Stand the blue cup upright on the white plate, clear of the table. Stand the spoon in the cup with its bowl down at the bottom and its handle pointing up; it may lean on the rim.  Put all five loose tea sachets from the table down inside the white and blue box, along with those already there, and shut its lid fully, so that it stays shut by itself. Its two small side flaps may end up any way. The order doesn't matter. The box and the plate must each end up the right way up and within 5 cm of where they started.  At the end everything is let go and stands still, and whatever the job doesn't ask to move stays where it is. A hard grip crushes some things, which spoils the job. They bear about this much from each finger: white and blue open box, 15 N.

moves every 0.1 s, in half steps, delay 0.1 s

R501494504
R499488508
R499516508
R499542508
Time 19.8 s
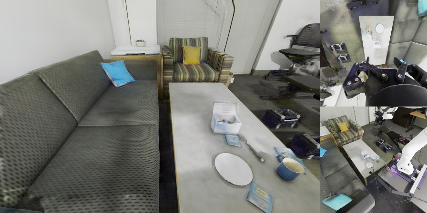C532 R627441335485596525402483505088e638368199

R499596506496502498500
R497640502496504498500
R497670500495506496500
R495684496495506496500
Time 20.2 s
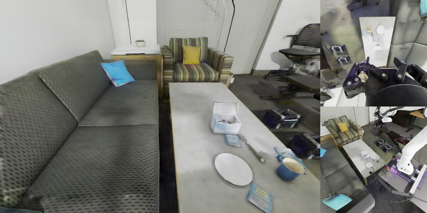C532 R628458334487597522401485507088e637368204

R494684495495508496500
R494682495496508498500
R494680495495510496500
R495680496495510496500
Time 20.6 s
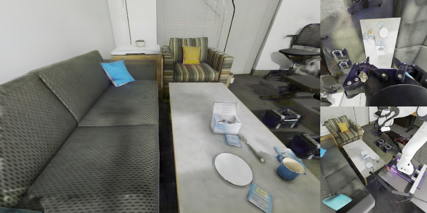C532 R628482332489598518401487510088e635368214

R493682498495510496500
R493684500494510495500
R494686502492510496500
R497686502492508496500
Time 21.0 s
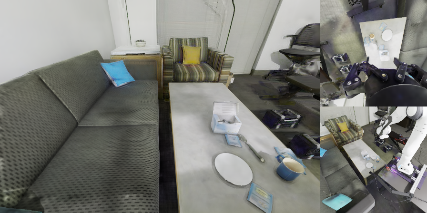C532 R627513329493599513402490517088e631373234

R499688506494508495500
R500688510494508495500
R501690514494508495500
R503694518492506496500
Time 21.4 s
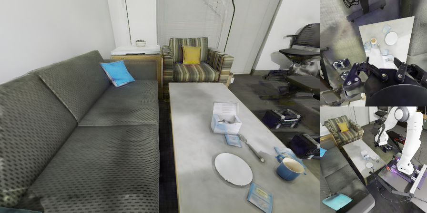C532 R626539326496600508402494521088e627384254

R504696519492506496500
R504698519495506496500
R503700520495508496500
R502700519496508498500
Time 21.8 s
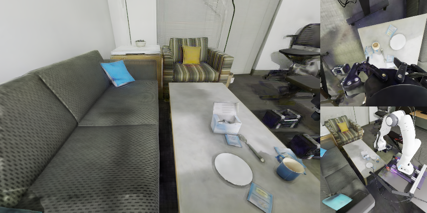C532 R626567324499600502403498524088e625403273

R500690520499508498500
R498682521499510498500
R498654521500508500500
R498632521503508500500
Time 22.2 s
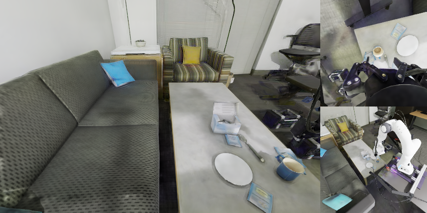C532 R626589323500600498403501525088e624422283

R499596518504506499500
R498568514506506501500
R498538514506506501500
R498518517506506501500
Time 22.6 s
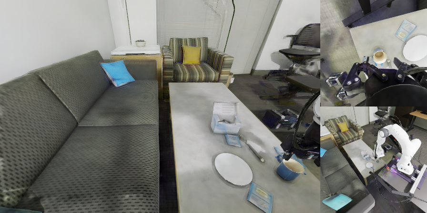C532 R627604322501600497403502526088e623436286

R499506518504506502500
R499502518504506502500
R499500516504506502500
R500502513504504502500
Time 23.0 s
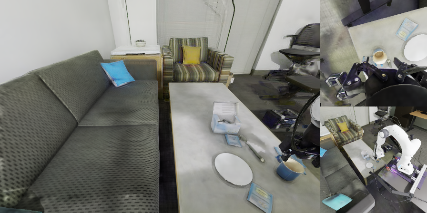C532 R626605323501600498404502526088e623438287

R500502510
R500502507
R501502504
hold
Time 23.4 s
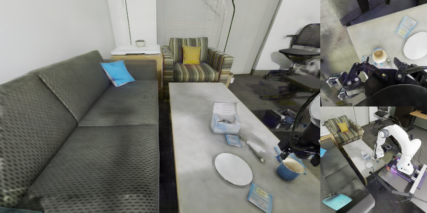C532 R626605324500600499404500528088e624438287

hold
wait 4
R505512506
R505524514
R508542514
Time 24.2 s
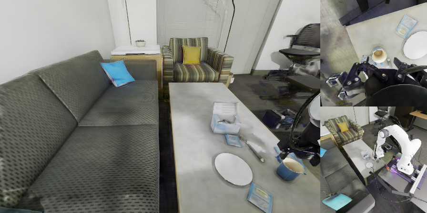C532 R626606325500600500404500528088e624440287

R510556510
R510558503
R509556498
R506542498
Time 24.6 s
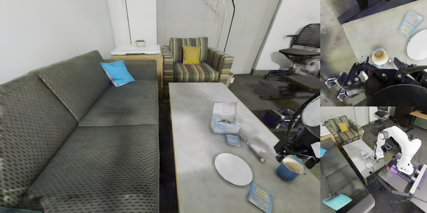C532 R627613325500600500404500529088e625446287

R504530499
R506518501
R504508502
R505502504
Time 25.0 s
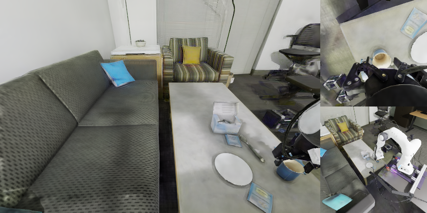C532 R627617324500600499404500529088e625450288

R504500502
R504500502
R504500502
R504500502
hold
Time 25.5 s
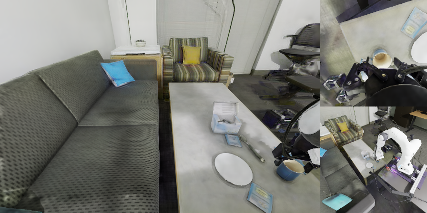C532 R627617325500600500404500529088e625450288

hold
hold
hold
hold
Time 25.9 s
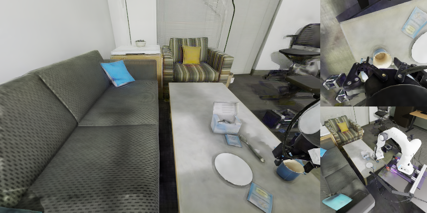C532 R627617325500600500404500528088e625450288

R502500499500500500462
R502500499500502500462
R502500499500502500464
R500500500500502500475
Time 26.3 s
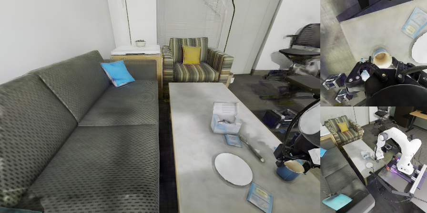C532 R627617325500600500404500527070e625450288

R499500498500502500485
R499500498500502500488
R499500498500502500488
R495486494500502500488
R492472489
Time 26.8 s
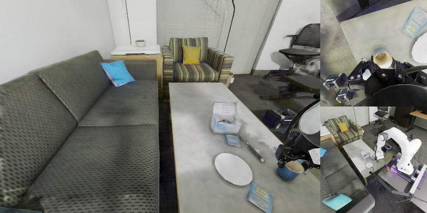C532 R628617325500600500404500528063e625450288

R452456493
R412440499
R366432508
R336432511
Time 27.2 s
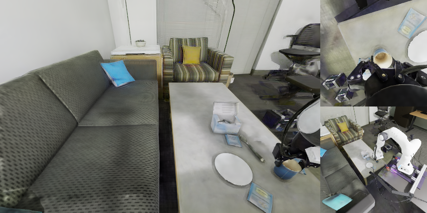C532 R622614326499600501404499528063e622448287

R323444510
R326454511495500496490
R343474518495502496490
R361490524495502496490
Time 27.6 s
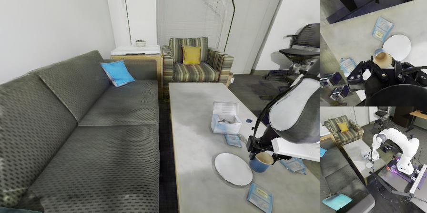C532 R595608328499600501404499527063e604444282

R397512522
R426534521
R462548513
R485552506
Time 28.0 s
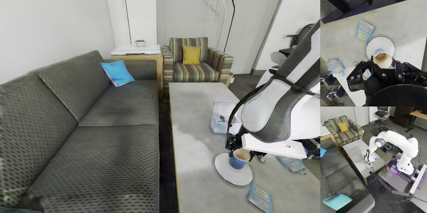C532 R577610331500600500404500527063e592447277

R498544501
R500532497
R494516499
R491504502
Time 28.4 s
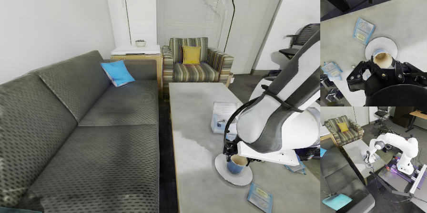C532 R579616330501600500404501527063e591453276

R490500503
R490500500
R492500499
R492500499
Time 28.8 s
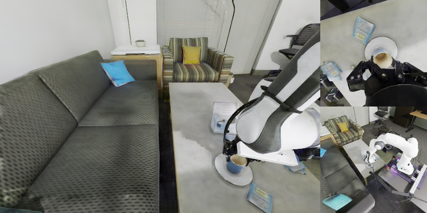C532 R578616331501600500404501527063e591454276

R492500499
R493500498
R496500498
hold
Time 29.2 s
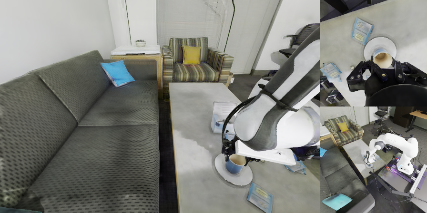C532 R577616331500600499404500529063e591454276

hold
hold
hold
hold
R502500499500500500526
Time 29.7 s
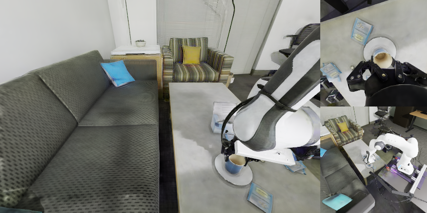C532 R577616331501600499404501528063e590454276

R502500499500500500526
R502500499500500500526
R502500499500500500516
R500498500500500500506
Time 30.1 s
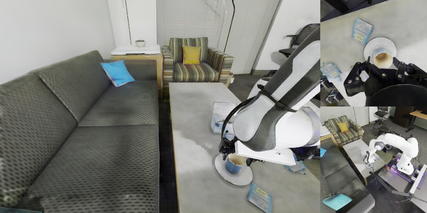C532 R577616330501600499404501528088e590454276

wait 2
R501480494
R504460489
R508426474504504499500
R513394460506508498500
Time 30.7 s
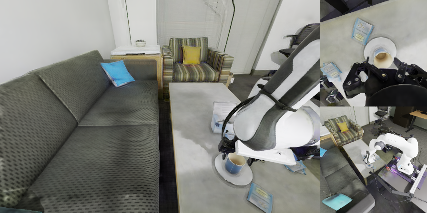C532 R578614330501600499404501528088e590451275

R522408423518526494500
R530434390529540488500
R539478358534552482500
R544514345536554478500
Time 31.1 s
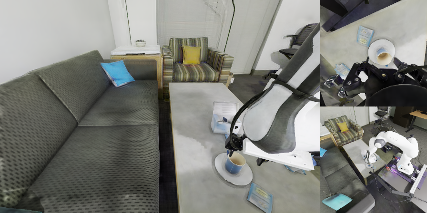C532 R580606324503600507409500541088e586444272

R539538368532546479500
R533552400530536483500
R528550444522524489500
R525542474516514495500
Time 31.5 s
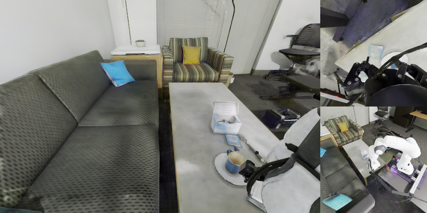C532 R585613300518597518421503561088e572450260

R517524502510508500500
R509510516508506501500
R500502517507504502500
R495498514505504504500
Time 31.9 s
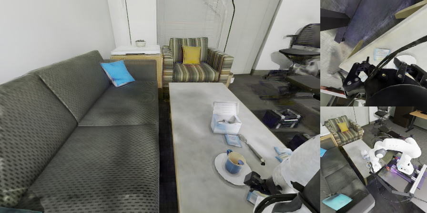C532 R588616299520596520422503562088e570456257

R496498508505504504500
R496500505505504504500
R497500502504504502500
hold
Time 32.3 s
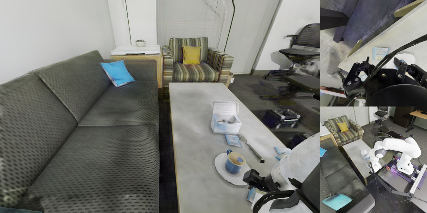C532 R588616301520596522423502563088e570456258

R496502498
hold
hold
hold
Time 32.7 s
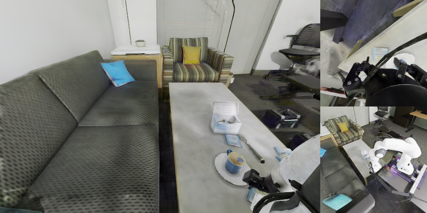C532 R587616300519596522423501564088e571456258

hold
hold
R498512504500502500488
R493524508500504500488
R493538508500508500491
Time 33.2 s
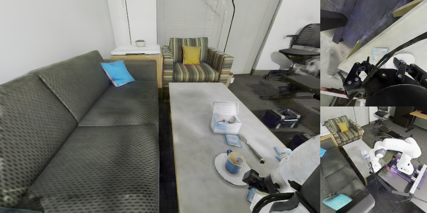C532 R587616300519596522423500564081e571457258

R495550504500510500500
R498552501499508498500
R500552500
R500540500
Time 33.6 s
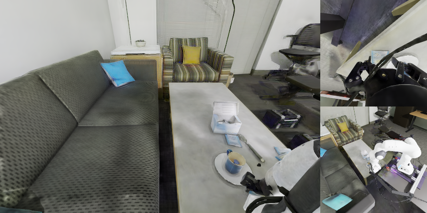C532 R587623301519596522426499568077e571463256

R500530500
R500518500
R499510498
hold
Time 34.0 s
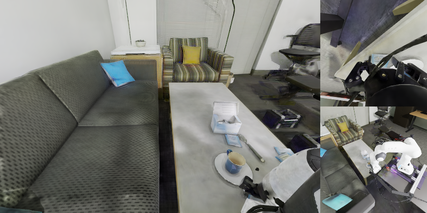C532 R587627301519596522426499568077e571467255

hold
hold
hold
hold
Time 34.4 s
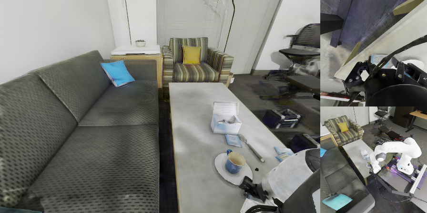C532 R587627301520596522427500568077e570467254

hold
hold
hold
hold
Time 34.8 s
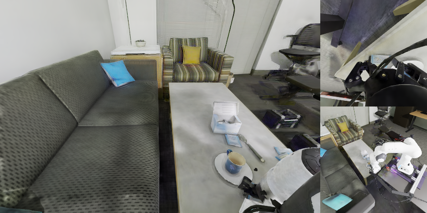C532 R586627301520596521426500568077e569467253

hold
hold
hold
R502498499500500500469
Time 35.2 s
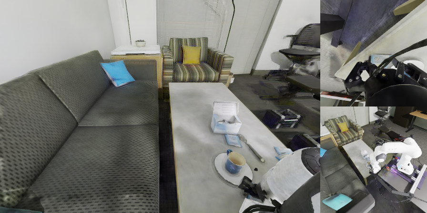C532 R587627301520596521426501568077e569467253

R502498499500500500469
R502498499500500500471
R500500500500500500482
R500500500500500500487
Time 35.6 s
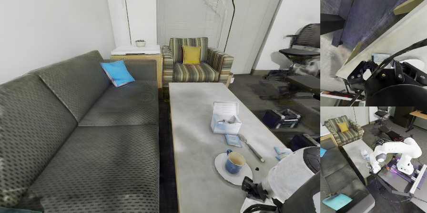C532 R587626300521595521427501568059e569467253

R500500500500500500487
R500500500500500500487
R507486490
R514474479
R518436477
R517398480
R508368524494508512490
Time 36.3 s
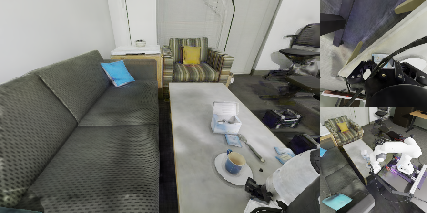C532 R590623299522595522428500570058e571462256

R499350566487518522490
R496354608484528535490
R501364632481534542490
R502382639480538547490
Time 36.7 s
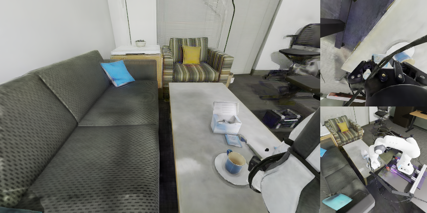C532 R590607312513598516439495579056e581446267

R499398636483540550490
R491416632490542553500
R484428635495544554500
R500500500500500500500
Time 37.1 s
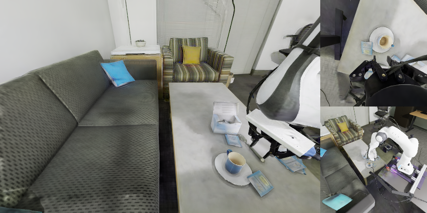C532 R592593334491599510463488592046e600433279

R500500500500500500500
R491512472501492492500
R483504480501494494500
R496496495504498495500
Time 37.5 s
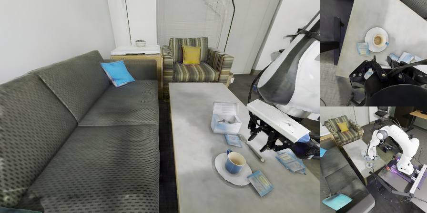C532 R591594334489599508464489593046e605433281

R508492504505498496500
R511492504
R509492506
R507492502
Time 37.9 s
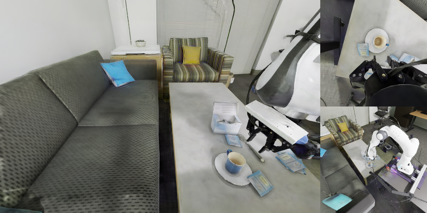C532 R591594334490599509464488593046e604433281

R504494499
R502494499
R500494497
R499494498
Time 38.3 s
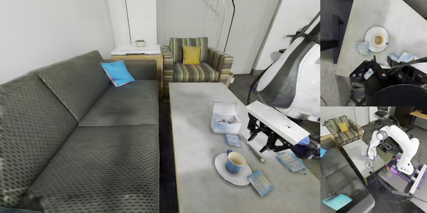C532 R592594334492599510463488592046e604433281

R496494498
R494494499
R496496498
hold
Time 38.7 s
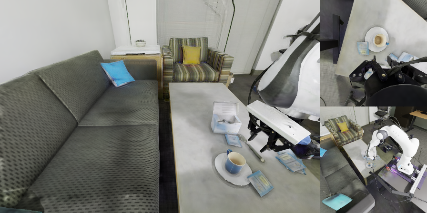C532 R592593334491599510463487592046e605432281

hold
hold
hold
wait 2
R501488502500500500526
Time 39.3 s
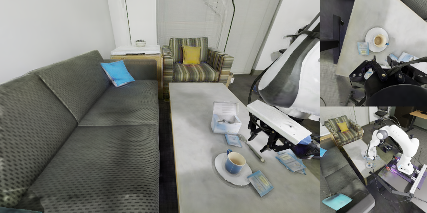C532 R592593334491599510463488592046e605432281

R501476502500500500526
R512500483498498507523
R525526464494496515514
R541570442489490528500
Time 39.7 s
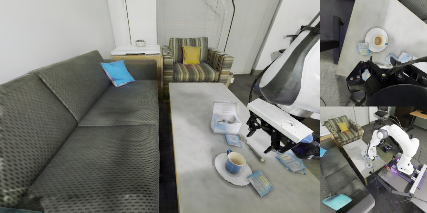C532 R591592333489599509463487592069e608432282

R556602431486486538500
R557616440488488537500
R548618451490490533500
R524598465496494521500
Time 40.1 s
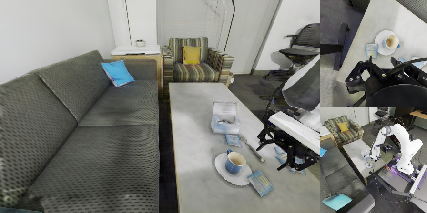C532 R599602322473596501461488591072e633439287

R499580476498494514500
R482556489500494507500
R480538497
R485526504
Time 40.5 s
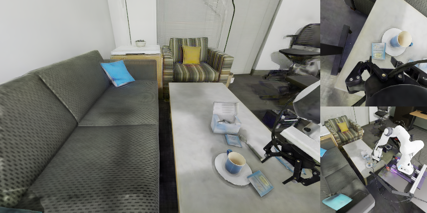C532 R602611317466594498460487591072e645449287

R494522505
R501524504
R503524500
R503524500
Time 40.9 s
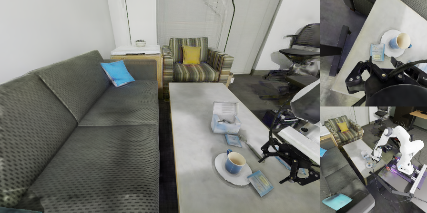C532 R601611318465594499460486590072e645450287

R503520498
R504512499
R503506500
hold
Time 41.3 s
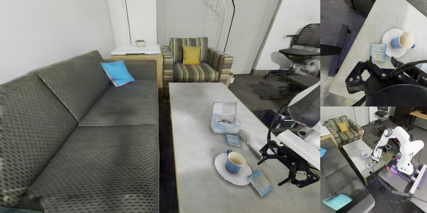C532 R601615318465594499459486590072e645453287

R501496502
R500494500
R502494499
R503494498
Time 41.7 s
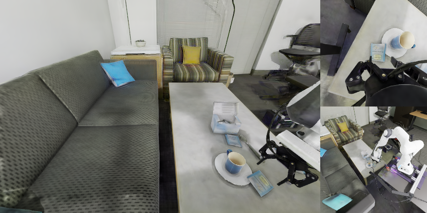C532 R601615318466594499458486590072e644453287

R502494499
R502494499
R502494499
R499494498
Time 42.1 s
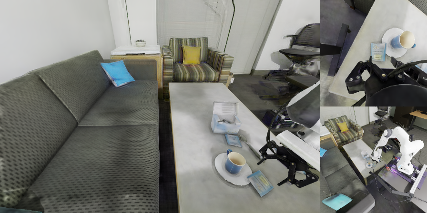C532 R601615318466594499459486590072e644453287

R500496497
R499496496
R499498496
R498498494
R499510498
R498522504501500502500
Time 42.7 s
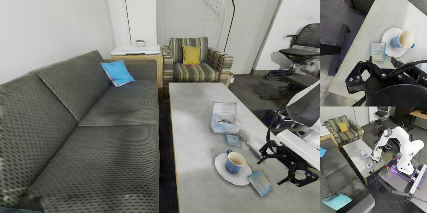C532 R601614319466594499459486590072e644453287

R498538504503502500500
R496554505506502501500
R496562505507502502500
R499566506507502502500
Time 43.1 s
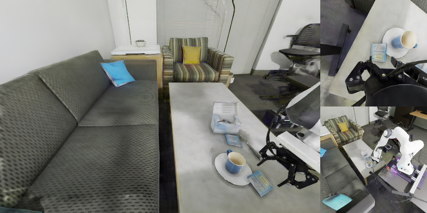C532 R601617317466594499459486590072e644455287

R499556508507502502500
R500544510507502502500
R500532513507502502500
R499524516507502502500
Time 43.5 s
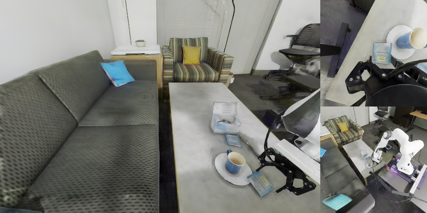C532 R601622316467594499459487590072e644460287

R498518517507502502500
R498516517505500504500
R496516515505500504500
R498516514505500504500
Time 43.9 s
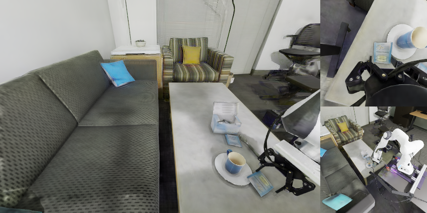C532 R601623316467594499459486590072e644461287

R497516510
R498512507
R498508504
R498502504
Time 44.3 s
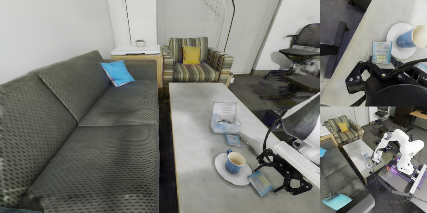C532 R601625317465594501459484590072e646463286

hold
hold
hold
hold
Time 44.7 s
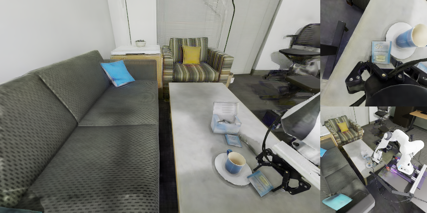C532 R601625318465594502460483590072e646464286

hold
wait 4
R502498496499500498474
R504498495499500498474
R504498495499500498476
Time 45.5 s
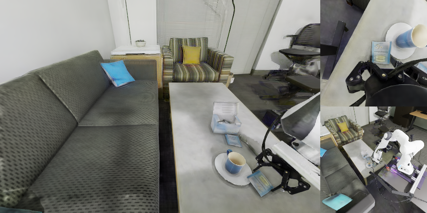C532 R601625318465594502459483590059e646464286

R504500495499500498487
R504502495499500498487
R504502495499500498487
R504500495
R504500495
R504500495
R504500495
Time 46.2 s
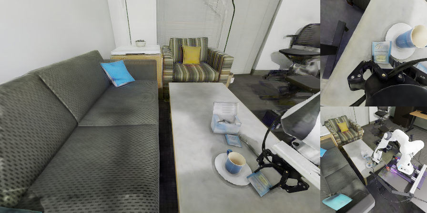C532 R601625318465594502459483590058e646464286

R504500495
R502500496
R502500496
hold
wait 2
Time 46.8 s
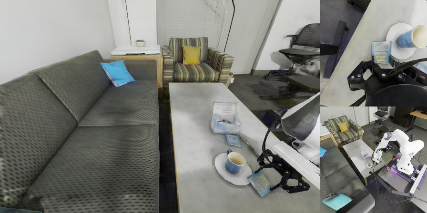C532 R601625318466594501459484590058e645463286

hold
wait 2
R501486494
R503472488
R501436492
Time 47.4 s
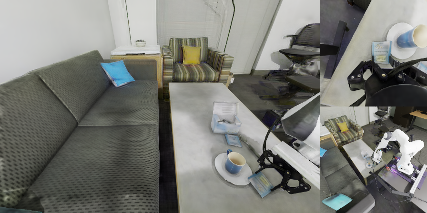C532 R601625317466594501459484590058e645462286

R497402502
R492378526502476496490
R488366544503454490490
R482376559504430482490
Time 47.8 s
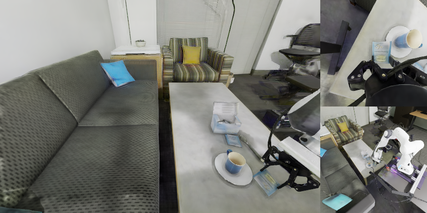C532 R603616317469595500455485588056e643454287

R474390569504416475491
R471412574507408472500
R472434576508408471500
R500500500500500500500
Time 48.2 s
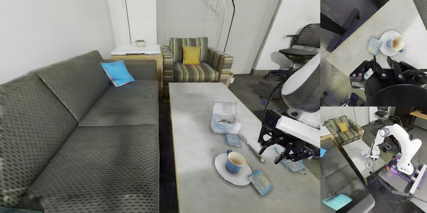C532 R600599330485599495419491559045e622436286

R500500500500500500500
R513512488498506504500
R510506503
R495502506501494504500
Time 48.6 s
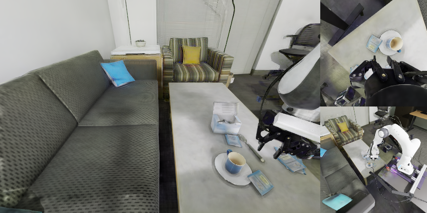C532 R601598329487599495421493561045e617434285

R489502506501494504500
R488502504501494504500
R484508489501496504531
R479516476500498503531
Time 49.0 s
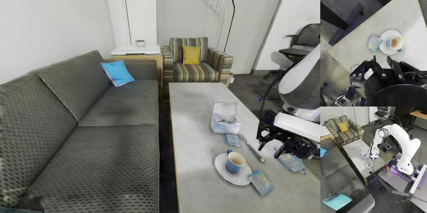C532 R600598329487599495421492560048e617434285

R474532445496504501529
R472548419493512498519
R468560404492518496509
R466568398491524494500
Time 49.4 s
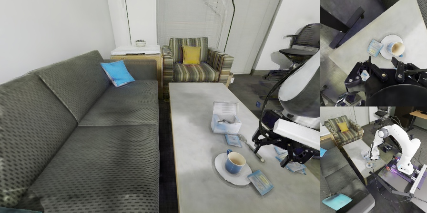C532 R597603320487599493422494563077e615437285

R464578402492524493500
R466584408492524493500
R473590430494520495500
R477592450495516496500
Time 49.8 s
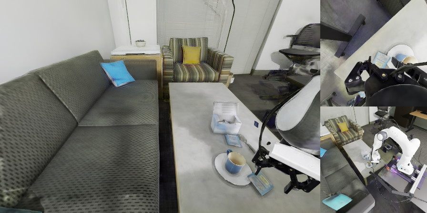C532 R593613304489599489429500570076e611444285

R484586479499512498500
R486578498502510499500
R495562506503508500500
R502548509503506500500
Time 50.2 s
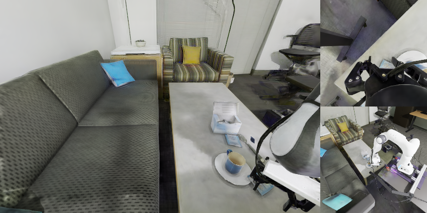C532 R592622300490599487431502572076e609453284

R510534507
R516524505
R522518503
R527516502
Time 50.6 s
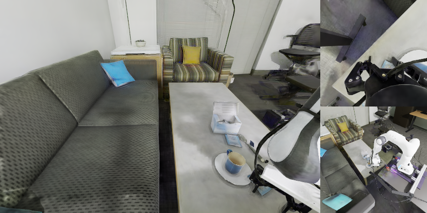C532 R594625300491599488432502573076e610456284

R527514500
R528514497
R527512492
R526510491
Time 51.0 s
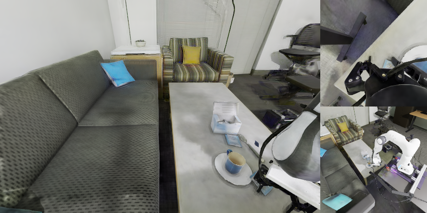C532 R599626301491599489433502574076e613457285

R520500493
R514492495
R506482505499500506500
R504474515498500507500
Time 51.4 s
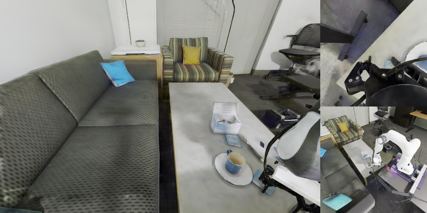C532 R602626301491599489433502575076e616456286

R499466528496504511500
R499462536492506513500
R496464541489510518500
R496466548486512521500
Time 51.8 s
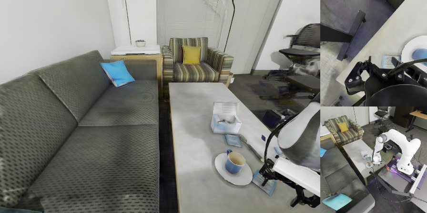C532 R603622306488599489436501577076e619454287

R496472555487514522500
R494478562487516522500
R493486550489512518500
R490492540491510514500
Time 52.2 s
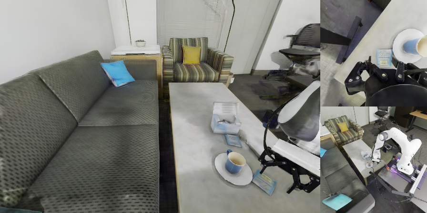C532 R604618315479597486442499581076e624450287

R490498523493506510500
R487500510493504508500
R488502501495502506500
R489504498494502505500
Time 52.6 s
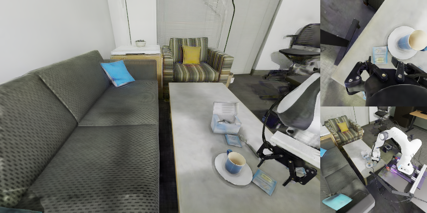C532 R604617318476596485443498582076e626450288

R490504500494502505500
R490504500494502505500
R494504502
R498504501
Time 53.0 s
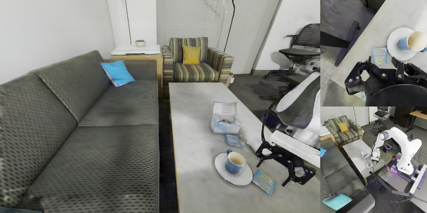C532 R603617318475595484444499583076e626450288

R503506500
R502506499
R502506499
hold
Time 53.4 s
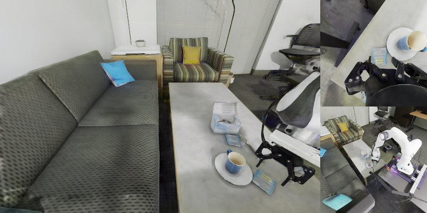C532 R603618318474595483444500583076e627451288

hold
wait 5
R504506509503496498500
R509512518504494495500
R511524522506490491500
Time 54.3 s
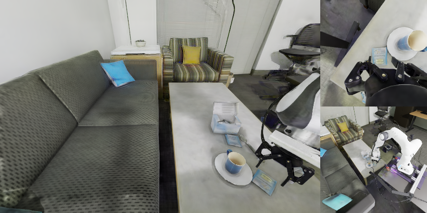C532 R603618318474595483444499583076e627451288

R513536520507488490500
R508546514506490491500
R503552510504492492500
R503546508504496495500
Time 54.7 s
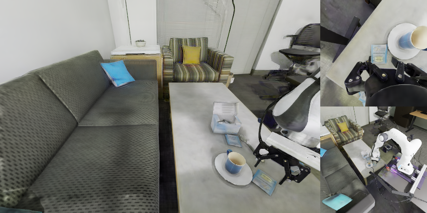C532 R604621320478596484440499580076e625455287

R504538505504498495500
R505524504
R505514504
R504508505
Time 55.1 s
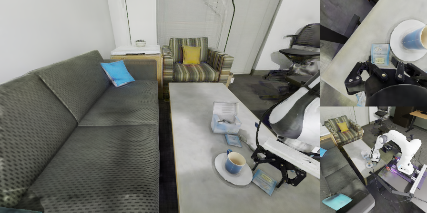C532 R604626320479596484439500579076e623459287

R504504505
R504504505
R504504505
R504504505
R502504503
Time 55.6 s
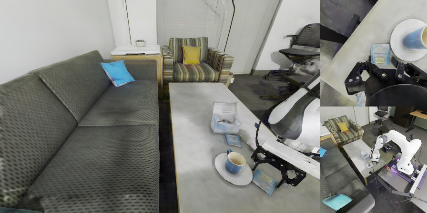C532 R605627320479597484439500579076e623460287

R502504503
hold
hold
hold
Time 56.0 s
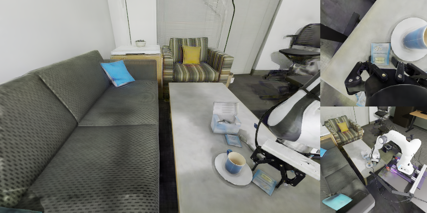C532 R605627321480597485439500579076e622460286

hold
hold
hold
R500498497498500501469
R501498494498500501469
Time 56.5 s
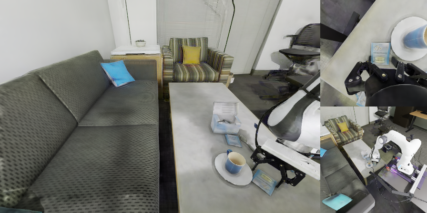C532 R605627321481597485439500579074e622460287

R501498494498500501472
R496502495501500502482
R495500494500498503487
R495500494500498503487
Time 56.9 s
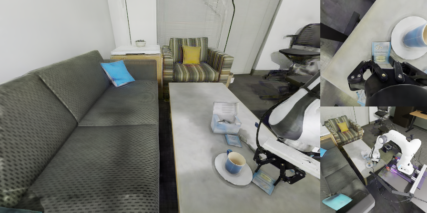C532 R606626321481597485439500579058e623459287

R495500494500498503487
R495500494
R495500494
R495500494
R495500494
R495500494
R495500494
R495500494
R495500494
R502492486
R510484480
R524466475
R536450471
R527424480500494503490
R514400492500492503490
R492396523502470496490
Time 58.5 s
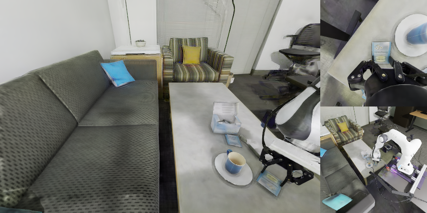C532 R611623320482597486439500579058e624456287

R479400546504448489490
R472414559507428482490
R468428564507416480490
R471442564510412477490
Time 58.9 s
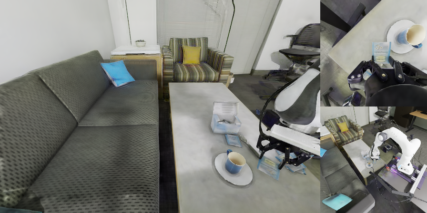C532 R607610331493599489419501559058e616446286

R479454568512410479490
R486462568514408479490
R492464569517408482490
R492466573522408486490
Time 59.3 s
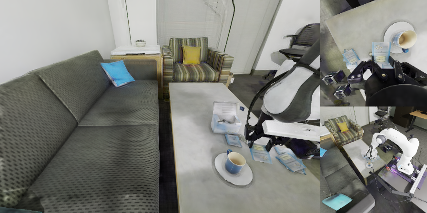C532 R602604343507600499402507518058e605444283

R494470575523410488490
R492472573524410492490
R491474574525410494490
R488476577526410498490
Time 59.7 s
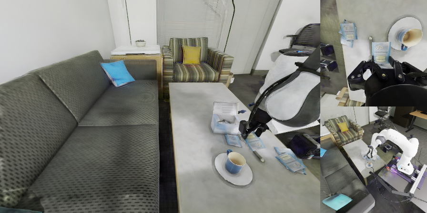C532 R599600353508599514403511480058e603444282

R489480578527410502490
R487482582526410508490
R485482586526412511490
R484480595526412515490
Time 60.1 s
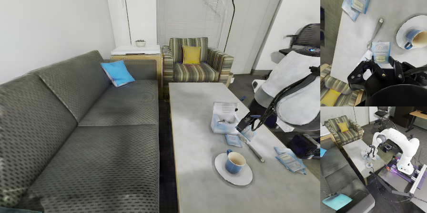C532 R595597363498596529421516441058e612446285

R482476603526414518490
R478476611526418521490
R482478616523424520490
R485486614520438517490
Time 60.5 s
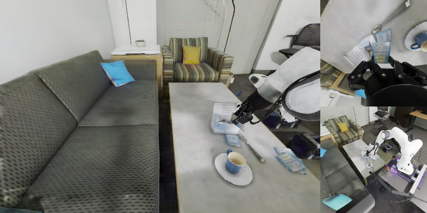C532 R590593375476591532452517414058e635454288

R484492609518448517490
R486508585514466512490
R485518564510480507490
R490520540507488502490
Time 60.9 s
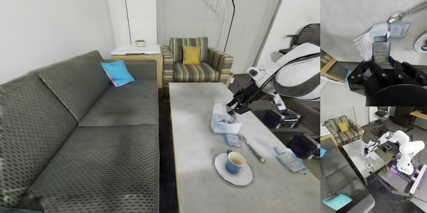C532 R588591389460586531472520406058e649469284

R494514525504492499490e474532495
R497504520503494498490e479514498
R498494517502494499490
R499490516502494499490
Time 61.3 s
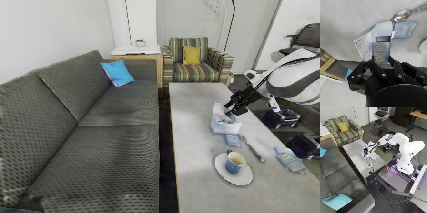C532 R587594390459586532473521406058e647474283

R500490513502494499490
R499492508
R498494504
R497498500
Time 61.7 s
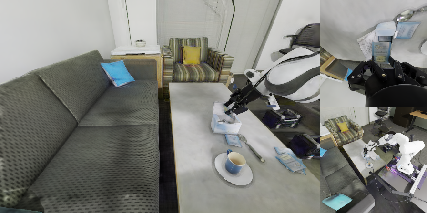C532 R587593392459586531475523406058e646475283

hold
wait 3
R500508500
R502516503
R503526500
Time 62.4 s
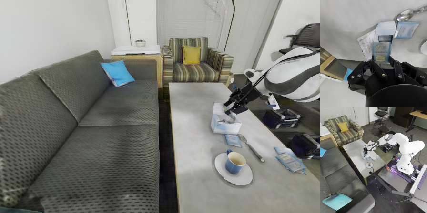C532 R587593392459586531476522406058e646475283

R502532499
R506534498e476522495
R510534497e476518495
R518530501
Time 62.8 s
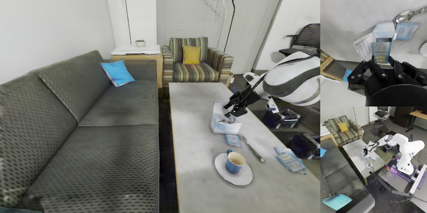C532 R588598390457585529475520405058e644478282

R524526505
R525522504
R523520500
R517514500
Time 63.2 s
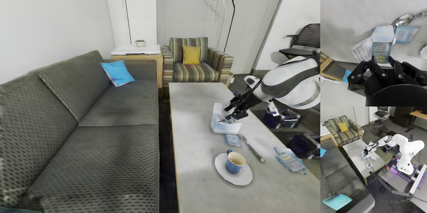C532 R589600390457585530476521405058e643479282

R513508500e488494504
R511504502e489490506
R511502504
R509496508504500495490
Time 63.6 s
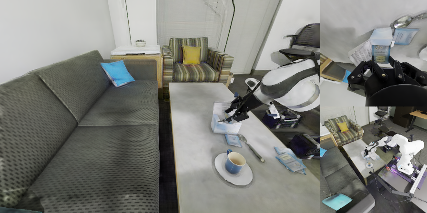C532 R590602389456585529475520405058e642480281

R509494508504502495490
R509496506
R507496502
hold
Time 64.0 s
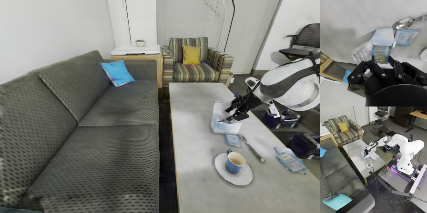C532 R591602390458585531476522406058e642479282

hold
R498500494
R496500495
R496500495
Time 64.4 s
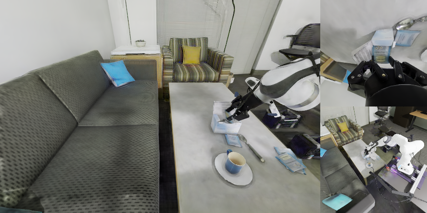C532 R592602391459586531475523406058e641479282

R498500497
hold
hold
hold
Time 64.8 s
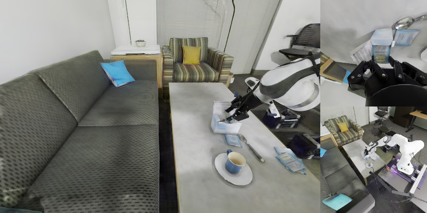C532 R591602390459586531475522406058e641479282

hold
R502500499500500500514
R502500499500500500512
R502500499500500500512
hold
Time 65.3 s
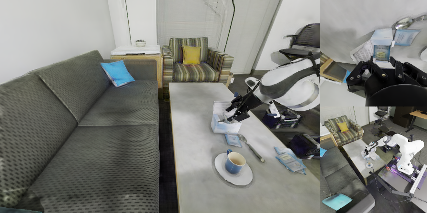C532 R591602390459586531475522406068e642479282

hold
hold
hold
R498488487
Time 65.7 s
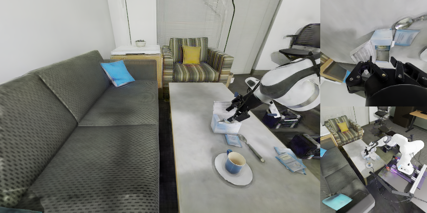C532 R591602390459586531475522406070e642478282

R496478475
R489466456
R484458439
R488452444498490497500
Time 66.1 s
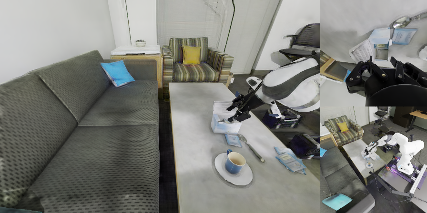C532 R590599387459585533474523406070e645473283

R492450453495484494500
R501466462494468485500
R505484466490452477500
R505502464491440472500
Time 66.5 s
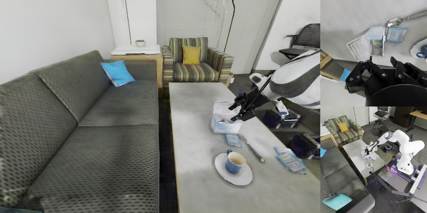C532 R590594381460588526485522404070e647464285

R506514465492434469500e464476509
R504520469495432466500e453484510
R499522476499432466500
R492520483502434466500
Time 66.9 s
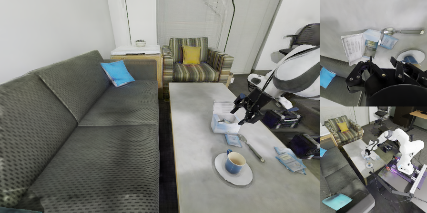C532 R593596375467593513513519403070e646461286

R493520488503434468500
R497522492505434466500
R500522493506436468500
R501522494508438467500
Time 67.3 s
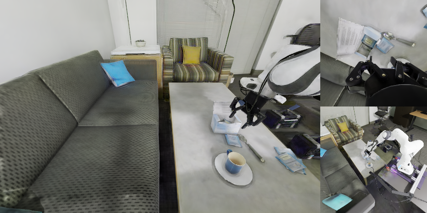C532 R593599371478597506544516412070e640459287

R501522494510438467500
R499524496513436468500
R496524495514436469500
R495526496517432470500
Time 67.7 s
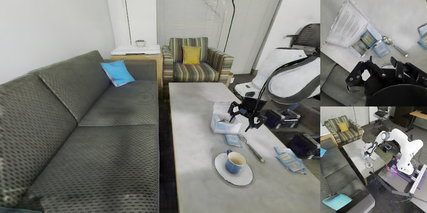C532 R596603368493599507572510431070e634459287

R492528496521430472500
R490532493525428474500e436508495
R486536488528428474500e431514492
R485540486526434478500
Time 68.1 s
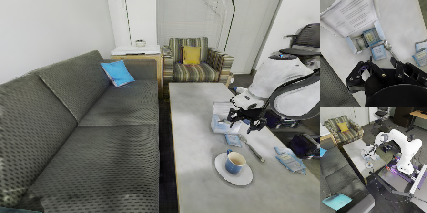C532 R598607367502599516589506454070e628460287

R480540487522442483500
R478542487516462491500
R478544487509478496500
R474536489504486499500
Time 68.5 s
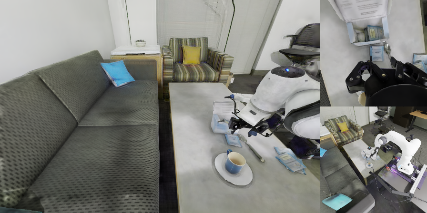C532 R600612365506596527598500478070e621461286

R470526497503490500500
R468516504504492502500
R469514508506492501500
R469514508506492501500
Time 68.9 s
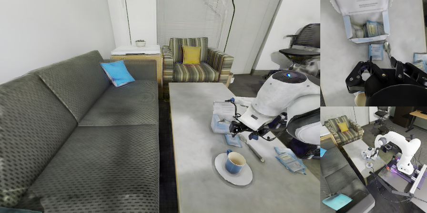C532 R600614363506596527598500479070e620463286

R469514508506492501500
R470514507504494502500
R479510508
R489506508
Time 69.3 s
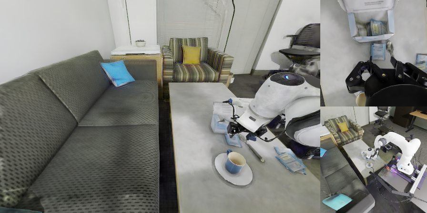C532 R597615363505596528598500482070e619464285

R498502507
R502500506
R502498503
R503498500
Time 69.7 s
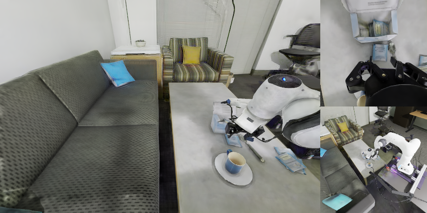C532 R595616364504595529599501483070e619466285

R503498498
R505498496
R502498496
R499498496
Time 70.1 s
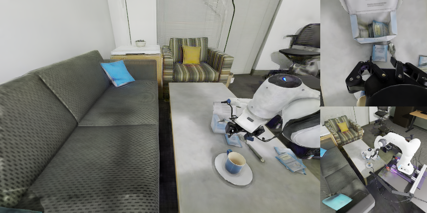C532 R596616365504595530598501483070e619466285

R498498494
R496498495
R499498496
R499498496
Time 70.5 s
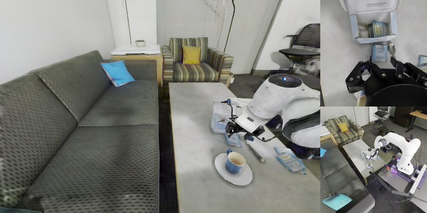C532 R596616365504595530598501482070e619466285

R502498496
R502498496
R500510503
R494522509
R493538510
R497554512500500497500
R501560512
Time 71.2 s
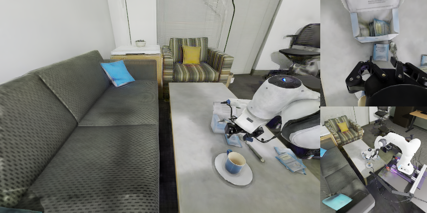C532 R595617364503596529598502482070e620468285

R503560510
R503548510
R503536510
R501524512
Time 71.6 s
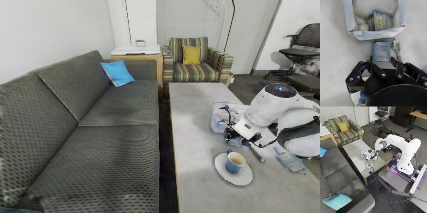C532 R595625363503596529598502483070e621475283

R501516512
R501510512
R501510512
R503510510
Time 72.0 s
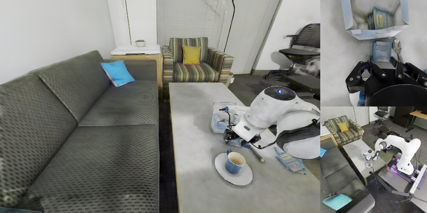C532 R595625363503596529598502483070e621477282

R502510509
R500510507
R498508504
R497504502
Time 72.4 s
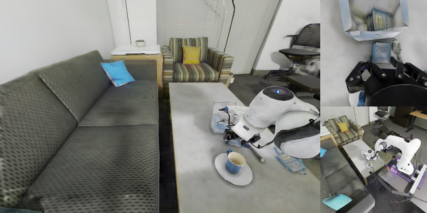C532 R595626364504596529598501482070e621478282

hold
hold
hold
hold
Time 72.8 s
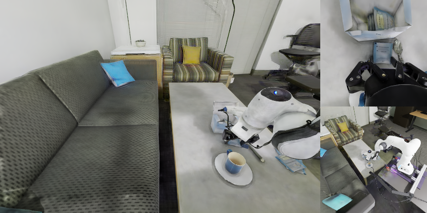C532 R595627365504596529598501482070e621479281

R504498499
R504498499
R504498499
R504498499
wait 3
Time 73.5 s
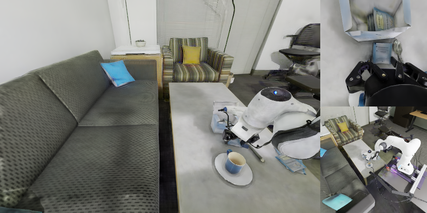C532 R595627365505595529598501482070e621479281

hold
hold
R502498499500500500476
R503498498500500500476
R503498498500500500478
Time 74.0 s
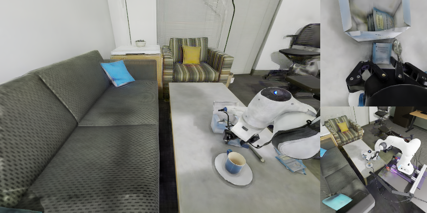C532 R596626365505595530598501482059e621479281

R501502492497502500486
R500502493498502501487
R500502493498502501487
R498502494
R498502494
R498502494
R498502494
R498502494
R498502494
R498502494
R499502496
R499502496
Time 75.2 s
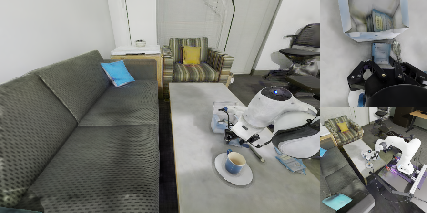C532 R596626365505596529598501482059e621479281

hold
hold
R501490484
R500480473
R498460457
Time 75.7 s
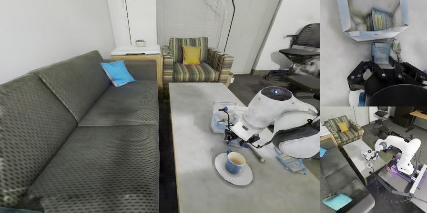C532 R595626363505596528598501480059e619476282

R496440451
R497404470502500499490
R503372490500502500490
R504362512490524507490
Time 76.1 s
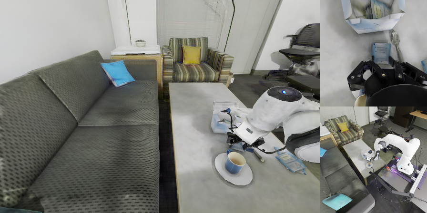C532 R594620356505596527598501478059e617466284

R506364521482542513490
R508382527476560521490
R507398532472566526490
R507418542476568531490
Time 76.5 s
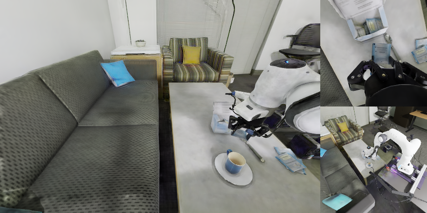C532 R593605358503598518590505456059e622452287

R506434551478570534490
R503450560483572538490
R503460570486574538490
R504470585492578539490
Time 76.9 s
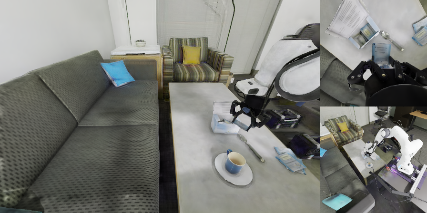C532 R591593363488599505562512422059e635448288

R502480593496582538490
R503490600500584537490
R502498606504584539490
R501504614510582537490
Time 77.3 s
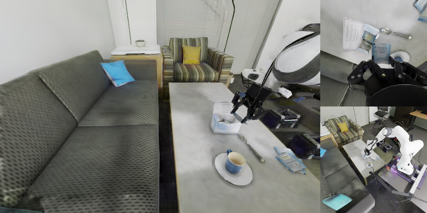C532 R589589372472596508523515404059e641451288

R504508619514578535490
R510514613516568528490
R513518608517558522490
R516524588515540514490
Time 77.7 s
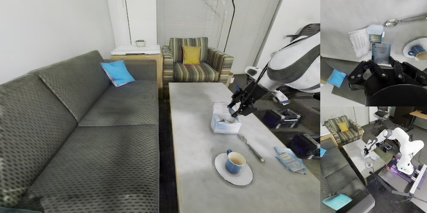C532 R587589381463591520490518402059e643457287

R520528573513526508490
R522522559512516503490
R523514550512510499490
R523506548512508499490
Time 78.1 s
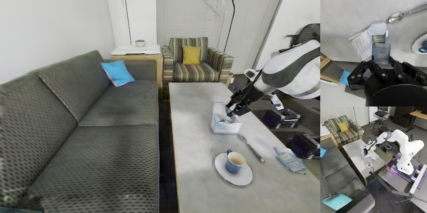C532 R587592386460588526477518404059e642464286

R524502545510506497490
R522500543510506497490
R523502538510504497490
R521502534509504496490
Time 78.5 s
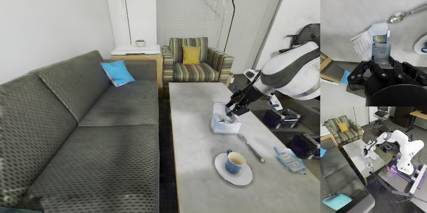C532 R587593387460588527476519405059e641466286

R520500530508504497490e486512498
R515498524508502497490
R510496517
R506496508
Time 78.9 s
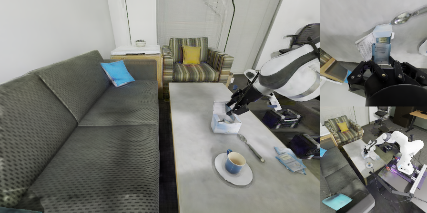C532 R589593391462587531474522406059e640468286

R503498500
R503500498
R502500496
R501498494
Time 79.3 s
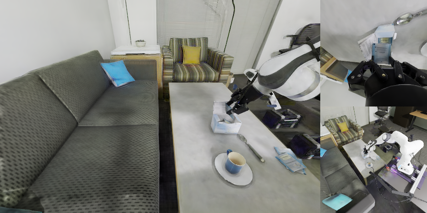C532 R589593392462587532474524406059e639468286

R499498496
R499498496
R499498496
R499498496
R499498496
R499498496
R499506498
R496514501
R497524500
R496534498
R504540499
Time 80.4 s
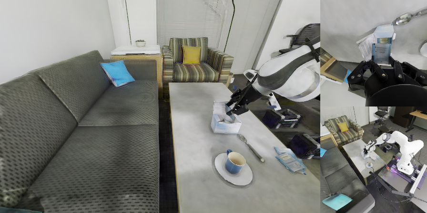C532 R589595391462587531475523406059e639469285

R511542502
R518540504
R522536506
R520528507e488532491
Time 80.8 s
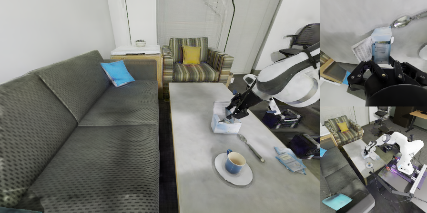C532 R590599389463587531475523406059e638472285

R519524506e490524493
R515516506
R505510506
R500508507
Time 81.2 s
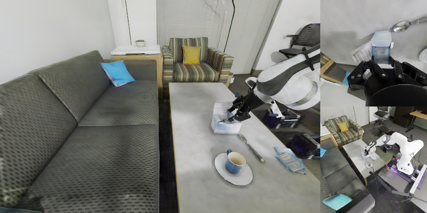C532 R593602389462587531475523406059e638474284

R499506508
R500506507
R500506507
R500506507
R501506504
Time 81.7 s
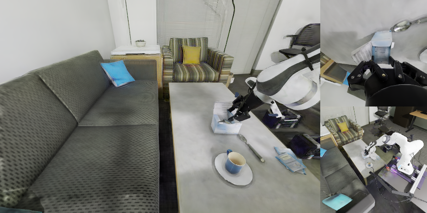C532 R593602389462587532475524406059e638474284

R500506503
hold
hold
hold
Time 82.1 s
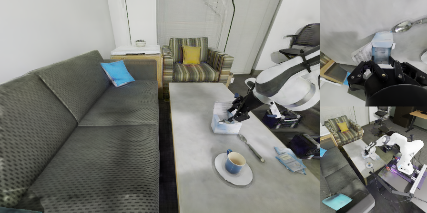C532 R593603390463587532474524406059e637476284

hold
hold
hold
hold
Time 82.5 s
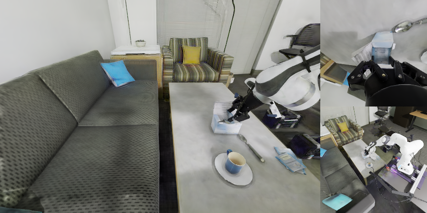C532 R593603390462587532475524406059e637476283

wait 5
R500498497497498500514
R500498497497498500512
R502498499500500500512
R504496502
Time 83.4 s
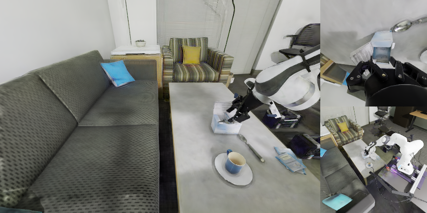C532 R592603390462587531475523406068e637476283

R504496502
R504496502
R503496500
hold
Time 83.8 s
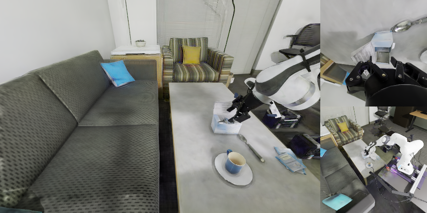C532 R593602390462587531475523406071e637476284

hold
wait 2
R502486489
R504474482
R505454474
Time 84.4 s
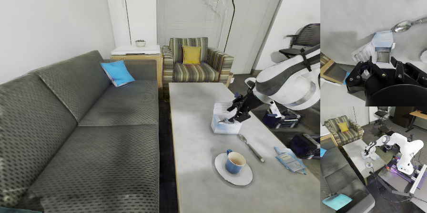C532 R593602390462587532475523406071e638474284

R506440468
R524446459494506495500
R543456450491514492500
R568482434484532482500
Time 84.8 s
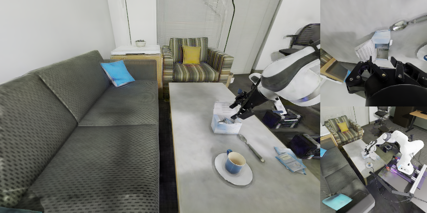C532 R595595387463587533474524407071e641464286

R586502421480546473500
R593516410472558466500
R590516413470566463500
R583510420466570465500
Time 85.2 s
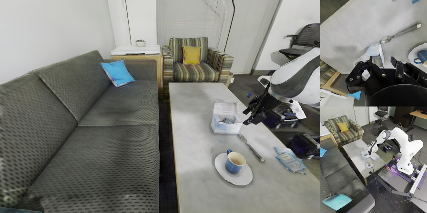C532 R607598376480594528457517411071e636454288

R578508427466572468500
R575512426462574473500
R576518428459576476500
R576524428457576482500
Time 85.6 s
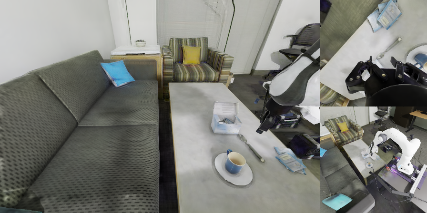C532 R620602364503599512431511428071e619449287

R574530429456576485500
R570540437460572490500
R568550444462568493500
R555556454469556496500
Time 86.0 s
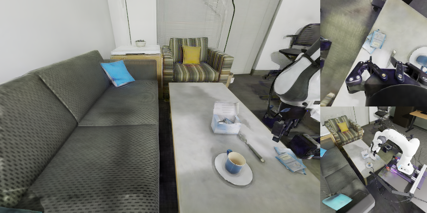C532 R634604350510599486410503457071e615450286

R544560462474546499500
R525554476486530501500
R509548486493518500500
R494534499497510500500
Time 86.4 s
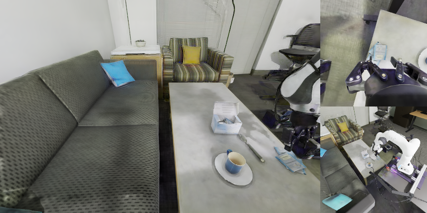C532 R644610341507596472403500477071e620456287

R480524507497506500500
R476516515
R476512518
R478510517
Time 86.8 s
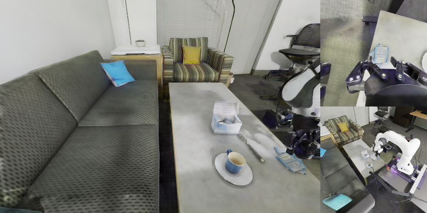C532 R645613339506595471402500479071e621458287

R479510516
R484510515
R488508514
R493504510
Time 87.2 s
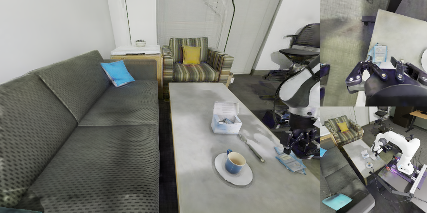C532 R643614340506595470402500480071e621460286

R498500507
R502498503
R503496500
R504496499
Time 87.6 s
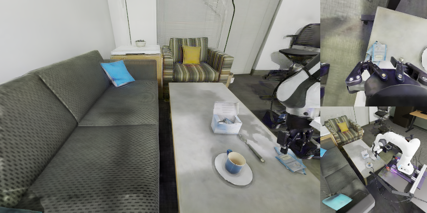C532 R642614342506595471402500480071e621461286

R504496499
R503496498
R503498498
R500498497
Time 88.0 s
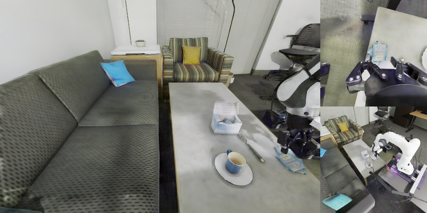C532 R642614342506595471402500480071e621462286

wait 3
R500510503
R502522509502502499500
R502540509
R503554510502504496500
R503560508
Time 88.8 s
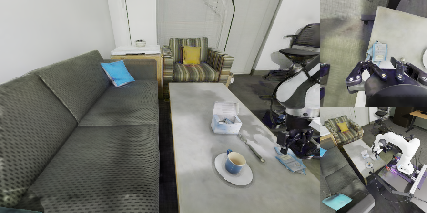C532 R642617342506595470402501481071e621464286

R504558505
R504546505
R504534505
R504522509
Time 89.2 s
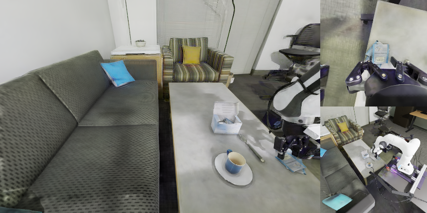C532 R642623340507595470402502482071e621470284

R504514509e524514499
R506510511e523508500
R506508511
R504506512
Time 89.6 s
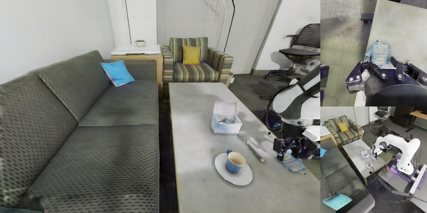C532 R642624340507595470402502482071e622471284

R503506510
R500506507
R501506504
R500506503
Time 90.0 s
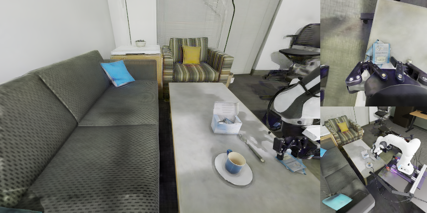C532 R643624341507595470402502483071e624472284

R500504503
hold
hold
hold
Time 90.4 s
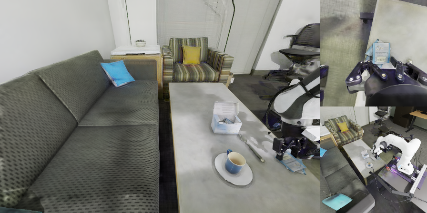C532 R643625341507595471402501483071e625472284

hold
hold
hold
hold
R500500497500498500473
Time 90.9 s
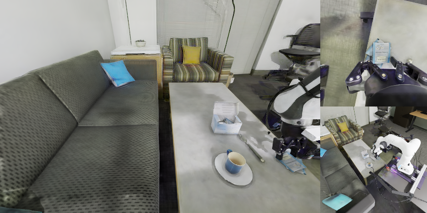C532 R643625342507596471402502482071e625472284

R500500497500498500473
R500500497500498500476
R499500496500500500486
R494502495500500500491
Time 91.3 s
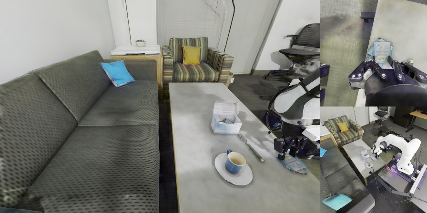C532 R643625342507596471402502482052e625472284

R494502495500500500492
R494502495500500500492
R494502495
R496502495
R496502495
R496500495
R496500495
R496500495
R496500495
R496500495
R496482488
R496464481
R480436497503492500490
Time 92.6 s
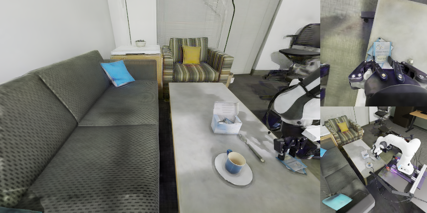C532 R643625342508596472402503482052e624471284

R466410515507484500490
R442392549518464501490
R423386568527448502490
R415394574534436505490
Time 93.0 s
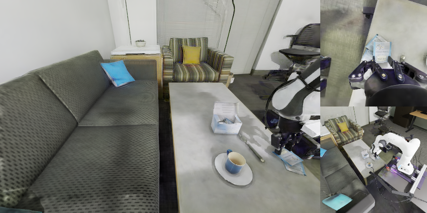C532 R635615349511598484405505469052e618462285

R417404570536428505490
R425414566539426508490
R434420565538426511490
R436426568536426515490
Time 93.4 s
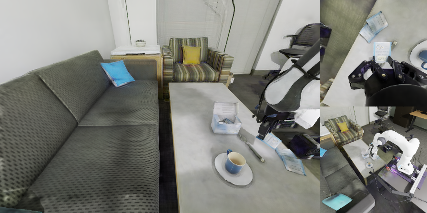C532 R620606360509599506419511442052e614453285

R438428571536426521490
R437430582534426525490e632480519
R437430590533428528490
R436438598530434530490
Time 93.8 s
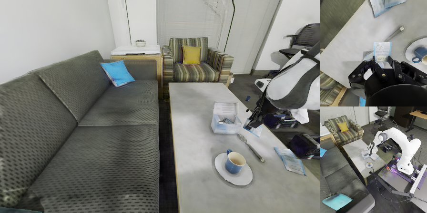C532 R605598371491596525445517418052e624450287

R435446606527438530490
R438472607521452524490
R444500599514462519490
R467526572510476510490
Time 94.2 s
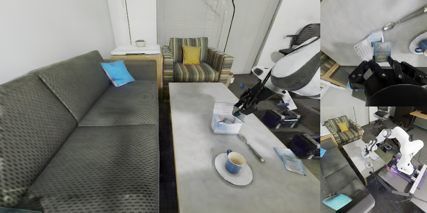C532 R591587385466589531469521407052e641455287

R484542549506486505490
R502542529503492500490
R512534519500494497490
R516520515499494496490
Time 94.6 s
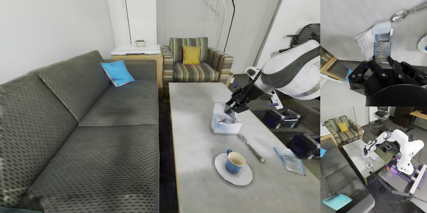C532 R587591389461586532472523407052e641464286

R516512515499494496490
R514506512499494496490
R513506510499494496490
R512506509
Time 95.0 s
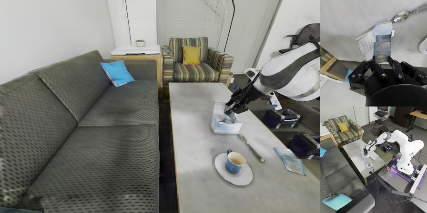C532 R588591390461586532473523406052e641466286

R509506506
R504506502
R502504499
hold
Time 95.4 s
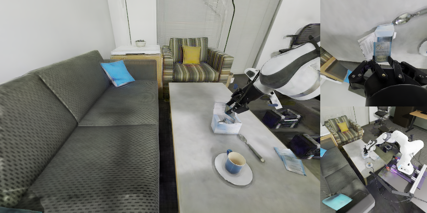C532 R589592391462587531475523406052e640467286

hold
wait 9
R501506504
R500516510499502498490
R500528507
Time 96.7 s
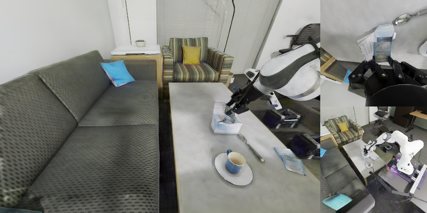C532 R589593391462587532475523406052e640468286

R498538501
R503544498
R511546494
R518544497
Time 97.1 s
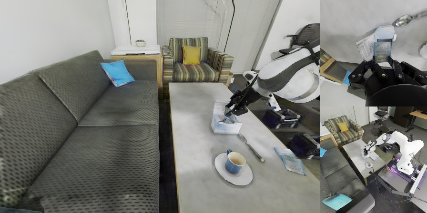C532 R590597391463588531475523406052e639471285

R523540498
R522534499
R519528498
R513520498e494514495
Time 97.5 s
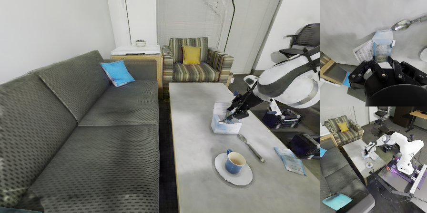C532 R593601390464588532475524406052e639474284

R508514497e493508498
R502508499
R497504500
R496504501
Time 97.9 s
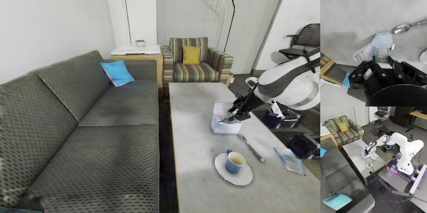C532 R594602390464588532475523406052e638475284

R496504501
R497504500
R499504498
R500504500
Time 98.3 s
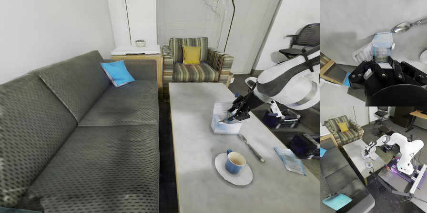C532 R593602390463587531475523406052e638475284

R502504499
hold
hold
hold
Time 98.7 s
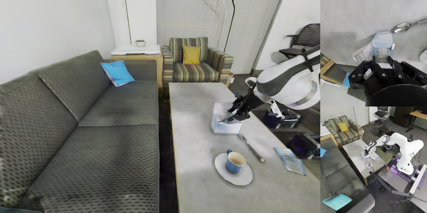C532 R594602390463588531475523406052e638475284

hold
hold
hold
hold
R498498501501500502516
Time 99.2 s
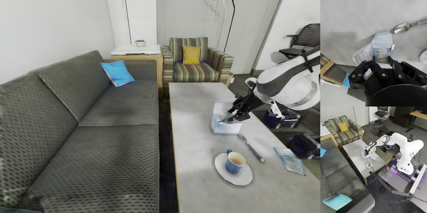C532 R594603390463588531475523406052e638475284

R498498501501500502516
R498498501501500502516
R498498501501500502507
hold
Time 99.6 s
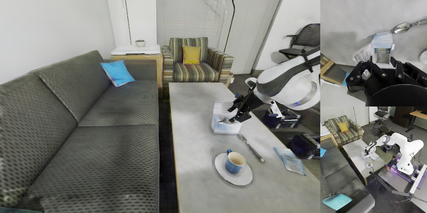C532 R594602390463588531475523406068e638475284

hold
hold
hold
hold
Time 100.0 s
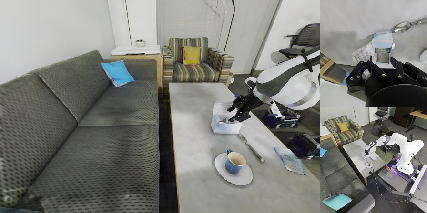C532 R593602390463587531475523406068e638475284

hold
hold
hold
hold
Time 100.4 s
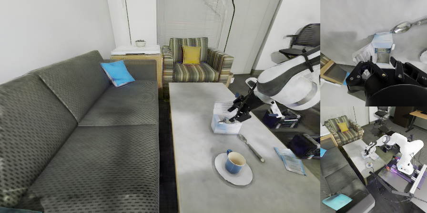C532 R594602390462587531474523406068e638475284

hold
R500486490500500500508
R504472482500500500508
R504452472499500498506
R507434462
R528440447492488493500
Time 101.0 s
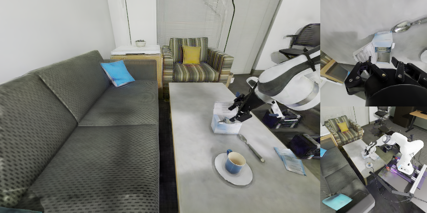C532 R593600390462586533474525407076e640473284

R550452430490478487500
R579480406486458475500
R600502383484442465500
R607516370483430458500
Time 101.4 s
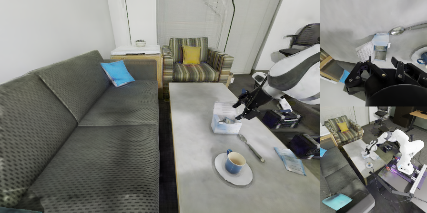C532 R600596383464590527491525404075e646462286

R608520367484424452500
R603518368487422450500
R601518372492422449500
R600516377498422447500
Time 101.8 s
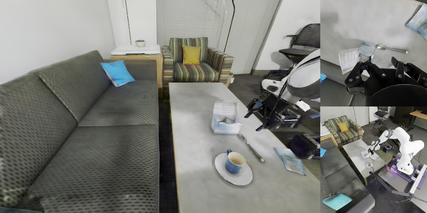C532 R612601369476596514528521406075e648456286

R600514383502422446500
R602514389509426448500
R603514390516426451500
R604516392518432457500
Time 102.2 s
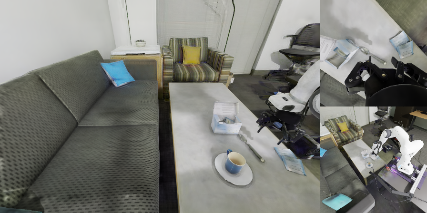C532 R625608353496599511566511426075e642451287

R602516393521438462500
R590516407517450470500
R580518420518462477500
R557518442512478486500
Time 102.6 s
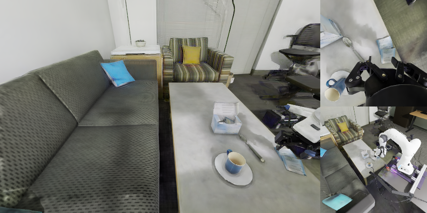C532 R639614336509597523590502456075e624454287

R546514461508492491500
R534504485506500495500
R528492501506504498500
R526482511506506498500
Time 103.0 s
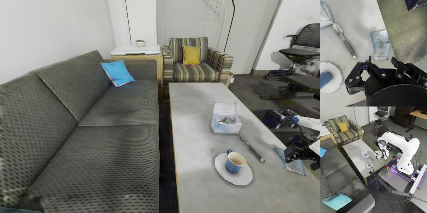C532 R642618330510596525592500462075e617461285

R524480515506508498500
R522482513504508499500
R520482513503506498500
R516484508503506498500
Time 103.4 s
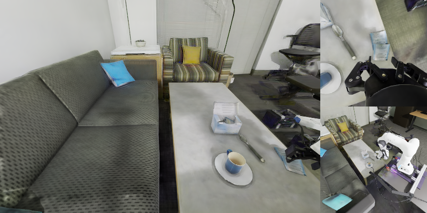C532 R643617331510596526592500462075e616461285

R511486504502506499500
R503490500
R499494496
R499496496
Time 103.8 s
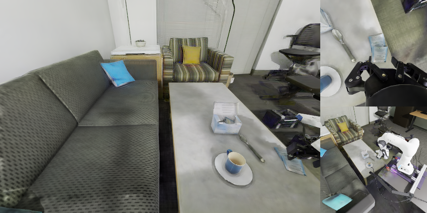C532 R645616332512596527591500460075e616461285

R501496494
R500498497
hold
hold
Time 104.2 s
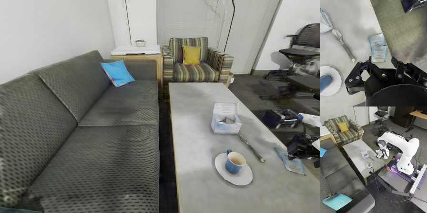C532 R645615332512596527591500459075e616460285

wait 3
R498514501
R496526505
R498542504
R499558506500498500500
R501564504
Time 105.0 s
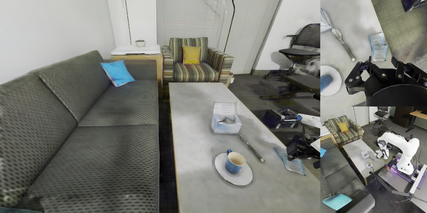C532 R644617331512596526591500459075e616461285

R504566505
R504558505
R504548505
R503536508
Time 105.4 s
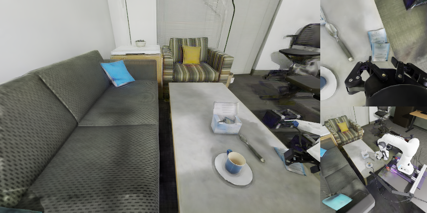C532 R644623330512596525591499459075e616466284

R504526509
R503520510
R503518510
R503518510
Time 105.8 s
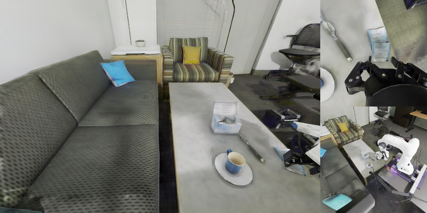C532 R644624329512596525591499460075e616468284

R503518510
R503518508
R504514505
R502508503
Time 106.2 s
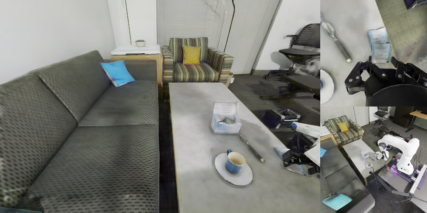C532 R644626330512596526591500459075e617469284

hold
hold
hold
hold
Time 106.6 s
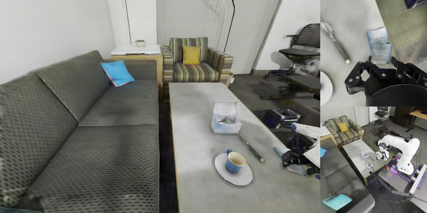C532 R644627331511596527591501459075e618471284

R499498498
R500498497
R500496497
R500496497
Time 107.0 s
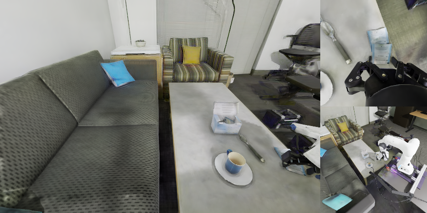C532 R644627331511596527592501460075e618471284

R500496497
R500496497
R500496497500500500470
R500496497500500500470
R500496497500500500472
R496494498500500500482
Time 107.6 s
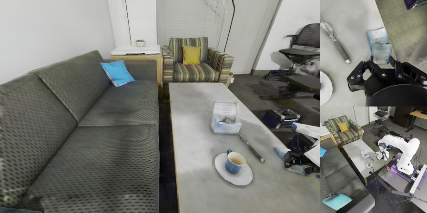C532 R645626331512596527591500459059e618470284

R495496496500500500486
R496496498500500500486
R496496498500500500486
R496496498
R496496498
R496496498
R496496498
R496496498
R496496498
hold
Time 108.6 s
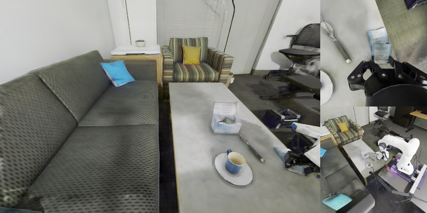C532 R644626330512596526591500460058e617470284

hold
hold
hold
hold
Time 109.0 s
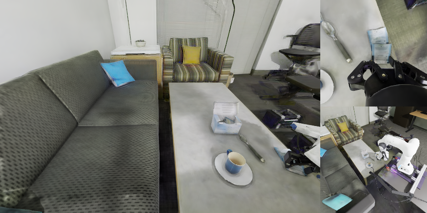C532 R644626330512596526591500460058e617469284

hold
R502484496
R502468489
R490442503498504501490
R476422518495510504490
R448414551487526512490
R427412572477542520490
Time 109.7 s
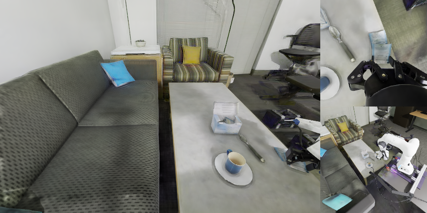C532 R642619332511596526590501457058e618462285

R418416591474554529490
R425416606475560534490
R436426611479564538490
R438444604480566540490
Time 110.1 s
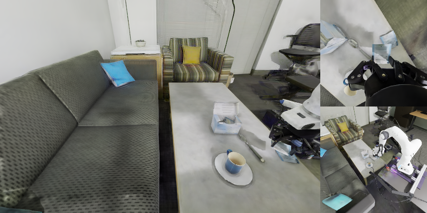C532 R627607343503599512575506434058e633446288

R435462596484570542490
R428474594487570542490
R423482598491572544490
R421486602494574545490
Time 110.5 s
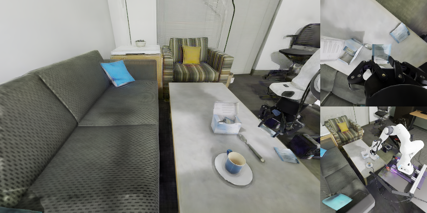C532 R614596359482598507542514410058e648445287

R423488608496576545490
R425488614499576546490
R427492620504572542490
R429496626508568537490
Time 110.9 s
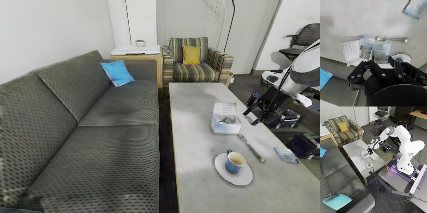C532 R602591371466593514509518402058e650450286

R439510618509556528490
R447522610507546522490
R468534584505532514490
R487542562505522506490
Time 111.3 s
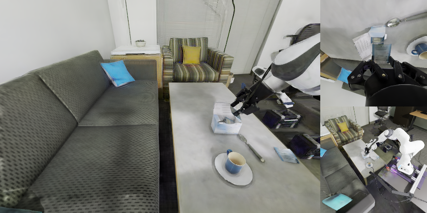C532 R589588385457586526480519404058e646460286

R504540542504514502490
R516532531503510500490
R519522526503508500490
R518514524503508500490
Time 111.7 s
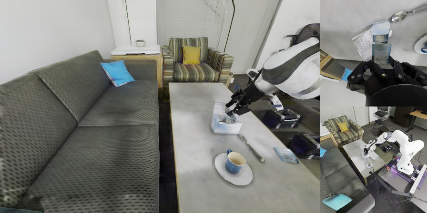C532 R587592388457586528477519405058e643465286

R517512522503506500490
R514512519502506499490
R515512516
R511508514
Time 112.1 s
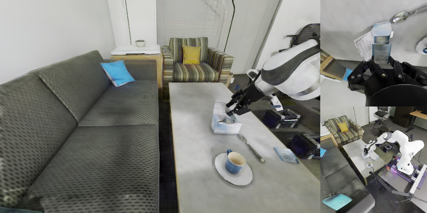C532 R588593389457585529475520405058e643467286

R507504510
R502500506
hold
hold
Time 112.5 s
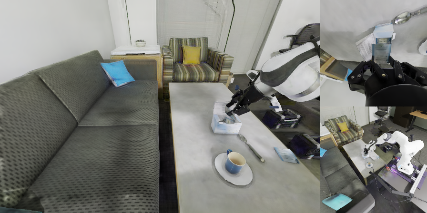C532 R589593391458585531474521406058e642469285

R502500496
R504500495
R504500495
R505500496
R503498498
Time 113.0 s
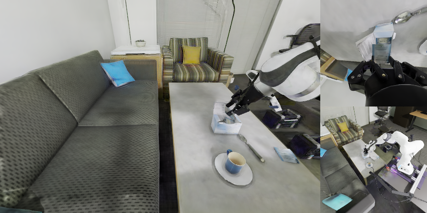C532 R589594391458585530474521406058e641469285

R502496499
R502496499
R502496499
R502504503
R503512508
R502522506
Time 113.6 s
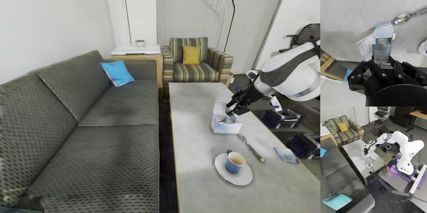C532 R590594391458586529474520405058e641469285

R501530504
R503538500
R506542498
R513540498
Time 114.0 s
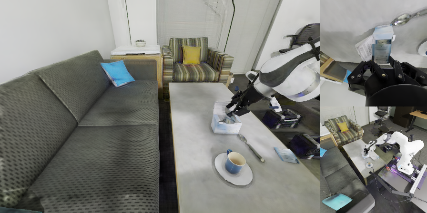C532 R590596390458586528474519405058e641471285

R517536500
R517530502
R514524502506498501490e491520494
R511518502506498501490e489514496
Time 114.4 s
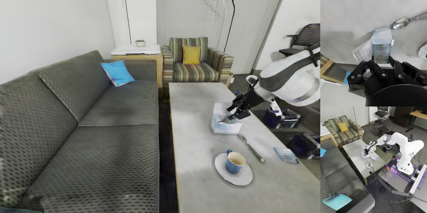C532 R592600390459586529474519405058e640474284

R506512501
R500508503
R497506502
R498504504
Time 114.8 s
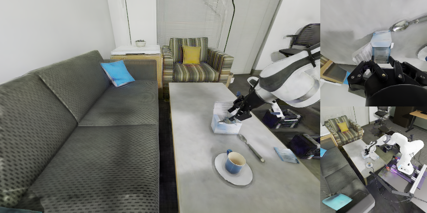C532 R593601389458586529474519405058e640475284

R498504504
R501504504
R501504504
R501504504
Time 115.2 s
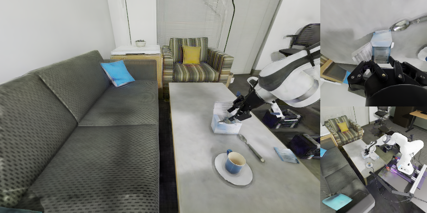C532 R593601389458586529475519405058e639475284

R500504503
R500504503
hold
hold
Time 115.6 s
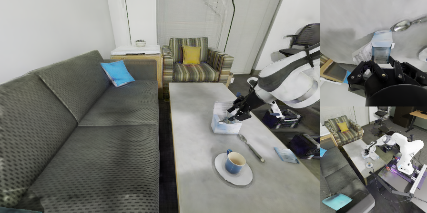C532 R593602390458586530474521406058e639475284

hold
hold
hold
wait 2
R499500498498500501514
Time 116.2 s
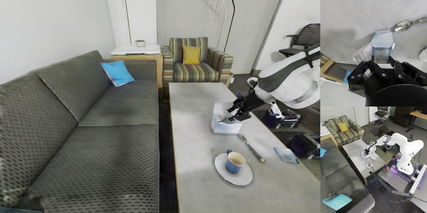C532 R593602390458586530474521406058e639476283

R499500498498500501512
R499500498498500501512
hold
hold
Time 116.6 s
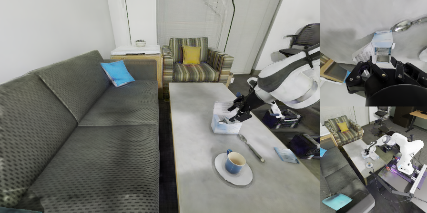C532 R593602390458586530474521406071e639476283

hold
hold
R500486490
R504474482
R505454474
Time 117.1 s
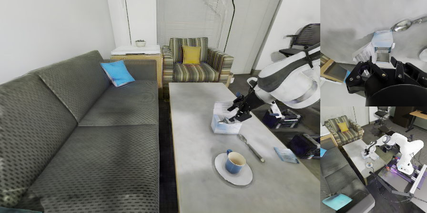C532 R593602390458586530474521406071e639475284

R509436466
R528438454496490495500
R546446445494480492500
R572470429491460482500
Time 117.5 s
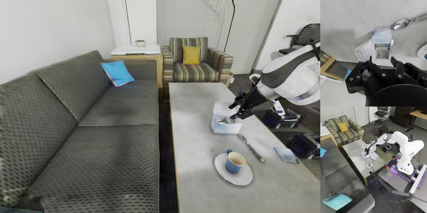C532 R593596389457585531475522406071e643469285

R590492413488444471500
R600510400488430461500e530418507
R602516396489422456500
R599516398494418452500
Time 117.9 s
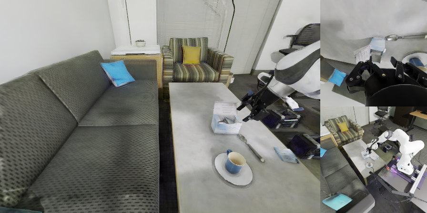C532 R604596381462591518502521402071e648461286

R594516402496416451500
R592516406501416452500
R593516408506416451500
R596516408510418453500
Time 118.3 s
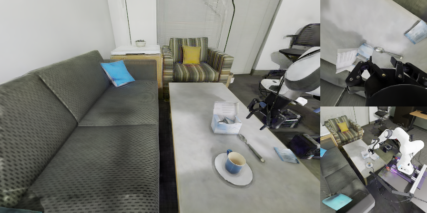C532 R616601370478597507545517412071e647456287

R597516412515420454500
R598516411520422457500
R597518410523422460500
R596518408523428468500
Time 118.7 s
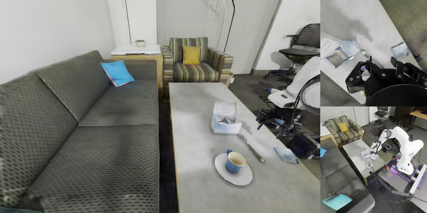C532 R630608360499599513582508443071e642453287

R594518409524432472500
R583516418520444480500
R572520426518454484500
R550522437511470492500
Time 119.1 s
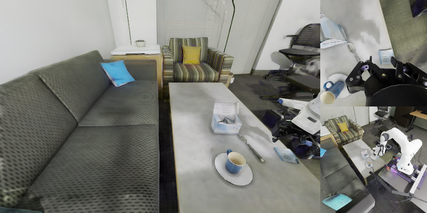C532 R643613350506596526596502471071e635455288

R535520446506482495500
R522510463502492499500
R519498476
R518490484
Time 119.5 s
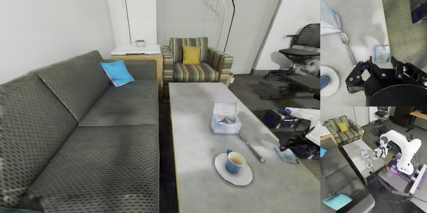C532 R645616345506596528598500478071e631460287

R519488488
R518488487
R516488488
R515490486
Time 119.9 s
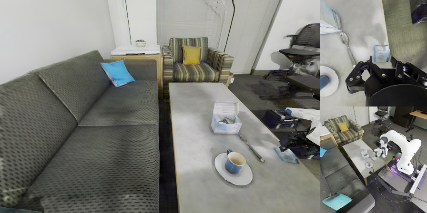C532 R646616345506596529598500479071e631460287

R509492486
R504494489
R500494493
R499494498
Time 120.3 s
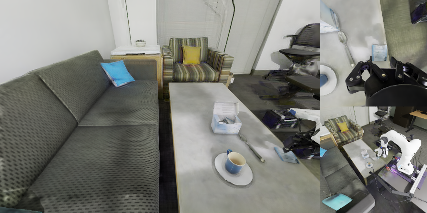C532 R647616343506596529598500479071e631460287

R498494501
R498496501
hold
hold
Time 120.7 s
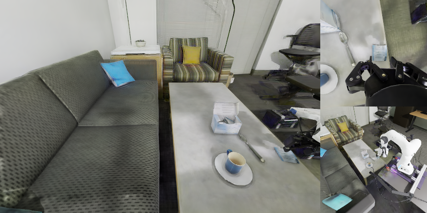C532 R647615343506596529598500479071e631458287

R499504498
R500504500
hold
hold
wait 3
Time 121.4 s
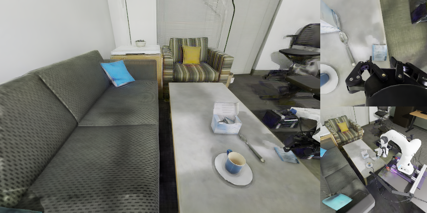C532 R647615343506596528598501478071e631458287

R502516506
R501528512
R501544512
R501556512
R500562507
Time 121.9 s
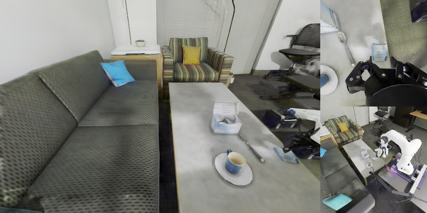C532 R647617343506596527597501477071e632460287

R501560504
R501550504
R502540506
R502526509
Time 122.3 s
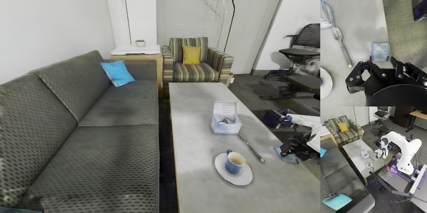C532 R647623342506596527598501478071e633465286

R502518509
R500514510
R502512509
R502512509
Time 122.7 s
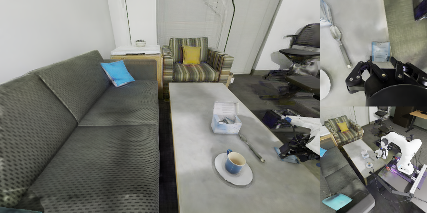C532 R647624342505596527598501478071e633467286

R502512509
R502512506
R502508506
R502506503
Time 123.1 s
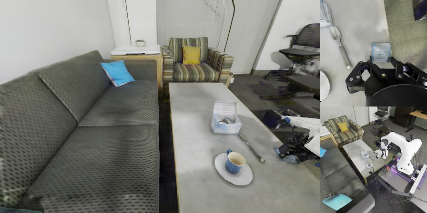C532 R647626342506596528597501478071e633469286

hold
hold
hold
R500496500
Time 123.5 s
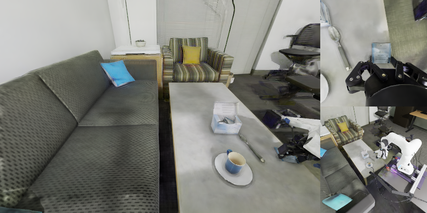C532 R647626343506596528597501478071e633470285

hold
hold
hold
hold
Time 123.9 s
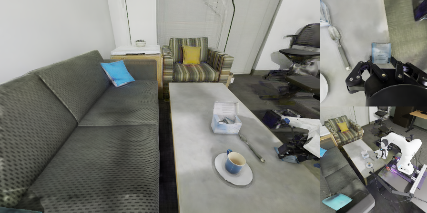C532 R647626343506596528598500478071e633470285

hold
hold
hold
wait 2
R499498498500502500475
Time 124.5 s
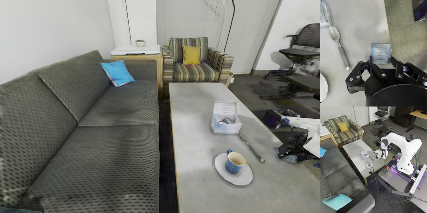C532 R647626343506596528598500479071e633470285

R498498497500502500475
R498498497500502500478
R498498497500502500487
R498498497500502500488
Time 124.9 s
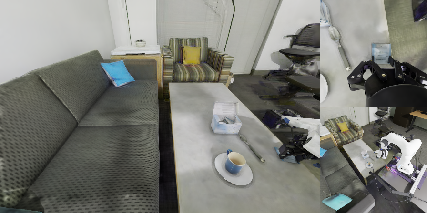C532 R647626343507596529598500478058e632470285

R498498497500502500488
hold
hold
hold
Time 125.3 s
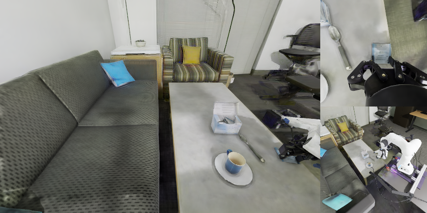C532 R647626343507596528597500478058e632470285

hold
hold
hold
R502482496
R499466488
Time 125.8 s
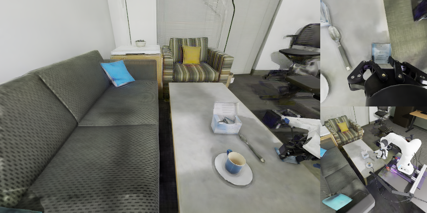C532 R647626343507596529597500477058e631468286

R488430497497506502490
R474402509492514506490
R448392537484534512490
R427394552475550516490
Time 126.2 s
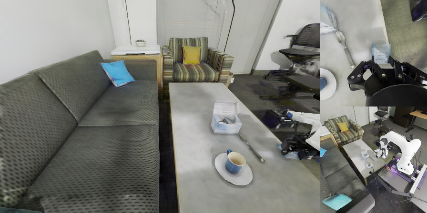C532 R644616345506596528596502471058e632459287

R414408562469560526490
R415418566470566530490
R423434568474572535490
R428452571476574535490
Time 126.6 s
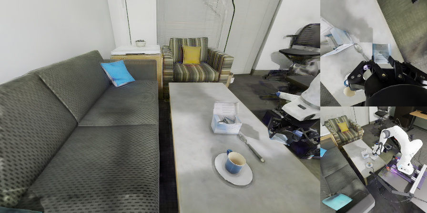C532 R631604353502599514583507445058e638446288

R428464574480576537490
R426472578484578539490
R424476585488580541490
R423480588491580542490
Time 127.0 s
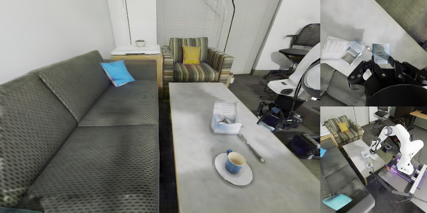C532 R618595362487599508554513417058e644444287

R421484594497580542490
R420484600500580543490
R418488607503576540490
R418492614509574538490
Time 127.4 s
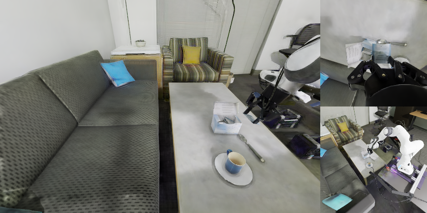C532 R604591373472595513514518403058e644448287

R428504611510560530490
R436516605511550522490
R460528580508532514490
R478534561509520508490
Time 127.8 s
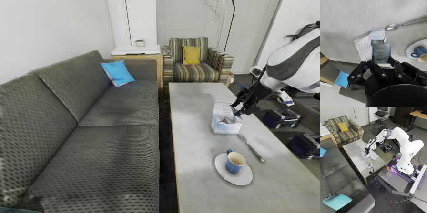C532 R592589384464590524483519403058e640455288

R499528546506512505490
R514518539507508502490
R518510537507506502490
R515502534507506502490
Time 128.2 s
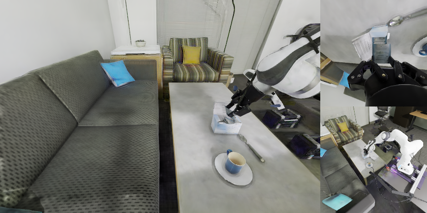C532 R589593386464589527478520404058e636461287

R513500530505504504490
R510502527504504502490
R511502524
R512502519
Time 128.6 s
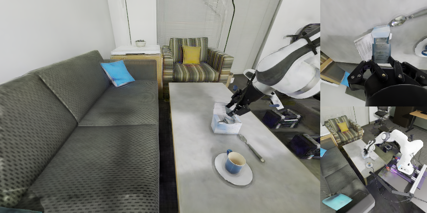C532 R589593389464589529476521405058e636463287

R507500512
R502498506
hold
R498496497
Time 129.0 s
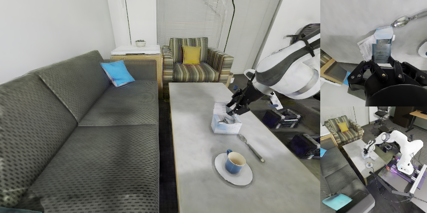C532 R590593391464588531475522406058e636465286

R499498496
R499498496
R501498494
R502498496
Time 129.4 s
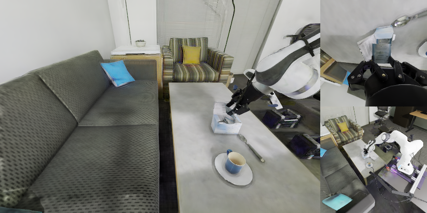C532 R590593391464588530475522406058e636465286

R500498497
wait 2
R502496499
R502506503
R500514507
R500524507
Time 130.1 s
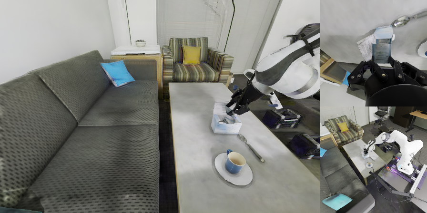C532 R590593390464588529476521405058e636465286

R501534504
R503540500
R504544499
R508542501
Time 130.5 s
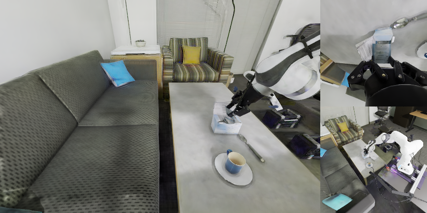C532 R591597390464589528477520405058e636468286

R512538503
R512530503
R510524503
R507516502
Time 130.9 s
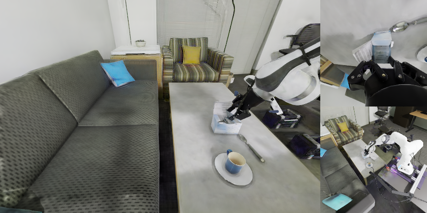C532 R593601389464589528477521405058e636471285

R502512503
R501508504
R499508506e489510498
R498508504e488510497
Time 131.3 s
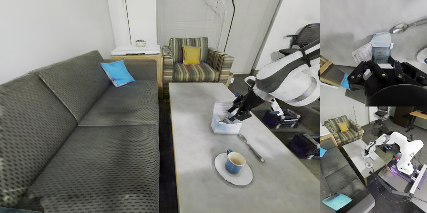C532 R594601389464589528477521405058e636472285

R498508504
R498508504
R498508504
R500506503
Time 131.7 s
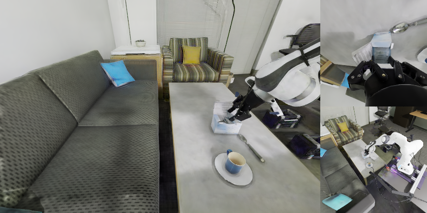C532 R593602389463588529476521405058e635472285

R502504503
R504500502
R504498502
hold
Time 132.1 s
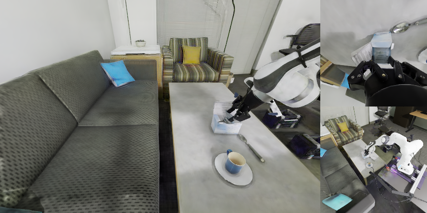C532 R593602389464588529476521405058e635473284

hold
hold
hold
R500498500500500500514
R499498498500500500512
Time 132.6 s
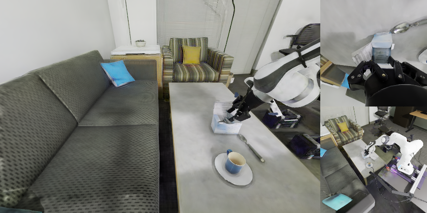C532 R594602390464588529476522405058e635473284

R499498498500500500512
hold
hold
hold
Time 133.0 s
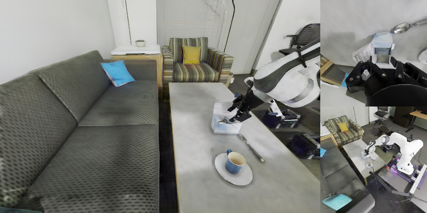C532 R594602390464588530476522405070e635473284

hold
R500484487
R502468479
R504446472501498492500
R510426470502498486500
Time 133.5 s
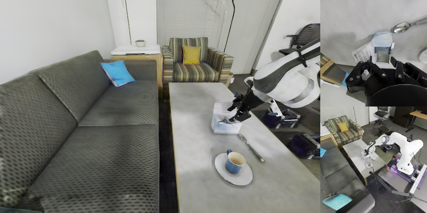C532 R593601389465588531476524406070e634471285

R517418480502498479500
R520416487501498474500
R522426503501500472500
R524438515503500470500
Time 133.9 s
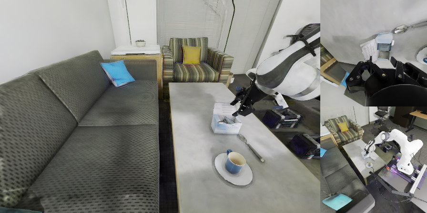C532 R596590390474590535481531407070e631458287

R524458529504500472500
R526478541505500474500
R526502548505500474500
R523520558505500476500
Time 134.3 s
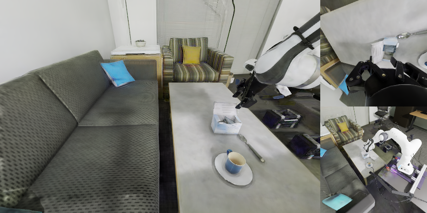C532 R599584395486591538487536408070e624453287

R517540560504498479500
R512556559504498482500
R507570542502500489500
R503578530501500494500
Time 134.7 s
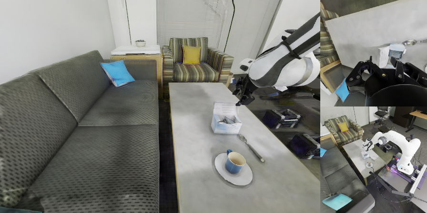C532 R603585403495591540493540409070e619461286

R501574514
R501566504
R504554495
R503546490
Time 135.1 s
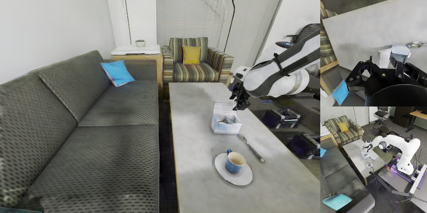C532 R602594404496591541494541409070e619474283

R506534491
R506528491
R506520495
R505516496
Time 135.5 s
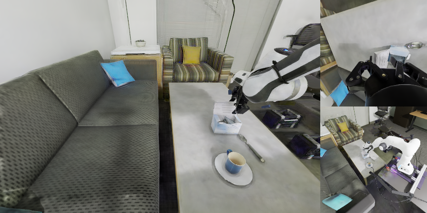C532 R602598403496591541494541409070e619478281

R504514499
R504512499
R506514498
R505514496
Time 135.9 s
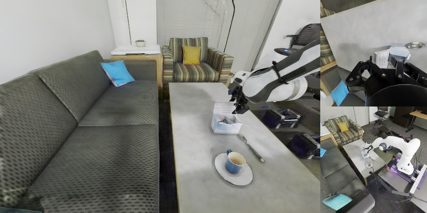C532 R602598403496591541494541409070e619479281

R506514495
R506510498
R507504500
R507500502
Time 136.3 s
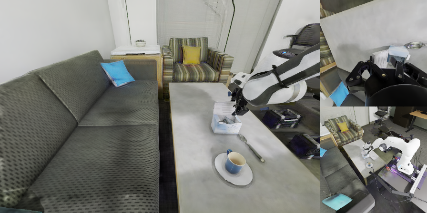C532 R602600402497591541493541409070e619481280

R504498502
hold
hold
hold
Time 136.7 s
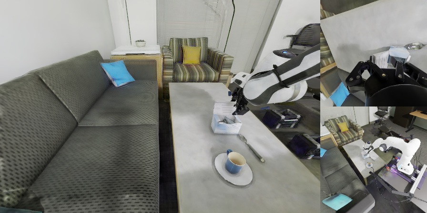C532 R603600403497591541493541409070e620482280

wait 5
R498500491
R499500486
R500494477497500500500
R500484470
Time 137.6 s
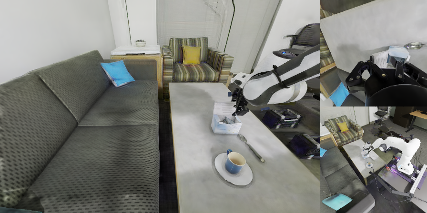C532 R603600402497591540493540409070e620481280

R498476464493500498500
R498470457489500498500
R496468455486500498500
R500468453483500498500
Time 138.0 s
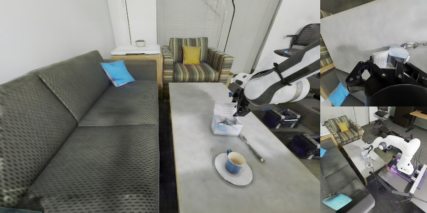C532 R602599399497592538493538408070e619475282

R502474456483498498500
R503478458483498498500
R504484465489498498500
R503488470492498499500
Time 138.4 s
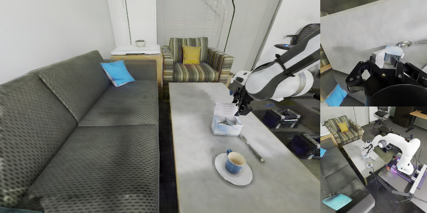C532 R602597395498594533492532406070e618468284

R504490475493498498500
R504492479494498499500
R504492482
R502490483
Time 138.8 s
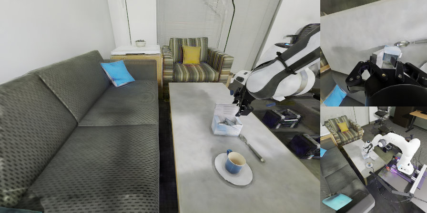C532 R602597394498595531492531405070e618465285

R502492486
R503496488
R503500488
R501504492
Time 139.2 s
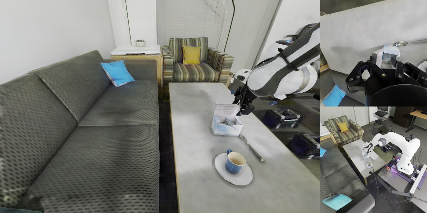C532 R602595393498595530494530405070e618463285

R502504496
R500504500
R500502503
R499502506
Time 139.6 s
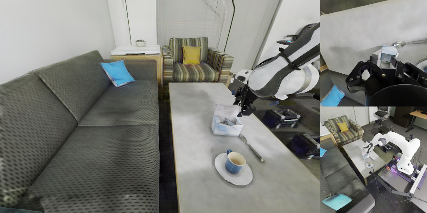C532 R602595392498596529494529405070e618462285

R499500506
R499500506
R499500506
R499500506
R499500506
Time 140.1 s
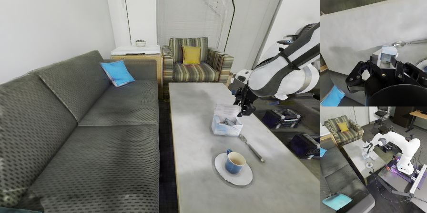C532 R602595392498596529493529405070e617462285

R499500506
R499500498
R498498491
R497494480496500498500
R498492467492500499500
R497490460485500496500
R498486454478502497500
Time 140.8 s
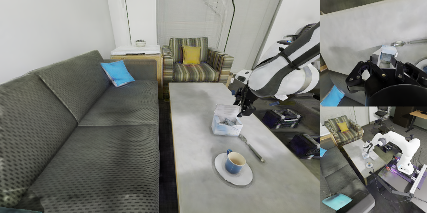C532 R602595390498596528494528404070e617461286

R497486452473502498500
R498486454472504496500
R499488456470504497500
R500492457470504497500
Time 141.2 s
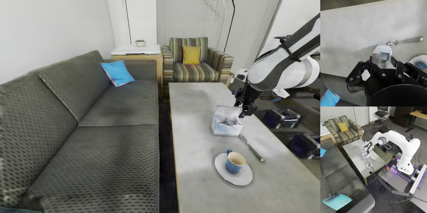C532 R601594385498599517494516402070e617458286

R500496463472504496500
R498500467472504496500
R498508467480504497500
R496518465486506498500
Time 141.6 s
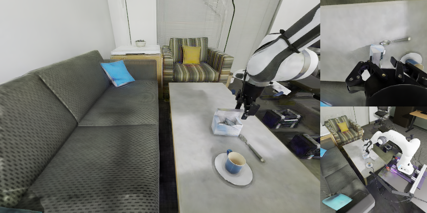C532 R601593381499600505494505400070e617456286

R499524466493506498500
R502526466495506496500
R504520472495506496500
R506512481498506497500
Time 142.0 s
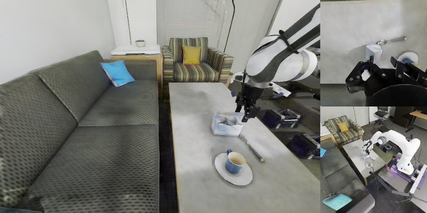C532 R600596376499600501494501400070e617457286

R504508489
R504506492
R504504492
R504504492
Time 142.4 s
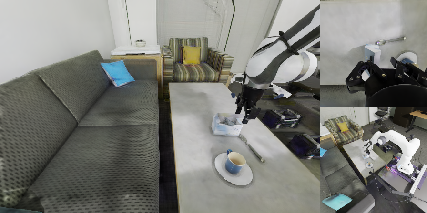C532 R600596376499600500493500400070e616457286

R505504494
R505502496
R504500499
R506498501
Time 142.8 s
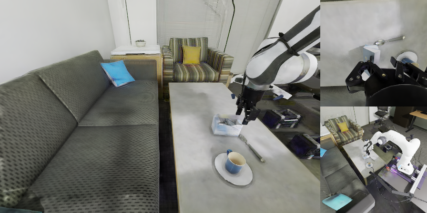C532 R600597375499600500491500400070e616457286

R504498502
R504498502
R503498500
hold
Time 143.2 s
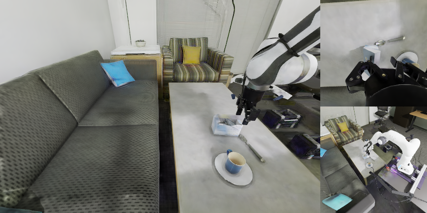C532 R600597375500600500491500400070e616457286

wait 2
R500508497
R502518496
R500534490
R498550484
R498556484
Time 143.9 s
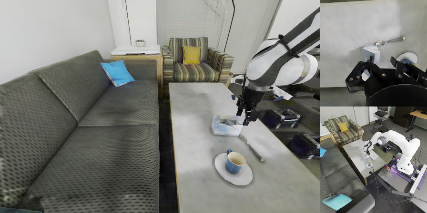C532 R601599373500600500491500400070e616458286

R498556487
R498546494
R498534501
R496524508
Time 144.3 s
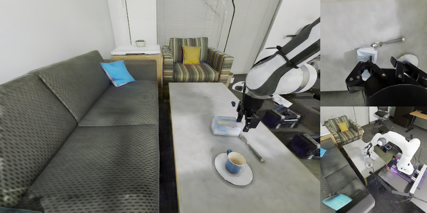C532 R601604370501600499491499400070e616460285

R496516511
R494514512
R494514512
R496514511
R496514511
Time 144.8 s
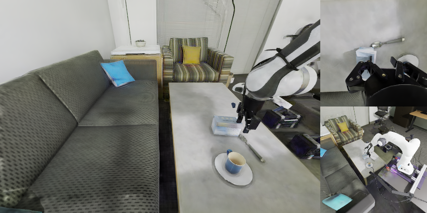C532 R601605370501600499491499400070e616461285

R496512511
R496510511
R497504510
R498500507
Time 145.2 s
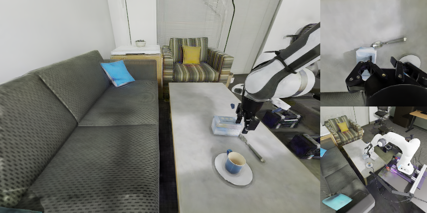C532 R601607371501600501491501400070e616463285

hold
hold
hold
R501500494
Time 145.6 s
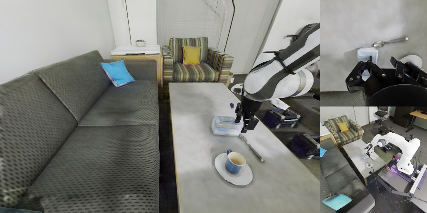C532 R600607372501600501491501400070e616464285

R501500494
R501500494
R502500496
R502500496
R502500496
R502500496
R502500496
R502488489
R504476482
R506460478
R509444476
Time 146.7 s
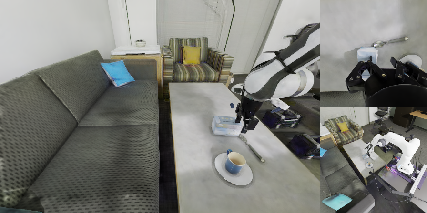C532 R601606371500600500491500400070e616462285

R512448476501514504500
R515456474503528508500
R519472468503540510500
R520484463504546512500
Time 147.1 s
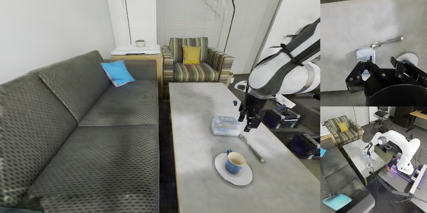C532 R602603369499600500484500401070e617457286

R517490462504548512500
R515490464505548514500
R513488468507546512500
R514486472506546511500
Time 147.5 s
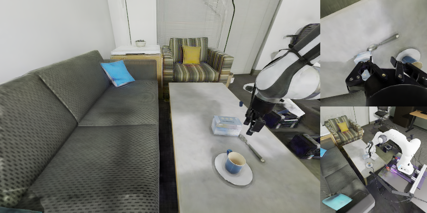C532 R605604364492600503461500408070e620454287

R514486475507546510500
R514486475507544510500
R514486475509546508500
R516488475509546508500
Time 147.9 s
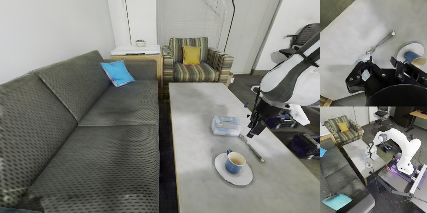C532 R606605362489599507444500417070e622452287

R518488474508548507500
R520490473508548507500
R522492473510550507500
R522492473512552506500
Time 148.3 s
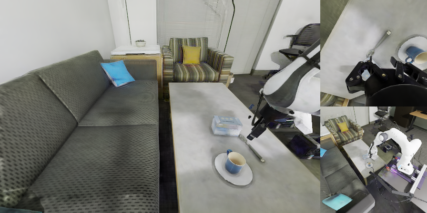C532 R607607359486598513427499431070e624452287

R526498471512554506500
R527502470512556503500
R529512468512560503500
R532518466514562502500
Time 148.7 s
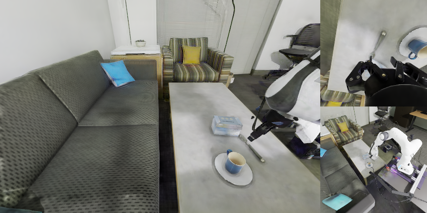C532 R609607356487597522412499452070e628453288

R532524463514558502500
R534528465513554500500
R532528466509538498500
R529526468505524496500
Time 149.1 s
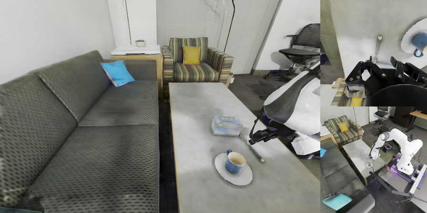C532 R611612352492594532402498480070e632459287

R524516479504514495500
R520506490504508495500
R515500496504506495500
R514498499504504495500e490498500
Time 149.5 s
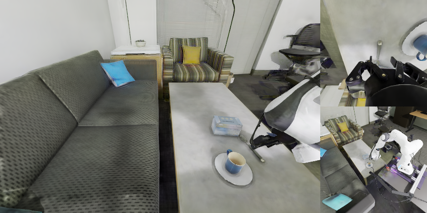C532 R613614349493594532401498484070e634462287

R514498499504504495500
R516498498504504495500
R514500495501502494500
R507500492
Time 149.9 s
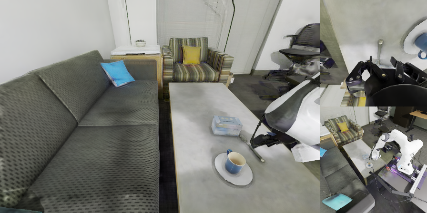C532 R614614350494594534401499486070e634462287

R502500493
R499498496
R500496497
R502496499
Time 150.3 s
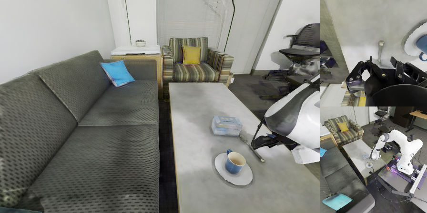C532 R614614349496594534401501486070e633462287

R503496500
R503496500
R500494500
R499496498
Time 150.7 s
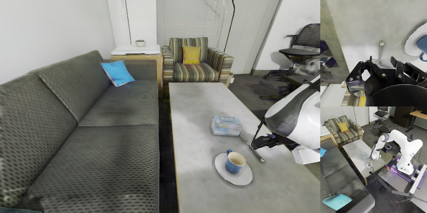C532 R614614349496594534401501486070e632462287

hold
hold
hold
hold
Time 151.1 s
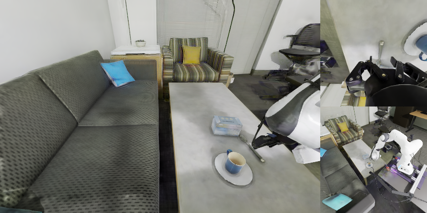C532 R614614349496594534401501486070e632462287

hold
hold
R497512510500500500476
R494524515500498500476
R492542516500498500478
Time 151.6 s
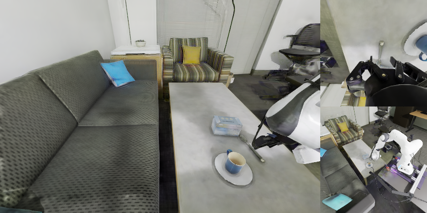C532 R614614349496594533401500486057e632462287

R493556518500498500488
R494564515
R496566511
R494556509
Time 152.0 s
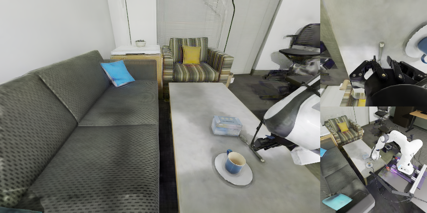C532 R614618349495595532401500485045e632465286

R496546508
R494532509
R496524511
R495518514
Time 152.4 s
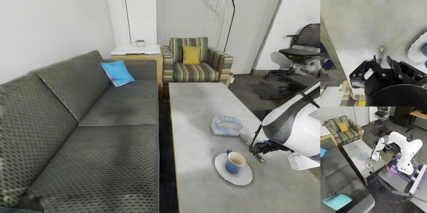C532 R614622348495595532401500485045e631469285

R495516514
R495516514
R496516511
R494516509
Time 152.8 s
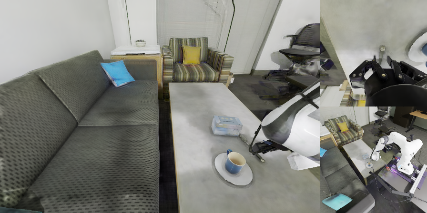C532 R614623349495594532401500485045e631470285

R498512507
R500506507
R502502506
R504498505
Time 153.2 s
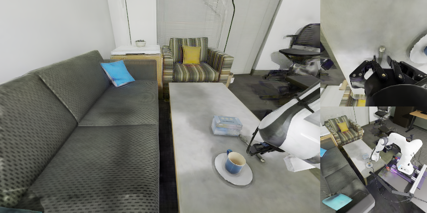C532 R613625349495594534401501485045e630473284

R503496500
R500496497
R499498496
R499498496
R499498496
R499498496
R499498496
R499498496
R499498496500500500460
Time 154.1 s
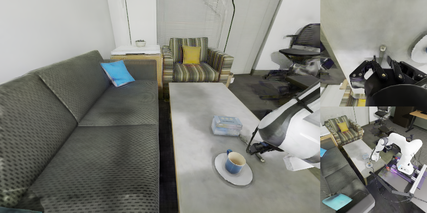C532 R614625350495594534401501485045e629473284

R499496496500500500460
R499496496500500500460
R500496497500500500469
R502496499500500500479
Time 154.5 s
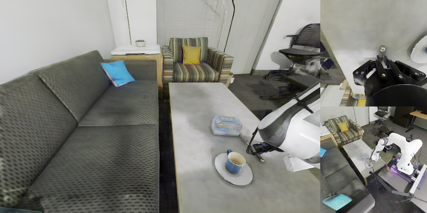C532 R613625350495594534401501485014e629473284

R500496500500500500487
R500496500500500500487
R500496500500500500487
R501496502
R501496502
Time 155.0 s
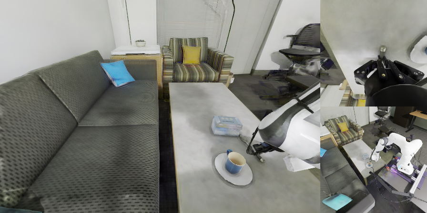C532 R613625349495594533401501485014e629473284

hold
hold
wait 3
R510488490
R518476481
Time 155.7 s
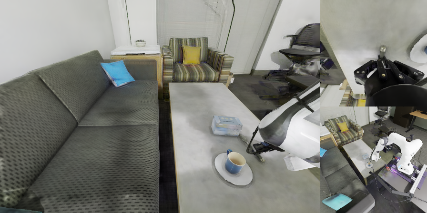C532 R614624349495594533401501485014e630472285

R529450478
R533428480
R522382486
R509344488498496501490
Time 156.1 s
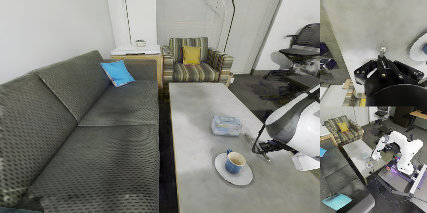C532 R618617347497594534401501488014e634463286

R491318482479494498490e451282504
R482304469462494496490e365248476
R465316454447494492490
R462348463458496491490
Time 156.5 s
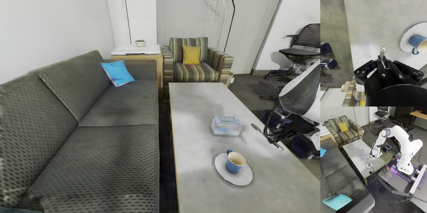C532 R618595345496598520401499485014e627439285

R445356454453500488490
R428390427442504486490
R419412408431504484490e381442424
R403442408428502481490e417486452
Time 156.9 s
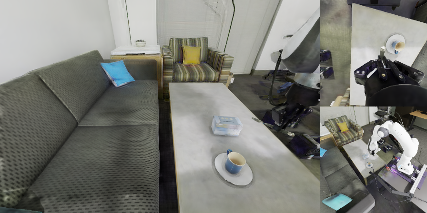C532 R608577338498600497401497484014e603420276

R396468411428500481490
R397500422434500482490
R400524433440498480490
R419548448453498480490
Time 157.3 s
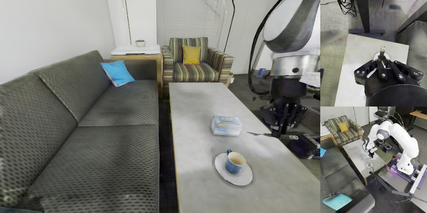C532 R588569319502590456401495487014e593419271

R430564457462496483490
R457564472476496485490
R478556487488496487490
R494536502494496489490
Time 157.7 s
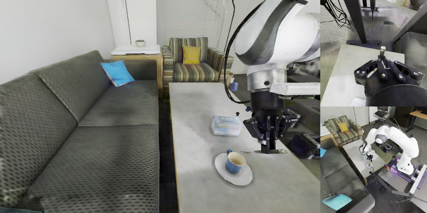C532 R580576311504583444401497487014e590428272

R498520511498496491490
R498508514498496491490
R496504515500496493490
R498504514500496493490
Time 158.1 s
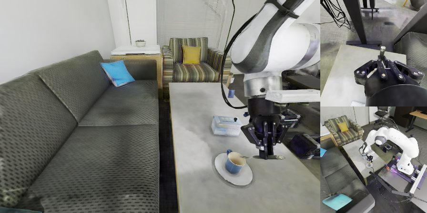C532 R579579310505582443401497487014e589432273

R500504513500496493490
R500506513500496493490
R500506510499498496490
R500506507
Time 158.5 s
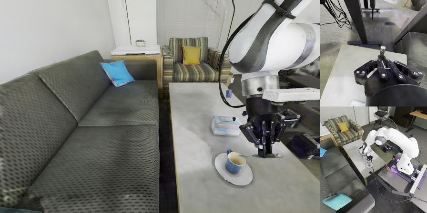C532 R579579311508581442401500486014e589433273

R502504503
hold
hold
R503496500
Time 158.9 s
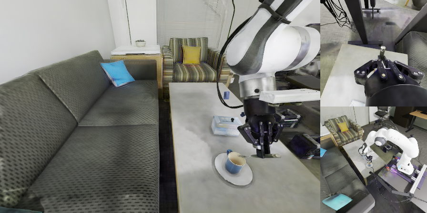C532 R579580312508581442401500486014e589434273

R500496500
R499496498
R499496498
R499496498
R499496498
R499496498
R496512508
R493528518
R492552523
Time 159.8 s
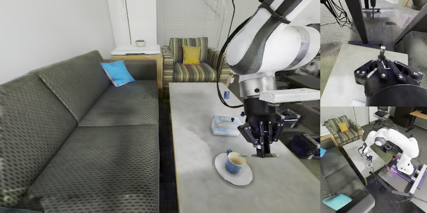C532 R579580312509581442401500486014e589435273

R493576528
R496590525
R496594525
R496584521
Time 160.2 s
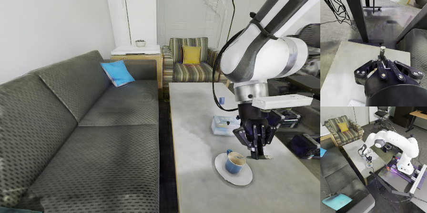C532 R579587315510581443401501484014e589442274

R492572519
R491554514
R490540510
R490526507
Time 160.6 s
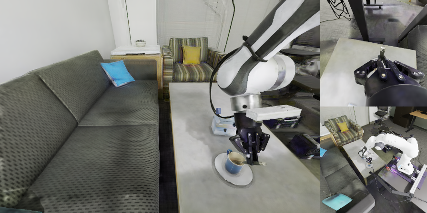C532 R580597316511581443401502484014e590452276

R491516504
R492512503
R492510503
R491510502
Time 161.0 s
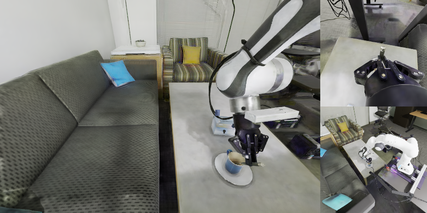C532 R580597317511581443401502483014e591454276

R491510502
R493510500
R494510502
R497508502
R498506501
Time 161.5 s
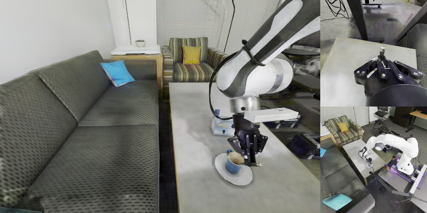C532 R579598317509581442401500485014e592454276

hold
hold
hold
hold
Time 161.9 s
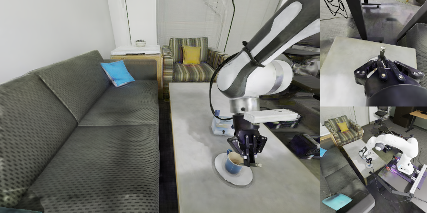C532 R578599317508581442401500486014e592455277

hold
hold
R502498499500498497528
R502498499500498497528
R502498499500498497528
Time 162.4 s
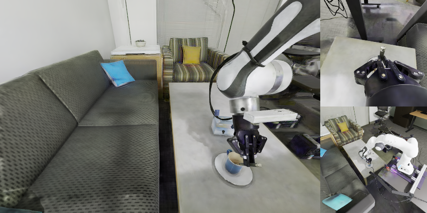C532 R578599317508581442401500486019e592455277

R503498500500498497519
R503498500500498497509
R504498502
R504498502
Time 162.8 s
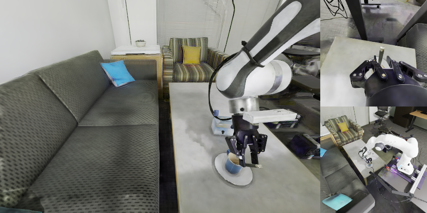C532 R578599317508581442401500486043e592455276

R504498502
hold
hold
hold
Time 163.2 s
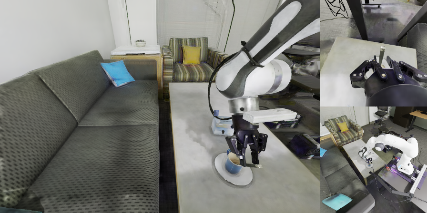C532 R578599317509581442401501485043e592455276

hold
hold
R499488506501500502540
R498474514501500502540
R497440530501500502540
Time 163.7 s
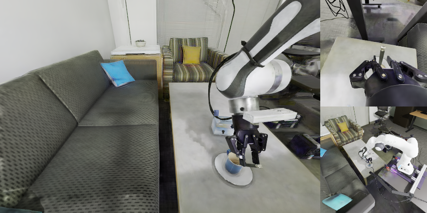C532 R579598318510581443401501485055e592454276

R498410544501500502534
R501390554515500504524
R504384559530500507515
R514390552543500508505
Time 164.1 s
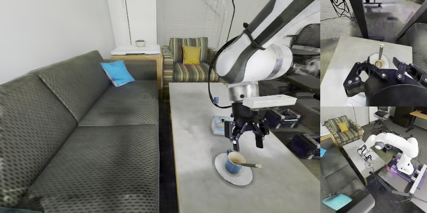C532 R578586327509585448401502485088e591446276

R523400540550500510500
R533408530554498512500
R542416526555498514500
R552422526555498514500
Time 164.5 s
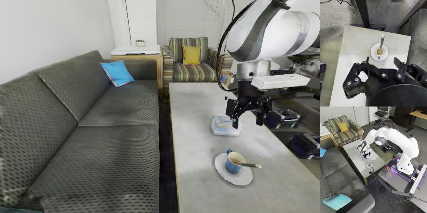C532 R580574340507596473401503485088e590429272

R560426530555498514500
R560436527548498511500
R558444524542498509500
R545456514529498508500
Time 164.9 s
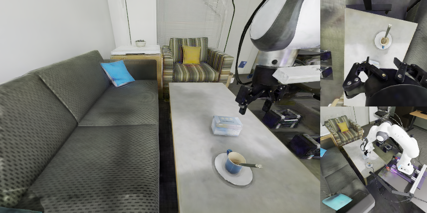C532 R587567347503600495401502485088e591418269

R535468506520498507500e537456500
R522478499512498506500
R512484493509498506500
R507488490505498504500
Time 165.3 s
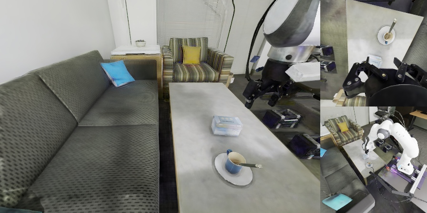C532 R591563350501600504401502486088e594414269

R504490489505498504500
R506490488505498504500
R506490488505498504500
R507490490
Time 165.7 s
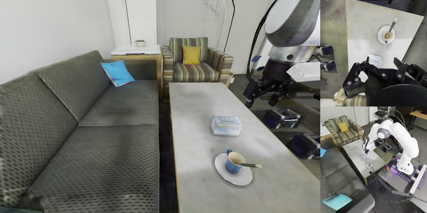C532 R592563350501600506401502485088e595413269

R504492492
R502494496
hold
hold
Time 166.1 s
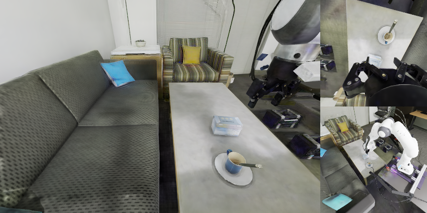C532 R592561349499600507401500485088e596411269

R498504501
R500504503
R500504503
R501504504
R501504504
R501504504
R501504504
R501504504
R501504504
R501504504
R501504504
R501504504
R501502504
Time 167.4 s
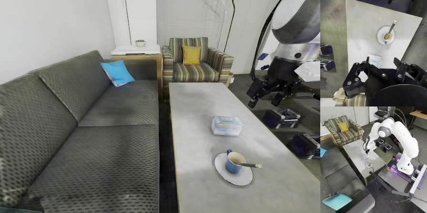C532 R592561348499600507401500485088e596411268

R501502504
hold
hold
hold
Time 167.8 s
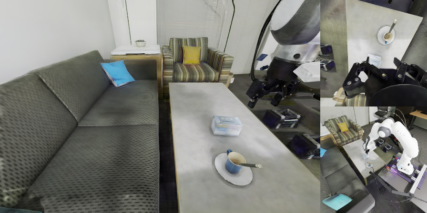C532 R592562349499600507401500485088e596411269

hold
hold
hold
hold
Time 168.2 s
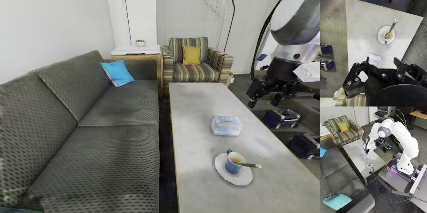C532 R592562349499600507401500485088e596411269

done
